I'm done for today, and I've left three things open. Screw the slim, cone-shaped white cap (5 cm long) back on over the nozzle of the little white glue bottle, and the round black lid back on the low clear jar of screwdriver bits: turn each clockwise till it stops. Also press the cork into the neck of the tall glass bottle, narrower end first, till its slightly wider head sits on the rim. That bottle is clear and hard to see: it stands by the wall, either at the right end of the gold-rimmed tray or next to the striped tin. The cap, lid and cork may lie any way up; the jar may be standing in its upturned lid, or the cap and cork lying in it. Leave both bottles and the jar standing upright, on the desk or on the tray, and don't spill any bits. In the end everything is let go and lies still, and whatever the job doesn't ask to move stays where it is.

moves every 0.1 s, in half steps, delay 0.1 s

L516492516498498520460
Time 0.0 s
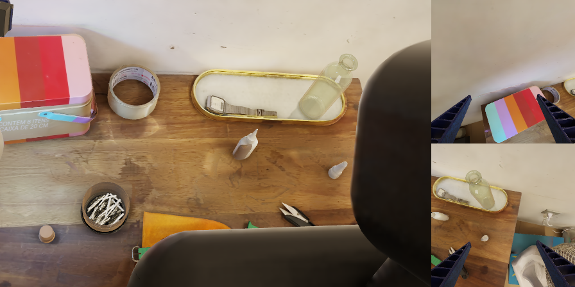C562 R619669348482583552595500533104e663627262 L457637358515556581598499482103e439639259

L532486532495498542460
L551502514484504563460
L550526490473504575467
L551548466463510576480e495390610
L548560453453512571492e499332611
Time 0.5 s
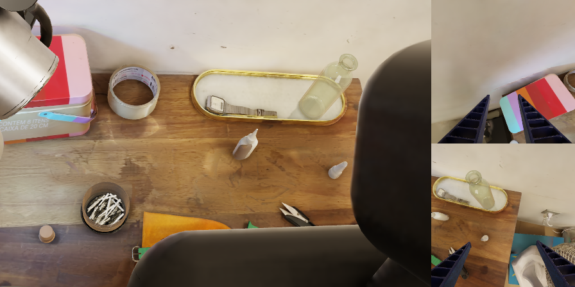C562 R619669348482583552595500533104e663627262 L464640359484568571589541480042e436625277

L536576434442516563500
L524590418430516564500e565334613
L514602403423520557500e579390598
L511608395418524548500e585444583
L516602401428526527500e560492552
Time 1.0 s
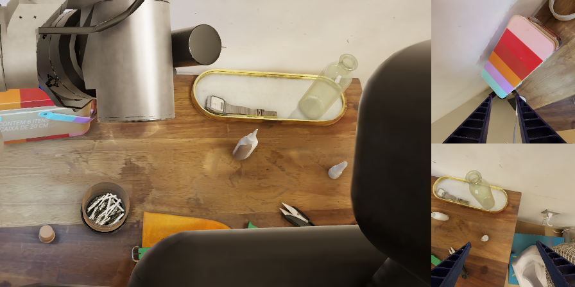C562 R619669348482583552595500533104e663627262 L475661342461585536560553440038e444598299

L523596412441524507500
L525596414448526494500
L525598410451526488500
L521592414462526485500e495524493
L520586420470524482500e491518491
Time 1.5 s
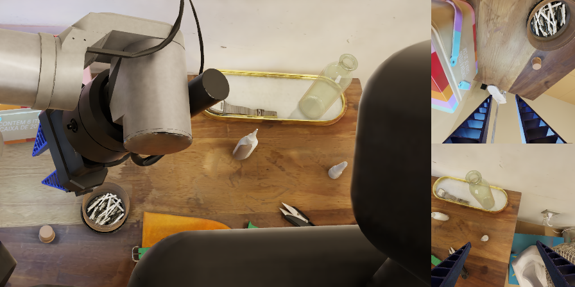C562 R619669348482583552595500533104e663627262 L482686319465594501538515409038e451603305

L514564435480520485500
L512550449486516486500
L505526472493508493500
L499508488
hold
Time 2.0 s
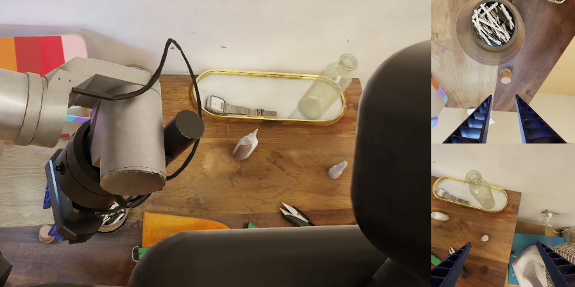C562 R619669348482583552595500533104e663627262 L485699307474596492527499404038e449608302

hold
L497526494
L495552491
L491556489
L491548495
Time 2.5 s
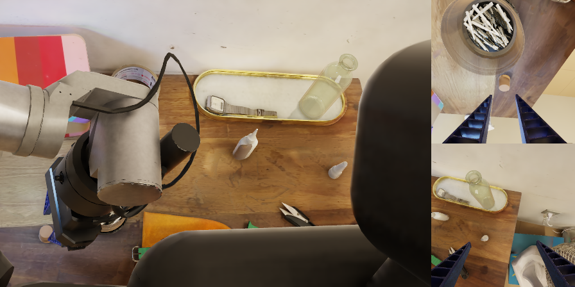C562 R619669348482583552595500533104e663627262 L485707306475596492526499403038e449611302

L492534497
L492524499
L496512502
L498506500
hold
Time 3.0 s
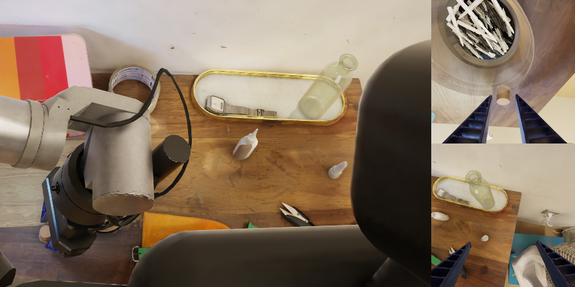C562 R619669348482583552595500533104e663627262 L484712305474596492526499403038e449614301

hold
hold
hold
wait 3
R500500500500500500460 L498500500500500500471
R500500500500500500460 L496500500500500500471
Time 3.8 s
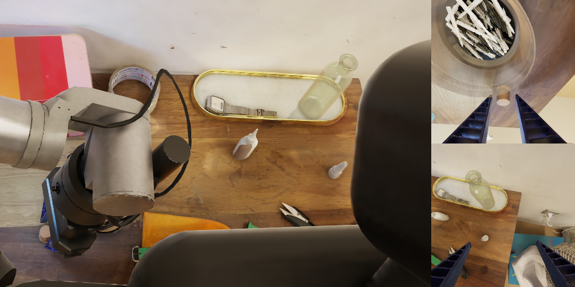C562 R619669348482583552595500533091e663627263 L484712305474596492526499403026e449614301

R500500500500500500460 L498498500500500500483
R500500500500500500468 L498498500500500500489
R471492507492510513480 L500482500500502500489
R442482515485520524492 L502464500500502500489
R409474519478530536500 L521432509503496488490
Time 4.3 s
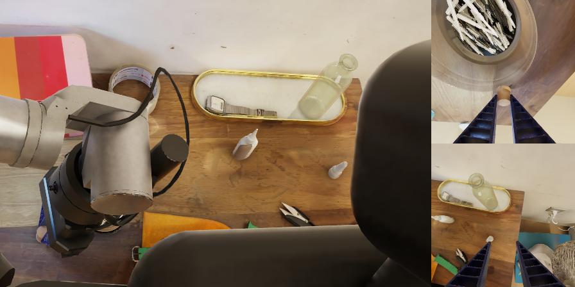C562 R615668349479584550596508527041e662627266 L483710305474596492526499404021e448612300

R387472516469536543500 L536410517509490479490
R374474505464538546500 L559400529514482465490
R376478495464540546500e465506572 L575398533518476454490
R378488479466538550500e472520531 L581398542516472448490e447452443
R383494470467536556500 L586402541515470445490e453464442
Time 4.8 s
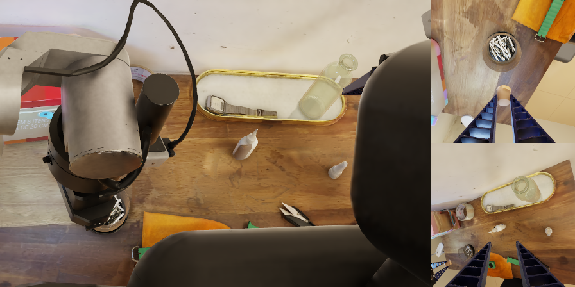C562 R585662350459584536586548484041e653632285 L495687311502600499542498409021e439599294

R392500459466528564500 L592412541511468439490
R405502456467522569500 L596420542506468434490
R422506458465518570500 L597434546500466432490
R433508456465512570500 L596448552497464429491
R446510461466506566500 L589468547492470433492
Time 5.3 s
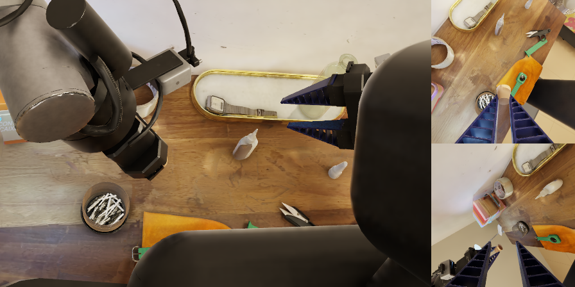C562 R559662339421557524540577450041e643648274 L521667322557582513559471425018e430595281

R454510464466502562500 L583484544490474436492
R467510476472500547500 L566498536490480448490e507586493
R474510481478496534500 L547504526491486461490e511584491
R487506490488496517500 L522500517494492479490
R496504498495500505500 L503500508
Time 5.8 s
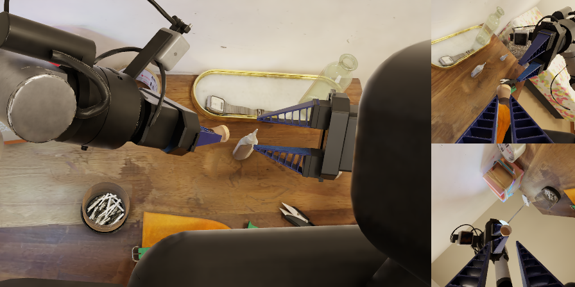C562 R550663331404522514507572431041e631657262 L539665330585549520550439439018e430611278

L500496504
hold
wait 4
R479506504
R457510507500502500500
R453510504
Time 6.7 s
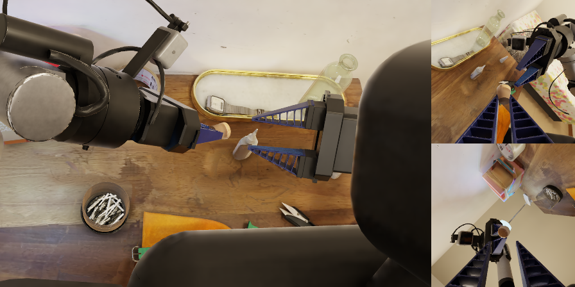C562 R547664332404522515506572431041e630658262 L539664331585548521550439438018e430612278

R461508503
R471506503
R480504502
R490504501
R496502500
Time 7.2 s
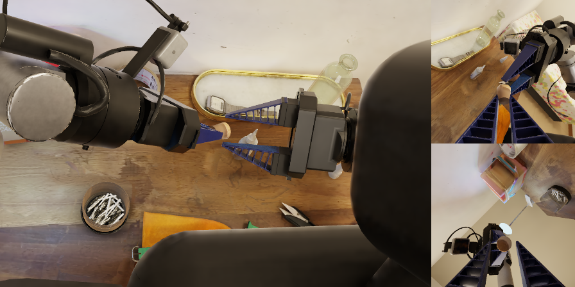C562 R540665333404522515505573431041e626660263 L539664331585548521550439438018e430612278

hold
hold
R498502500498500500468
R498504500498500500468
R498504500500500500480
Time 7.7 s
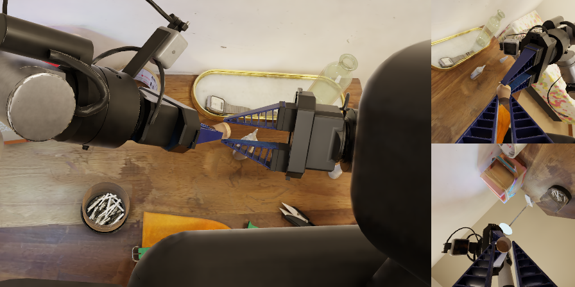C562 R539666333404522515505572431026e625660263 L539664331585548521550439438018e430612278

R498502500500500500487
R500502500500500500487
R500502500500500500487
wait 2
L502500500500502500539
L502500500500502500539
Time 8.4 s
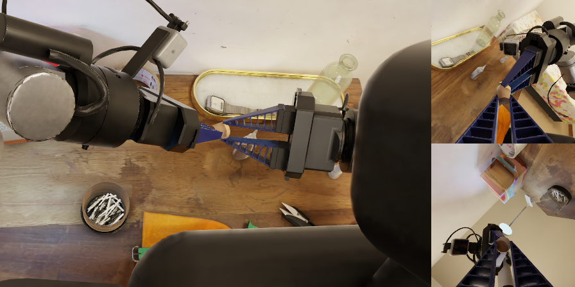C562 R539666333404522515505572431022e625660263 L538664331585549520550439438022e430612278

L500500502502500500528
L498500502502500500508
hold
hold
hold
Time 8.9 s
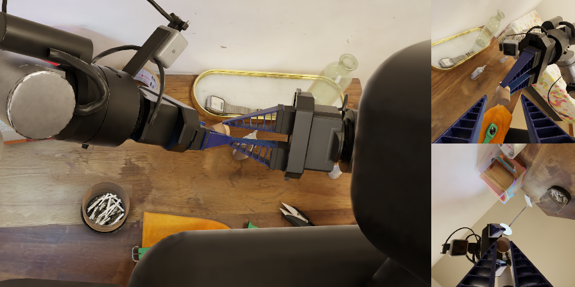C562 R539666333404522515505572431022e626659264 L538664331585548520550439438054e430612278

R517502508505502493490 L498498498
R534504516510502485490 L494496497
R551496524523504457490 L490494497
R555488525536504434490 L491492495
R557472527545496427490 L491492495
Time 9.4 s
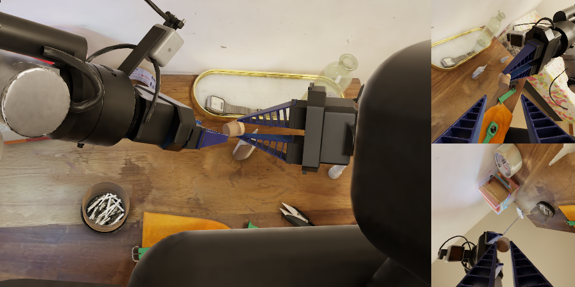C562 R547667337411541521520576438022e632656267 L537664331585549521550439438054e430611277

R559474525541490426490 L491492495
R569476533541480426490 L489492495
R576480536539474428490 L489492493
R591484545542468435490 L491492493
R599486546544460439490 L491492493
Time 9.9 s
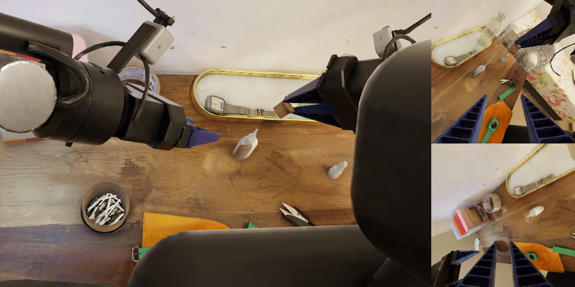C562 R566662345447578534574562474022e647639287 L534662330585549521550439438054e428609274

R607496549549460446490 L491492495
R607502551552460452490 L489492495
R598510542550466456490 L491492495
R588512539549472458490 L491492495
R565514526536480466490 L495494493
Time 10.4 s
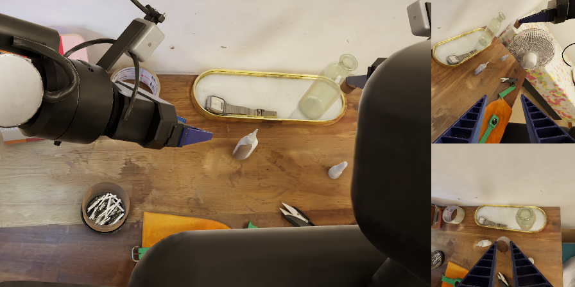C562 R591662359469576557595520525022e658627283 L531660330585549521550439438054e427608272

R550514516525486473490 L497496496
R525506509514492486490 L498496496
R508502499
hold
L502500496
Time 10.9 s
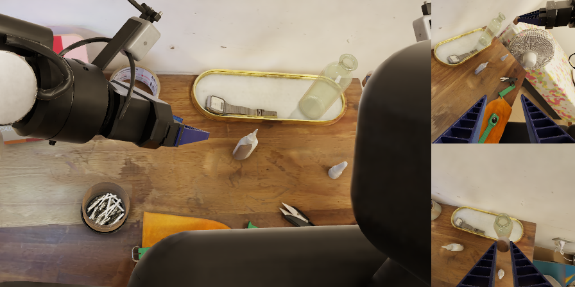C562 R599664362475571566594500535022e661626275 L530659329585549521550439438054e427607271

L502500496
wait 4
R486500531502502502490
R474500561503504504490
R474502561503502504490
R480504546502502504490
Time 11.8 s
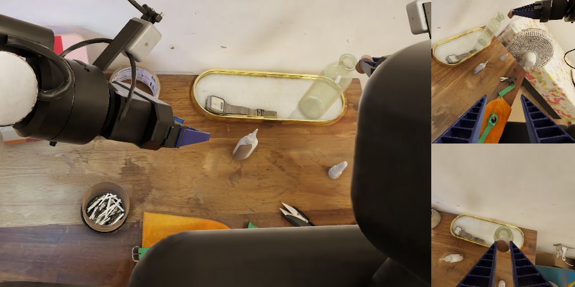C562 R596664371475568568594501534022e658628280 L530659329585548520549439438054e427607271

R489508525
R495512507
R498518500
R498522498
R498524498
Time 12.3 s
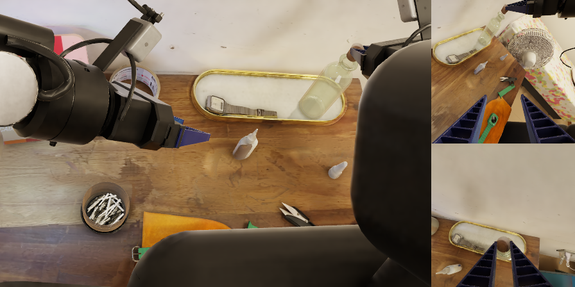C562 R594666374474568569594502533022e656630283 L530659329585548520549439438054e427607271

R500524498
R500526498
R500526498
R498518498
R498512498
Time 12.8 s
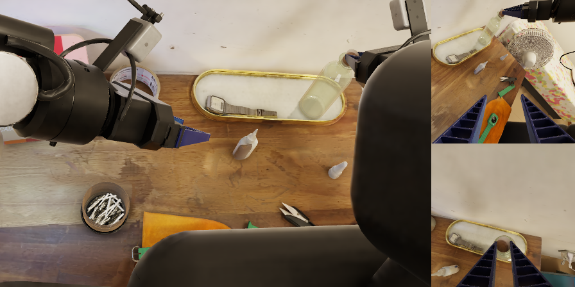C562 R594669374474567569594502533022e655632281 L530659329585548520549439438054e427607271

R498510496
R500510496
R500510496
R500510496
R501510494
R501510494
R500510496
R501512494
R501516492
R501518492
R501518490
R501520488
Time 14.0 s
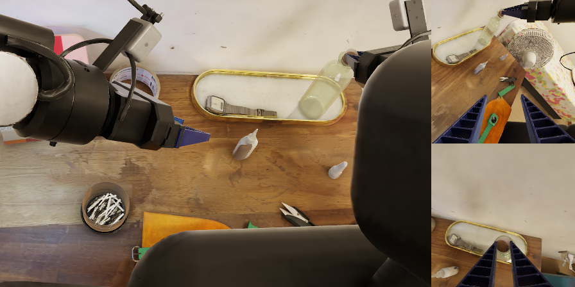C562 R594670375474566570594502533022e655632281 L530659329585548520549439438054e427607271

R501520488
R501520490
R501516492
R501518490
R503520488
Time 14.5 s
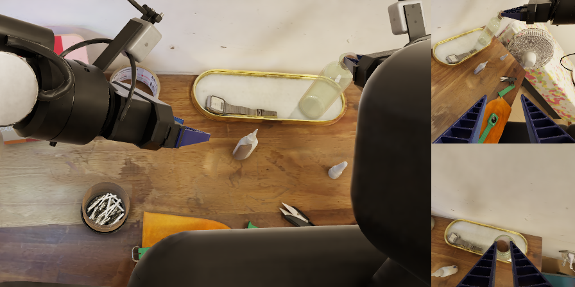C562 R595671374474566570594502533022e655633280 L530659329585548520549439438054e427607271

R503522488
R503522488
R503522488
R504524486
R504526486
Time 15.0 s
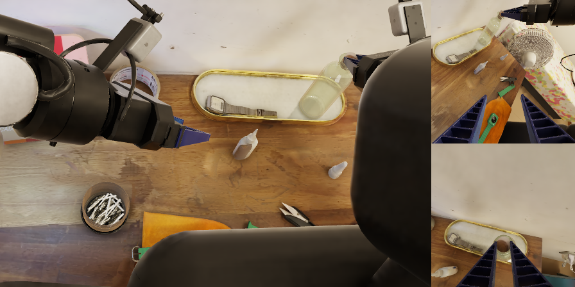C562 R595671374474565571594502534022e656633279 L530659329585548520549439438054e427607271

R500500500500500500490
hold
hold
R500504498
R500504498
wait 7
R500502498500500500517
R500502498500500500517
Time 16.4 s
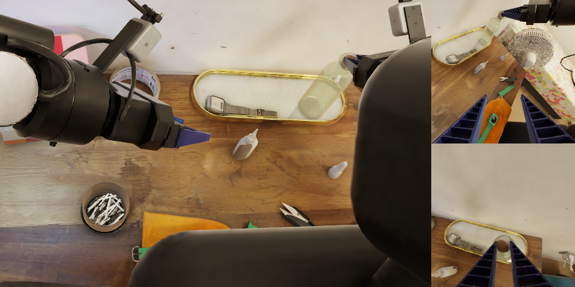C562 R595671374474566571594502533025e656633279 L530659329585548520549439438054e428605273

R503492492500500500513 L505480527496498514500
R504478486 L510460554495498526500
R512466471498498500500 L521432589501498538500
R513462457496494498500 L527426608500494548500
R516484437485482490500 L551444613513486544500
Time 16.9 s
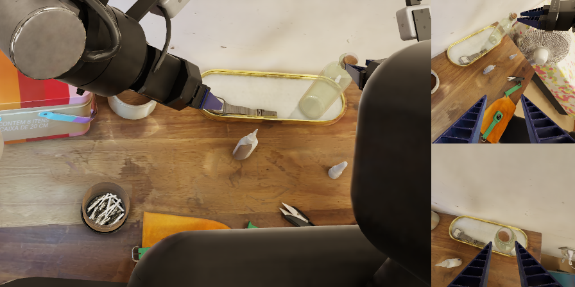C562 R596668369473567569594503535038e658629277 L533652340572567519563449442054e433600286

R514508419473470487500 L566476607524480537500
R520524420468464480500 L559540547530482520500e558516553
R515516458484480486500 L535544510524490503500e515536512
R513522461482478486500 L527574473519494496500
R506518466485482490500 L528552487521492494500
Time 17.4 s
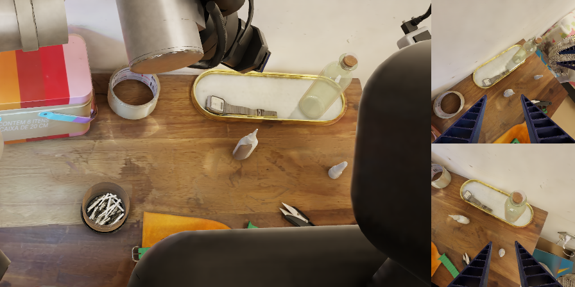C562 R599672349468585542581502558038e664616278 L545654358552571547581476446054e449602303

R512526471484478484500 L535588458527494491500
R511546457475466475500 L535608460544488489500
R513560461470460468500 L538642438550484488500e531724409
R509566473472460468500 L538636440552482486500e543726378
R501538488486478482500 L534612440544484487500e543686378
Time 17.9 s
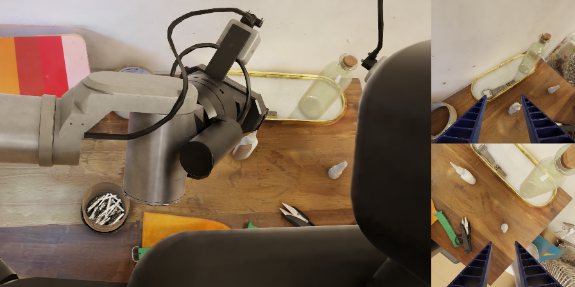C562 R602685340481597514561501579038e661616288 L552675352552552568583487446054e453627294

R502538500490480483500 L525614441544480489500e555668360
R503528504494484485500 L518590450531484494500e546618387
R500542500488480482500 L516598452533484496500e558600384
R504528502492486487500 L508576465520490500500
R500528504493488489500e478498530 L501570476515492506500
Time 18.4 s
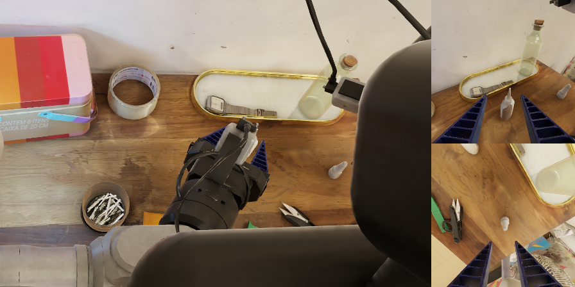C562 R603694339493600503548501588038e653621297 L557694342546526585589496454054e463654273

R505532511496486485500e474496535 L504556484522490503500
R501522506497490490500 L500550486512494503500
R498506502 L495526495
L496506503
L498504504
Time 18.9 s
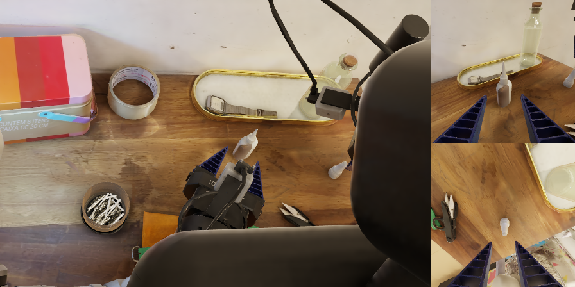C562 R603698340499600500542500591038e649621302 L558700339542518589590501457054e470659266

L498504504
L498502502
hold
hold
R500518502500500500496 L508512519
R500536502 L520522537
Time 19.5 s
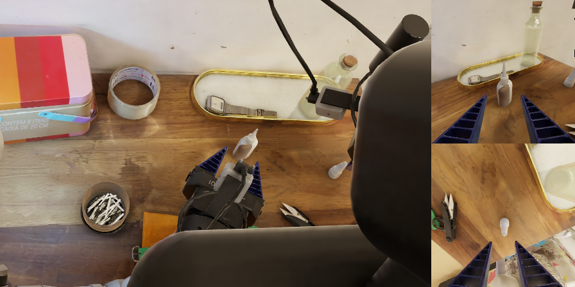C562 R603698341499600501542500591037e649622302 L558701340542518589590501457054e470660266

R498554498 L519520541
R500560498 L514518534
R500552496 L507514523
R500540496 L506508519
R498528498 L503504510
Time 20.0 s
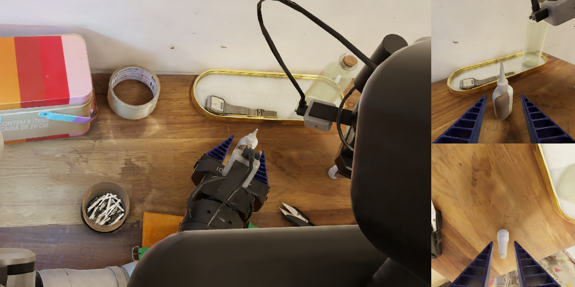C562 R603710341499600501542500591035e647626301 L562706347542518589590501457054e476660270

R498522498 L500500504
R500512498
R500506498
hold
hold
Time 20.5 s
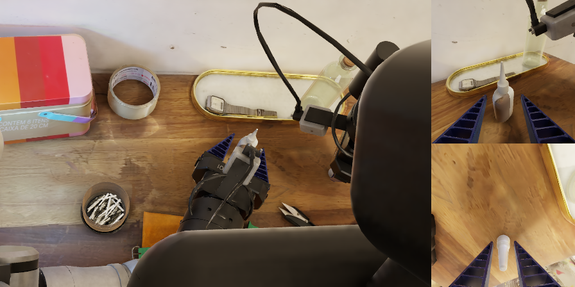C562 R603713341499600500542500591035e646628300 L562706348542518589590501457054e477660271

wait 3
R498500498500500500471 L502500500500500500460
R498500500500500500471 L502500500500500500460
R498500500500500500484 L502500500500500500466
R500500500500500500487 L500500500500500500480
R500482500500500500487 L500500500500500500480
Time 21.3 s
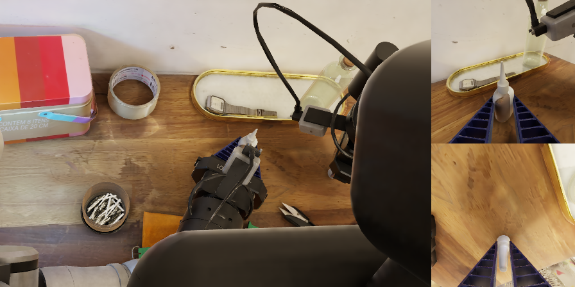C562 R603714341499600500542500591020e647627301 L562706348542518589590501457028e477660271

R502466500500500500487 L500500500500500500480
R491434507502500502490
R479412508503500504490
R458396513507500509490
R446394514507500511490
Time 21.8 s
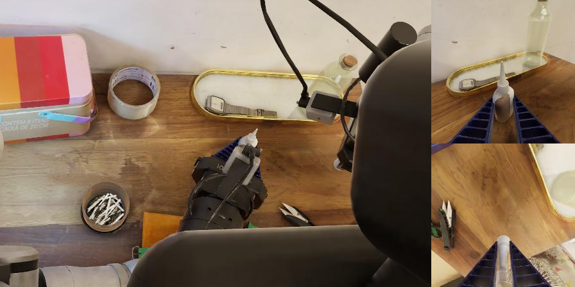C562 R598697340496600501543501590020e646622304 L562706348542518589590501457028e477660271

R432398516507498509490
R423402517507498507490e472450551
R403426516503498504490e444454566
R399448520
R398494512497498494490
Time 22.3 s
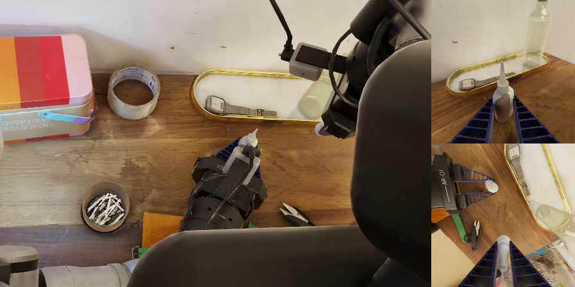C562 R577677344491600504542500591020e636614315 L562706348542518589590501457028e477660271

R408526513495498487490
R435542508494500487490e413488538
R455538509495502489490e438476527
R485520510499502492490
R494506501
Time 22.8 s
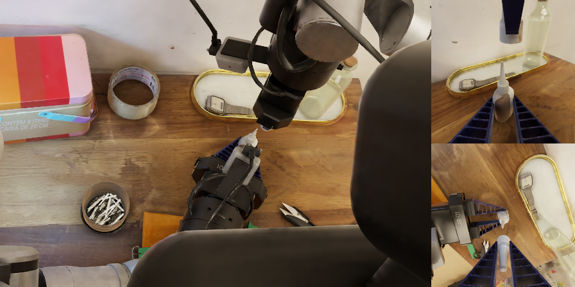C562 R561684346499600500542500591020e618613324 L562706348542518589590501457028e477660271

hold
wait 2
R496508503
R491518505
R492534503
R498544500e498500500
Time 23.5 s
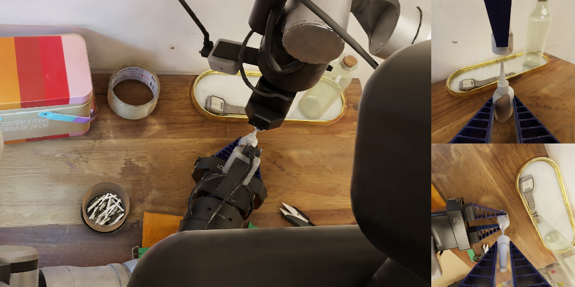C562 R560687347500600500542500591020e615614325 L562706348542518589590501457028e477660271

R500548496e500500500
R504544502
R502538502
R500532498
R500516500
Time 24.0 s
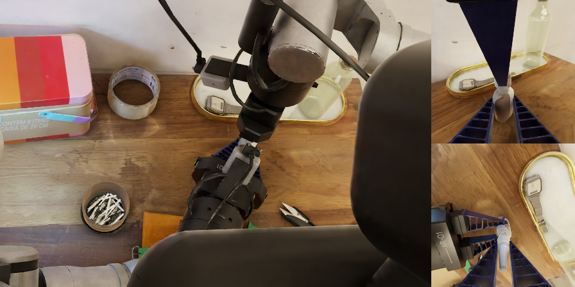C562 R560698347500600500542500591020e614616324 L562706348542518589590501457028e477660271

R500504500
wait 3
R500502500
hold
R500504500
hold
hold
R500502500500534500490
R500502500500568500490
R500502500500578500490
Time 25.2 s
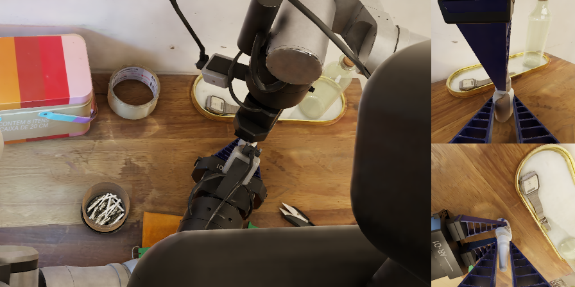C562 R560698347500600500563500577020e614618324 L562706348542518589590501457028e477660271

R500502498500578500490
R498502498500576500490
R498502498500576502490
R498504498500578502490
R498502498500578502490
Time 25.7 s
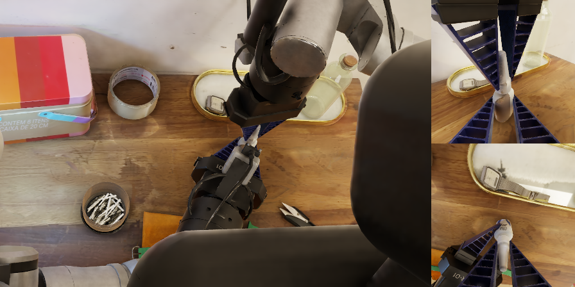C562 R560698347500600501598499522020e615620322 L562706348542518589590502457028e477660271

R498502498500576500490
R498502498498576502490
R498500498500576502490
R498500498500578502490
R496500498500576502490
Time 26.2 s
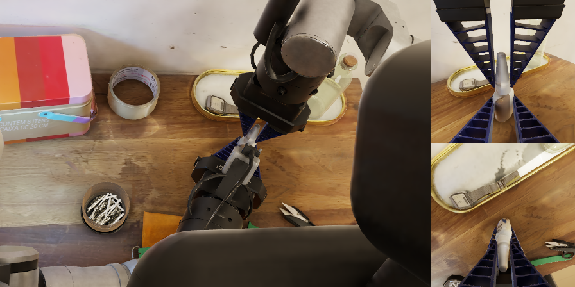C562 R561699347501600501583500444020e618624320 L562706348542518589590502457028e477660271

R496500498500576502490
R496498498500576500490e511502495
R496498500500576502490e511502495
R494502499500576502490
R494502499500578502490
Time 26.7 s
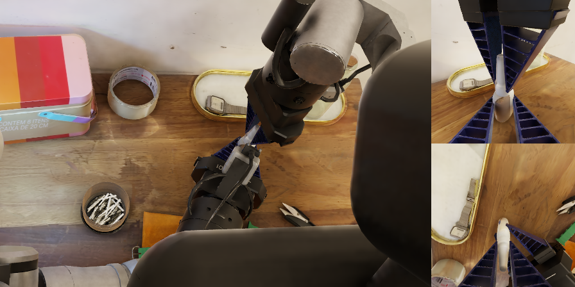C562 R561699347501600500523499403020e621627318 L562706348542518589590502457028e477660271

R496502500502576500490
R496500500502576500490
R496500500502576502490
R496500500500576502490
R500500500500500500490
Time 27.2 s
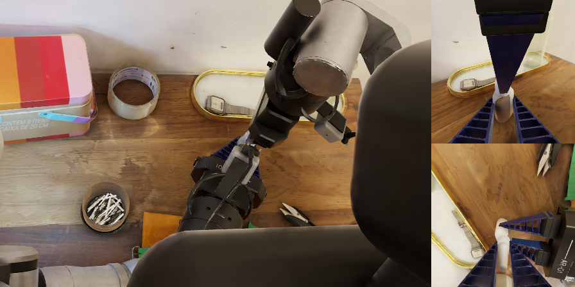C562 R561700347501600499453500412020e621631315 L562706349541518589591502458028e477660271

R500500500500500500490
R500500500500522500490
R500500500500508500490
hold
hold
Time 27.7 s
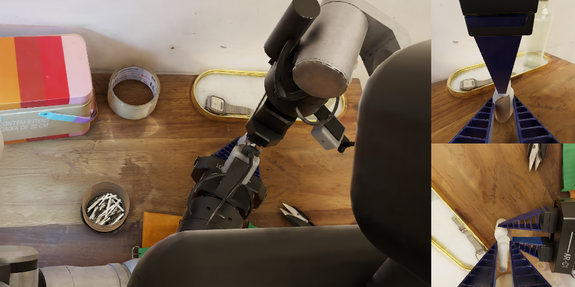C562 R561700347501600499453500412020e621632315 L562706349542518589590502457028e477660271

R500500500500516500490
R500500500500532500490
R500500500500500500490
R500500500500500500490
R500500500500510500490
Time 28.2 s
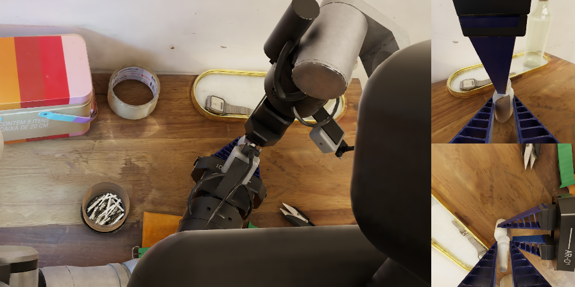C562 R561700347501600499445500417020e621633314 L562706349542518589590502457028e477660271

hold
hold
hold
R500500500500500500540 L500500500500500500540
R500500500500500500540 L500500500500500500540
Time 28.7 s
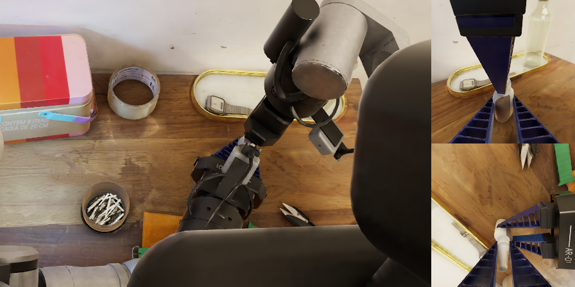C562 R561700347501600499443500418024e621632315 L562706348542518589590502457031e476660271

R500482500500500500540 L492490487500498500540
R500466500500500500540e510464519 L483482474500498500540
R500444504502500502537e515448526 L463472455492512501526
R503432506504500500523 L444460445487524505512
R508410499510492519508 L422442448482542512500
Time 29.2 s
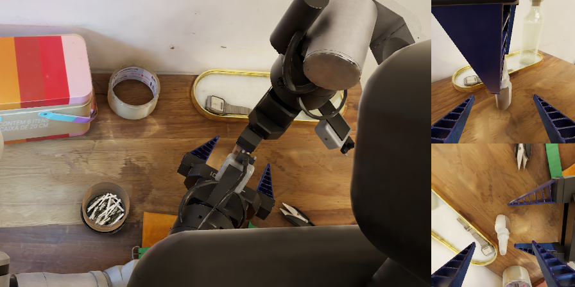C562 R561692346501600499443499418093e625626316 L557702341547522586588501452094e467655270

R514392498517486538500 L411434453476558515500
R525394497514486552500e631460437 L397438467469536524500
R517400490507484561500e623468416 L397454467463512536500
R520424498502490567500 L410478459454506547500
R512446499499494572500 L412496463447506556500
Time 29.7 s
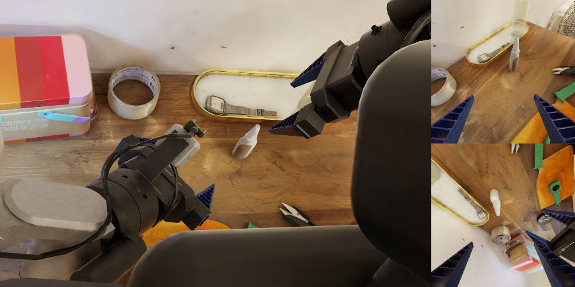C562 R563665344452588504461482410097e648621302 L531692329557561555570499429095e437618283

R516464502493498572500 L410506461442512563500e532354586
R514468502489498571500 L398508457439516571500e552364583
R510474503486496567500 L395506453436520575500e569386581
R510480503486496563500 L391504454436522579500e583412581
R507484505488498549500 L404498462445520570500e578444570
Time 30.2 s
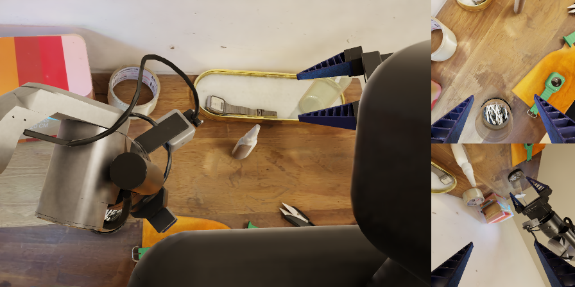C562 R565657343412547494484459410097e653632286 L516696320530592524564499423095e442597297

R506490503489498537500 L425492471455518557500e570472557
R503490504496498520500 L461490493476508531500e541488531
R502496504 L492494513497500508500
R500496502 L499498510
L499498508
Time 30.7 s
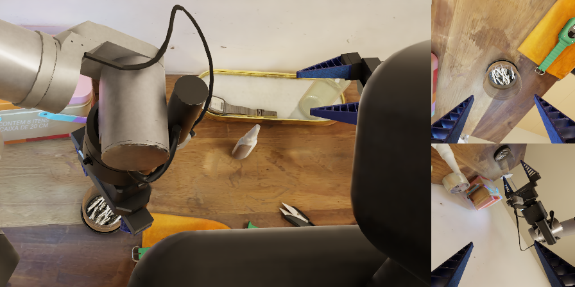C562 R565655344404527491495451413097e648639285 L504696315501600498556498417095e452592306

L499498508
L499498508
L499500508
L499500506
hold
hold
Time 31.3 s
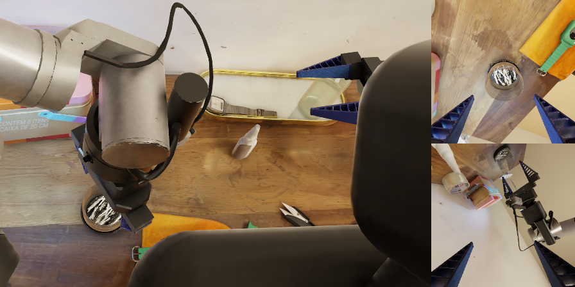C562 R565655344404526491495451413097e648639285 L504696316501600499557499418095e453592306

hold
L500526500
L500554498
L499560492
L499550494e497552496
L498536498e493546491
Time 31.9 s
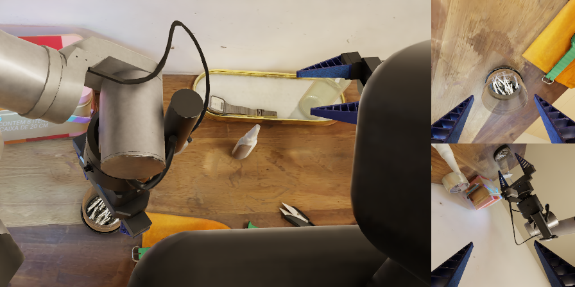C562 R565655344404526491495451413097e648639285 L505705316501600500556499417095e454597307

L500526496
L500512500
L500504498
hold
hold
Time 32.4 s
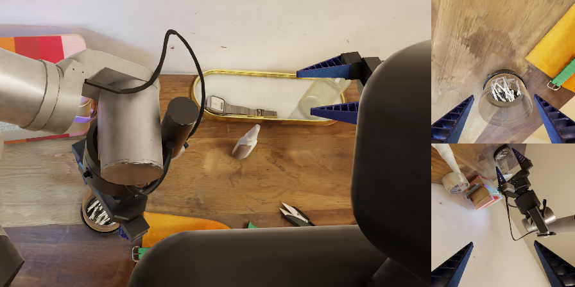C562 R565655344404526491495451413097e648639285 L504709316501600499557499418095e453603306

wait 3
L500502498500500500460
L500502498500500500460
L500502498500500500473
L500500498500500500488
L500500498500500500489
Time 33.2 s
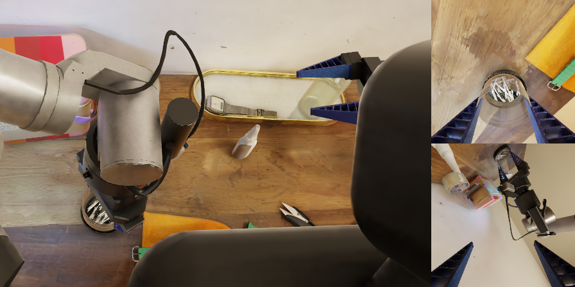C562 R565655344404526491495451413097e648639285 L504709316501600499557499418067e454603307

L500500498500500500489
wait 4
L500482500
L500464500
L521442509500510498490
L540430515500520498490
L559434525502530498490
L569444527502536498490e547488526
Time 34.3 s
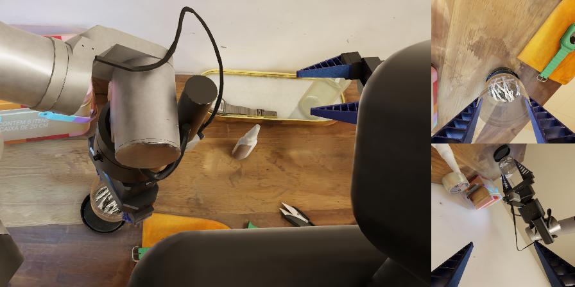C562 R565655344404526491495451413097e648639285 L511696318501600498546498411067e458598309

L577468534502538500490e559508529
L582488538502540500490
L578518536502538498490
L570538535502534498490
L555556527500528500490
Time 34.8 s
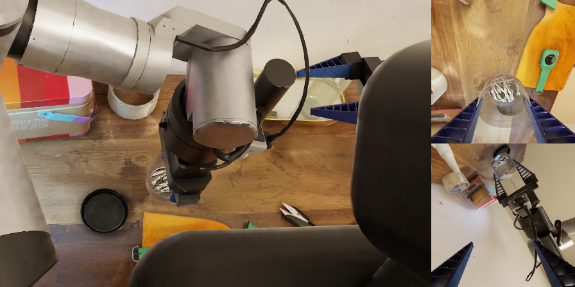C562 R565655344404526491495451413097e648639285 L530696325501600499511499401067e473601315

L545564524500524502490
L524554515500512502490
L511540507500504500490e515536496
L501528506e503528494
L502518500
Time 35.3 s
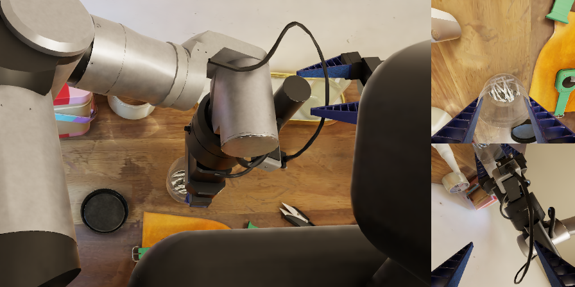C562 R565655344404526491495451413097e648639285 L537709328501600498499498400067e482609316

L502508504
hold
hold
hold
hold
L500502502500500500530
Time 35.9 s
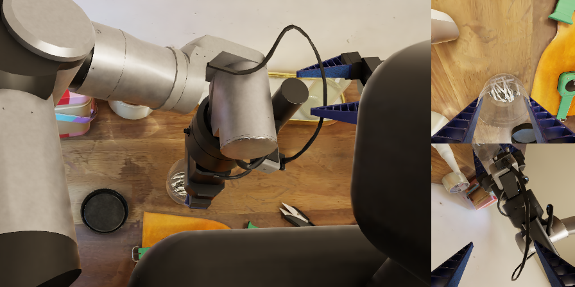C562 R565655344404526491495451413097e648639285 L537709328501600499499499400067e482611316

L500502502500500500530
L500500500502498500520
hold
hold
hold
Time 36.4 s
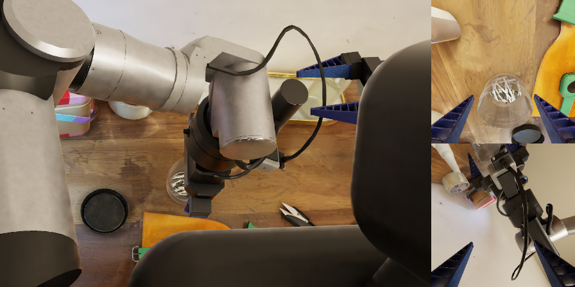C562 R565655344404526491495451413097e648639285 L537710329501600499500499400095e482610316

hold
L500480500
L500462500
L494428501501488494500
L486406498502476486500
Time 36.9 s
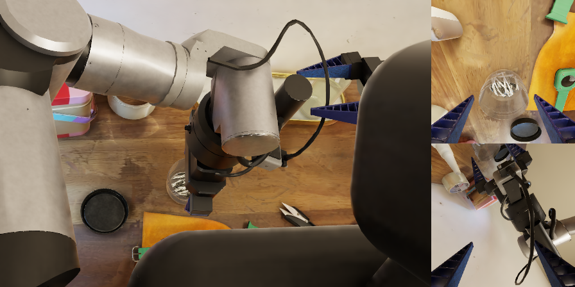C562 R565655344404526491495451413097e648639285 L536702328502600499504498400095e477608315

L478420483505452476500
L475444461508432471500
L457510442515438460500e358538422
L447564435524450451500e342582378
L425572424529454445500
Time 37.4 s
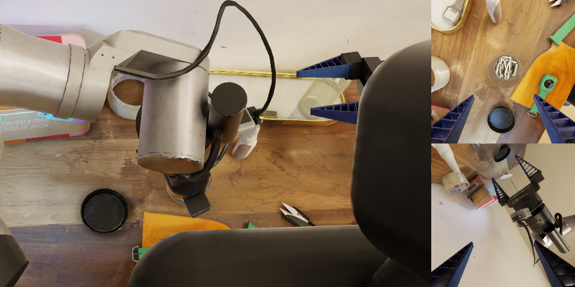C562 R565655344404526491495451413097e648639285 L528694324526595517548503412095e453605304

L411552435538454440500e349552270
L398534443545454441500e379532237
L386524444554454440500e417526210
L388516440550460450500e454522218
L381520431547466459500e486522218
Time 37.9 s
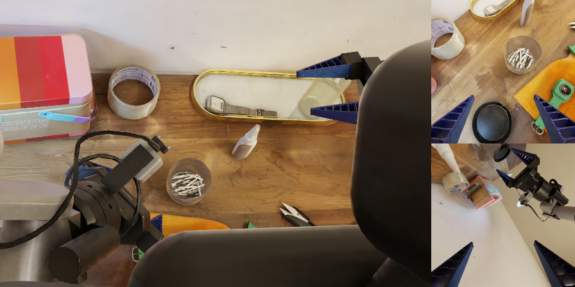C562 R565655344404526491495451413097e648639285 L514701321548567556576500435095e429618265

L397526421533478476500e499508274
L411534417520490488500e504496331
L433538421508496499500e506488384
L455532442e504488432
L478518479
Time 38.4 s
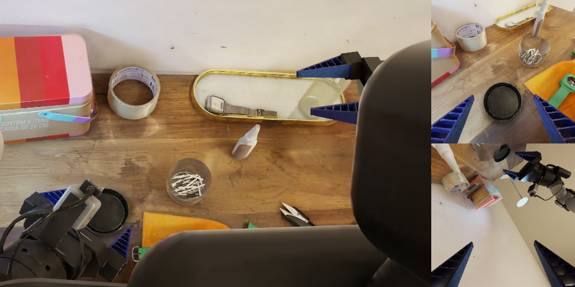C562 R565655344404526491495451413097e648639285 L503703312550552570581500442095e428621239

L493500507
L494502503
L494502503
L496502503
L496502502
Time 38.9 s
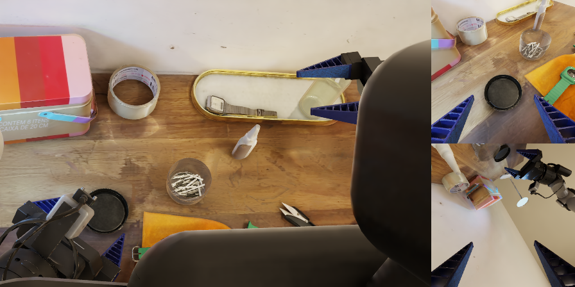C562 R565655344404526491495451413097e648639285 L502704311549552570582501442095e428620236

hold
hold
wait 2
L507518511
L515536522
L517538522
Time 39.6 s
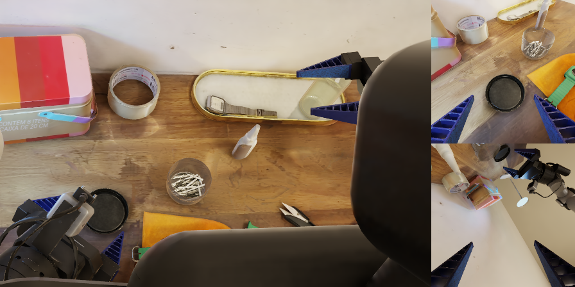C562 R565655344404526491495451413097e648639285 L503708314549552570582501442095e429623237

L514532518
L509524511
L507516507
L506508503
L504504498
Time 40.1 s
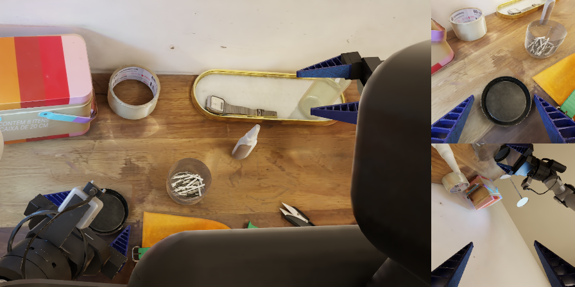C562 R565655344404526491495451413097e648639285 L504713317549552570582501442095e432629239

L502502496
hold
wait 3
L502500498498500500463
L502500498500500500463
L502496502500502500476
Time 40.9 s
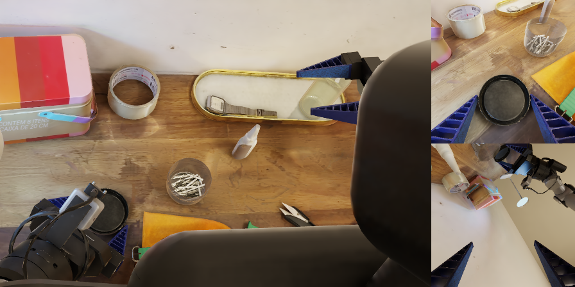C562 R565655344404526491495451413097e648639285 L505713316549553570582501442078e432630239

L500498502500500498485
L500498504500500500485
L500502500500500500485
hold
hold
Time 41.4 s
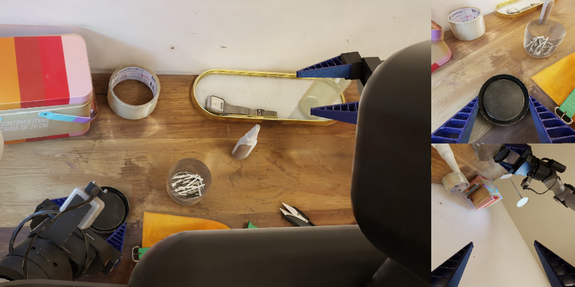C562 R565655344404526491495451413097e648639285 L505713317549552570581500442073e431629240

hold
hold
R496502500 L498484500
R490506499 L500466500
R482512498 L518436486498492484490
R478516495 L534418472496482467490
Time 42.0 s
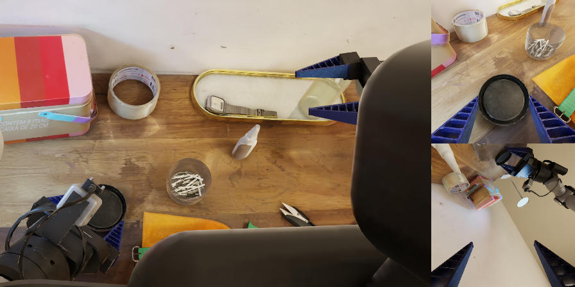C562 R564656344404527491495451413097e647640285 L505707316549551571583497445073e431627237

R476516495 L547418459492472449490
R476516497 L555422458490466436490
R476516497 L554432468486466430490
R478514497 L552434486489468428490e547522429
R478514495 L550438506489472426490e531530476
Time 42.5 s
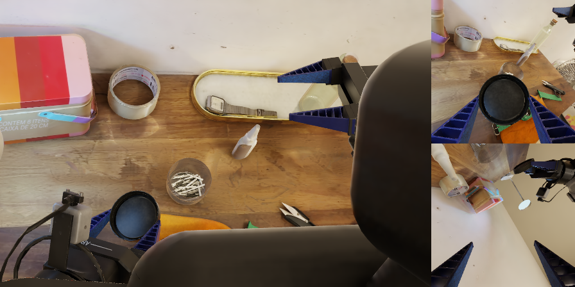C562 R559659343404526491495451413097e645642285 L516690308551533580581451468073e436627222

R476516495 L550442518487474424490
R476516497 L550450536489480426490
R478516497 L550456550491484426490
R478516497 L545460574493488427490
R478516497 L544464586493492425490e530570588
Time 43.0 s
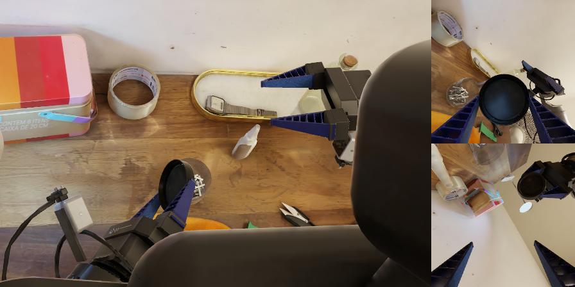C562 R553664343404526491495451413097e642645285 L529675320546505589526404492073e444641228

R478514497 L539470595496496433490e532562599
R480514498 L537476595497500441490
R484512498 L527484580497500455490
R488510499 L521490559500500470490
R492504499 L511496529500502486490
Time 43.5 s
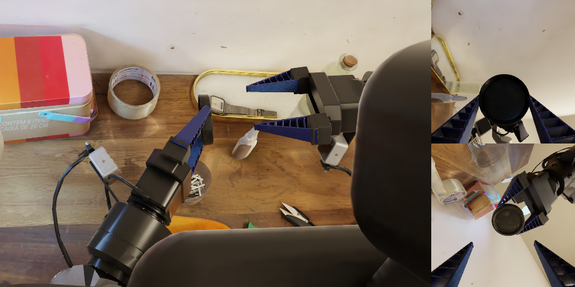C562 R549666342404526491495451413097e640646285 L536670340542487590479402496073e451652245

R496502500 L505498509e500500520
hold
hold
hold
hold
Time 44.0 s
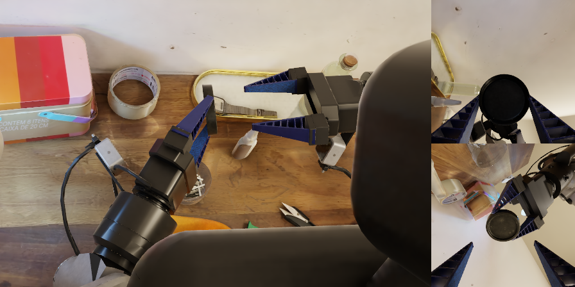C562 R549667342404526491495451413097e639647286 L537669342542485590475403496073e453653249

R486504500500498500500
R474504501500496498500
R474504501
R480502502
R468510498
R452514496
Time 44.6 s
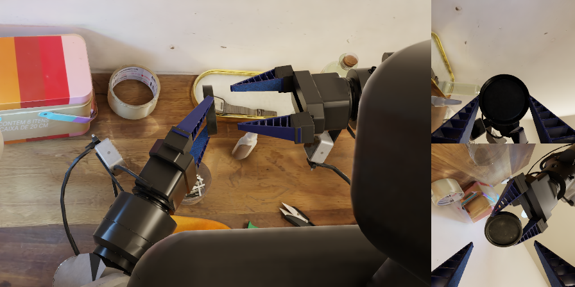C562 R543668343404527489496452413097e636648288 L537669342542485589475403496073e453653250

R457512493
R466506494
R482502498
R494500497
hold
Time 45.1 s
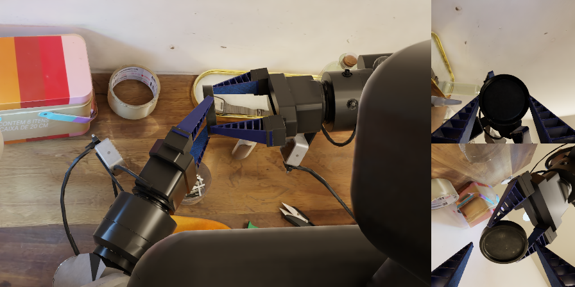C562 R535670342404527489496451413097e632650289 L537669342542485589475403496073e453653250

hold
R500500500500498500461
R500500500500498500461
R500500500500500500473
R500500500500500500485
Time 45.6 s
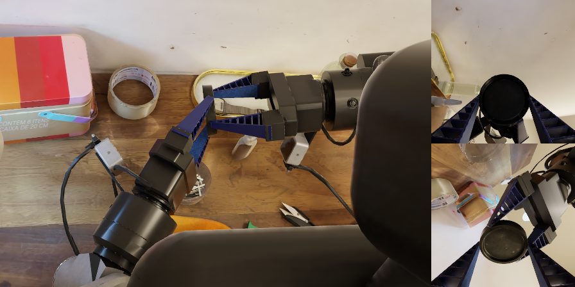C562 R535670342404527489497452413074e632649289 L537669342542485590475403496073e453653250

R500500500500500500485
R500500500500500500485
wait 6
L500500500500500500523
L500500500500500500523
L500500500500500500517
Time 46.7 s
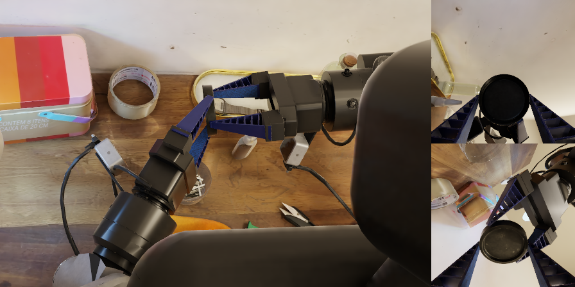C562 R535670342404527489496452413074e632649289 L537670342542486589475403496092e453653249

hold
hold
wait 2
R514498500501494492490 L494502483
R528494499502490482490 L486504468
R521498494509476459490 L478510451503502512500
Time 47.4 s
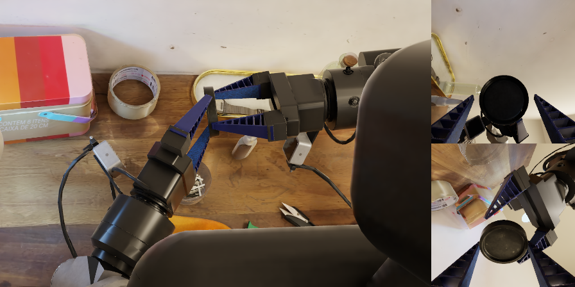C562 R538670342407533486496452412074e632645294 L536670339542486590476403496095e450651249

R504504482515460439490 L475512445507504525500
R496500481526450437490 L481518457515508546500e454462498
R498506482527448441490 L491518475523512563500e454460511
R498510480530442449490 L494518483526516566500
R497512477532438456490 L492522483528518564500
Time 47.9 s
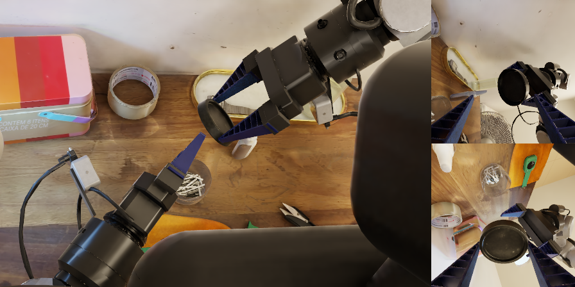C562 R539672337448578466515469406074e625629314 L531676330554494584521404480095e441644247

R495518475530432465490 L492526487532520564500
R495524475529428473490 L492530487535520563500
R497532475526426481490 L492538487537522561500
R495534473524424487490e435462520 L488546486537522561500
R495540473526424489490e448468514 L488552486539524559500
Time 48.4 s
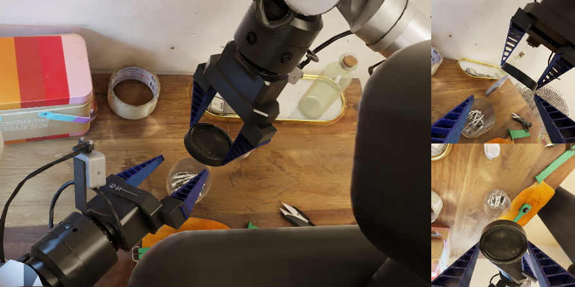C562 R538678331486594469562484424074e607619324 L530684326569504572558437449095e436637249

R497544475529424493490 L488556484539526557500e490486529
R495546473531430498490 L488558486538526553500
R495544477534438502490 L490556487537526547500
R494532479528450505490e504490502 L491546491530520536500
R496526481521462507490e510488503 L493538493523514527500
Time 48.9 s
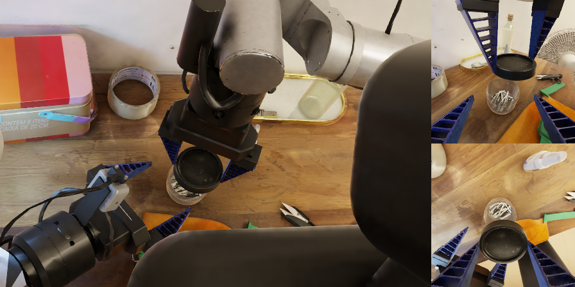C562 R535690324501600495597498475074e599616326 L527698322580517558560493420095e435635255

R502512496514482502490 L498520496512508514500
R503504494 L498508500
hold
hold
hold
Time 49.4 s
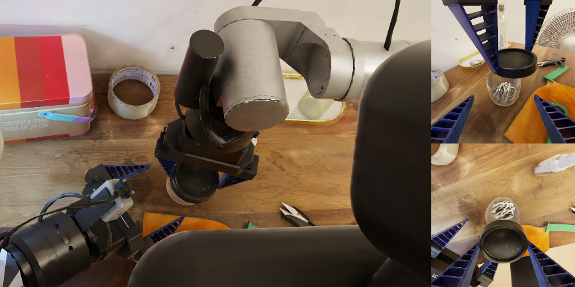C562 R535691324500600501598500483074e600615326 L527701322581519556557501418095e436637257

L522518515
L545534530
L544534532
L533532526
L524524519
L516518514
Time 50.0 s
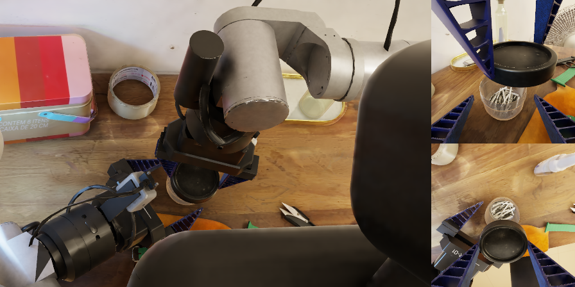C562 R536691324500600501598500483074e600615326 L537708328581518556557501418095e443644261

L507510507
L502504502
hold
hold
R502510514 L500500500500500500460
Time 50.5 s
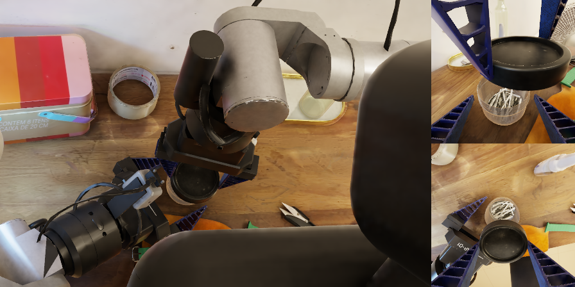C562 R536691324500600501598500483074e600615326 L537709329581518556557501418095e445645262

R503520527 L500500500500500500460
R503520529 L500500500500500500473
R502516520 L500500500500500500489
R501532510 L500500500500500500489
R500550502 L500500500500500500489
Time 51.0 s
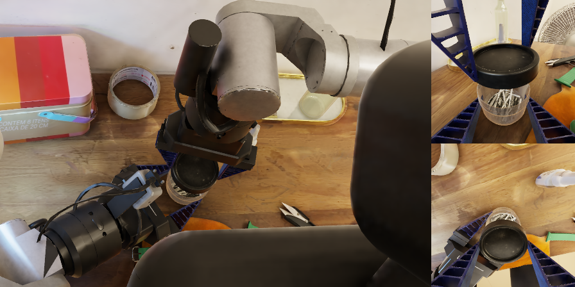C562 R536696329500600502599500483074e600617325 L537709329581518556557501418066e445645262

R502548498
R502536500
R500518500
R502508500
hold
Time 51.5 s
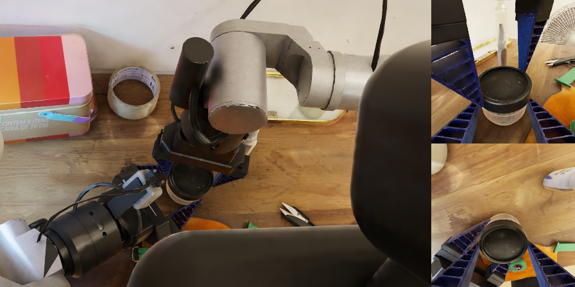C562 R536703329500600501599500483074e599620324 L537709329581518556557501418066e445645262

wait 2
R500504500
R500508500
R500506500
R500506500
R500508500
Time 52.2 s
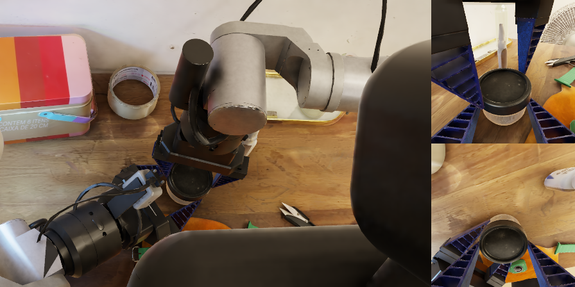C562 R536704329500600501598500483074e599621324 L537709329581518556557501418066e445645262

R500510500500532500490
R500508500500564500490
R500506500500572502490e517524490
R500508500498580502490
R500512500500608502490e523542481
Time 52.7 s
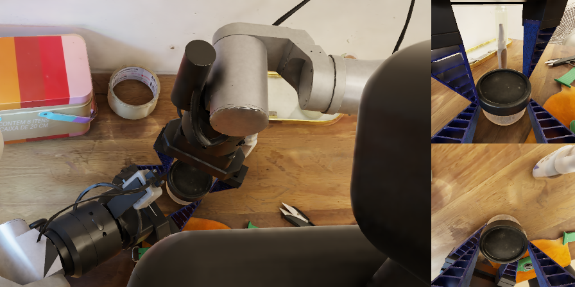C562 R536705329501600501584499447074e601623323 L537709329581518556557501418066e445645262

R500512500500600502490e523548477
R500508498500578502490
R500512500500614502490e517544476
R500508500500608502490e515546474
R500506498500586502490
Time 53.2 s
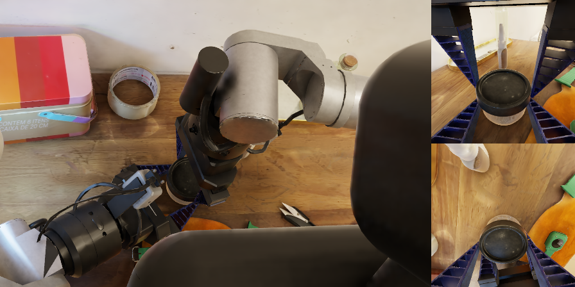C562 R536705329501600500520500402074e604629320 L537709329581518556557501418066e445645262

R502504498500576500490
R500506500500604500490e504530480
R500506498500600502490e502530480
R500500500500500500490
R500500500500500500490
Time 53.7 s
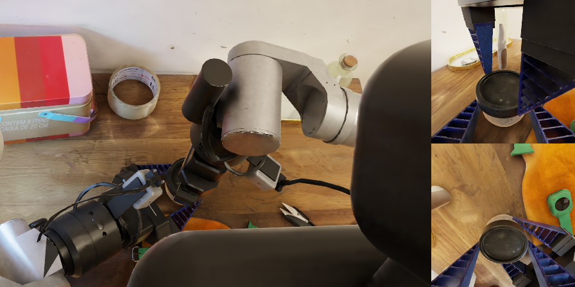C562 R536705329500600500475500403074e604635316 L537709329581518556557502418067e445645262

R502500502500524500490
R500498500500510500490
hold
hold
R502500500500516500490
R502502500500530500490
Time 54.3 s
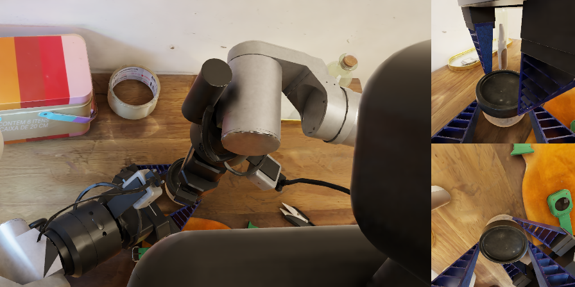C562 R536705329500600500464500407074e604634317 L537709329581518556557502418067e445645262

R500500500500500500490
R500500500500500500490
R500500500500508500490
hold
hold
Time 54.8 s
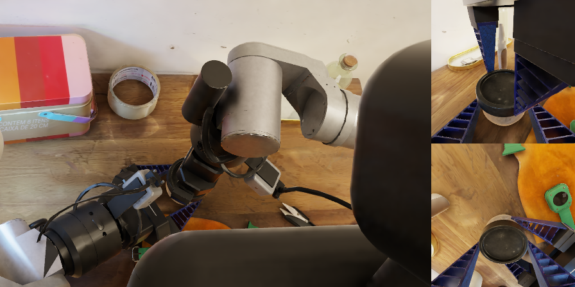C562 R536705329500600500456500410074e604635316 L537709329581518556557501418067e445645262

hold
R500500500500500500516 L500500500500500500530
R500500500498500500516 L500500500500500500530
R500480500500500500513 L489494491500500500521
R500458502e504468521 L478488483
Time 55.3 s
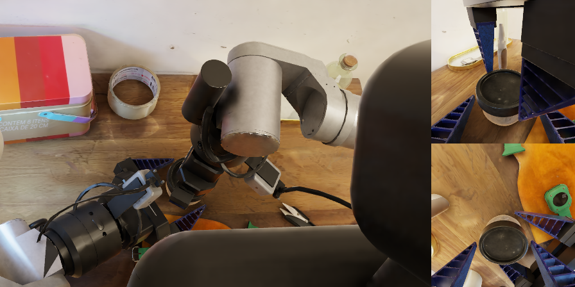C562 R537704328501600500456500410088e604633317 L536709328581519556557501418095e443644261

R496414518e502442536 L467480474
R498386536 L461472469
R490406563 L467456474
R490444579 L476440479
R496500562e494460515 L491438491
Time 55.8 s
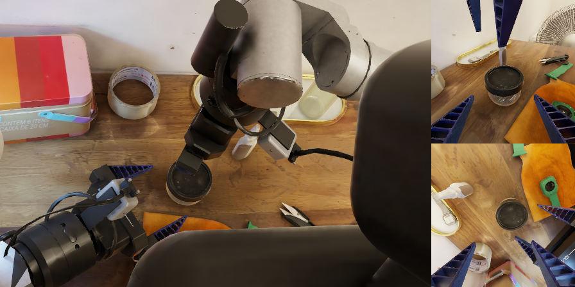C562 R535685337501600500457500410088e603623323 L528702323580519556557502418095e437637257

R495538540e497480508 L500446496
R506534519 L504466500
R503510506 L502486500
hold
hold
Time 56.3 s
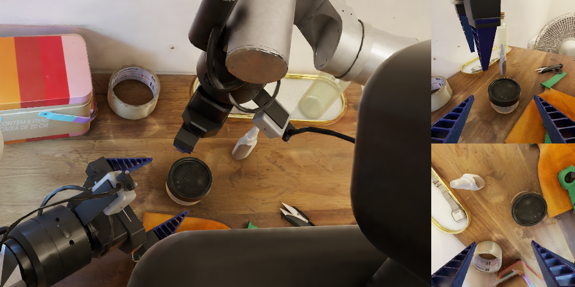C562 R535689344501600500456501410088e601619325 L527694322581519556557501418095e433632254

L502496500
hold
hold
hold
hold
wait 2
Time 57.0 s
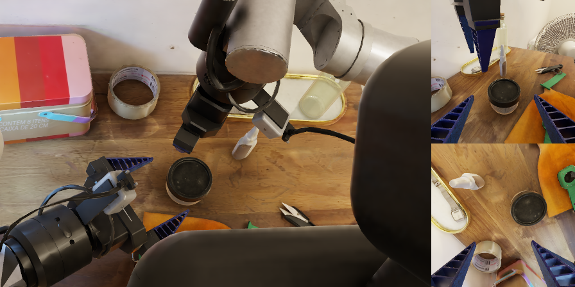C562 R535689344501600500456501410088e601619325 L527694322581518556557501418095e432632254

hold
hold
hold
hold
hold
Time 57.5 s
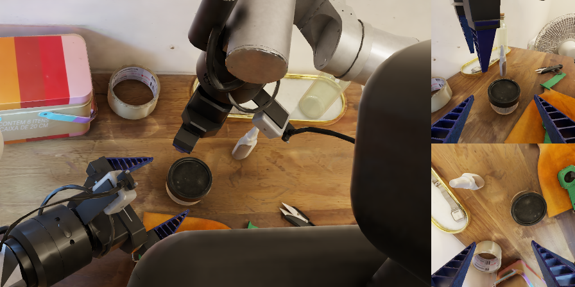C562 R535689344501600500456501410088e601619325 L527694322581518556557501418095e432632254

hold
hold
hold
hold
hold
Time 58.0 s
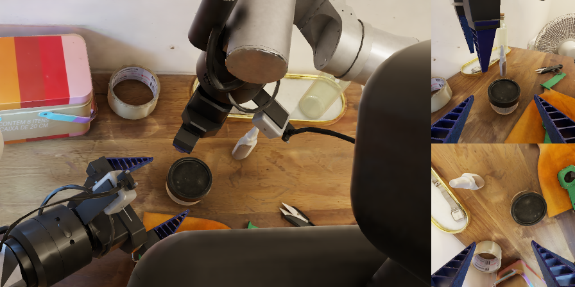C562 R535689344501600500456501410089e601619325 L527694322581518556557501418095e432632254

done
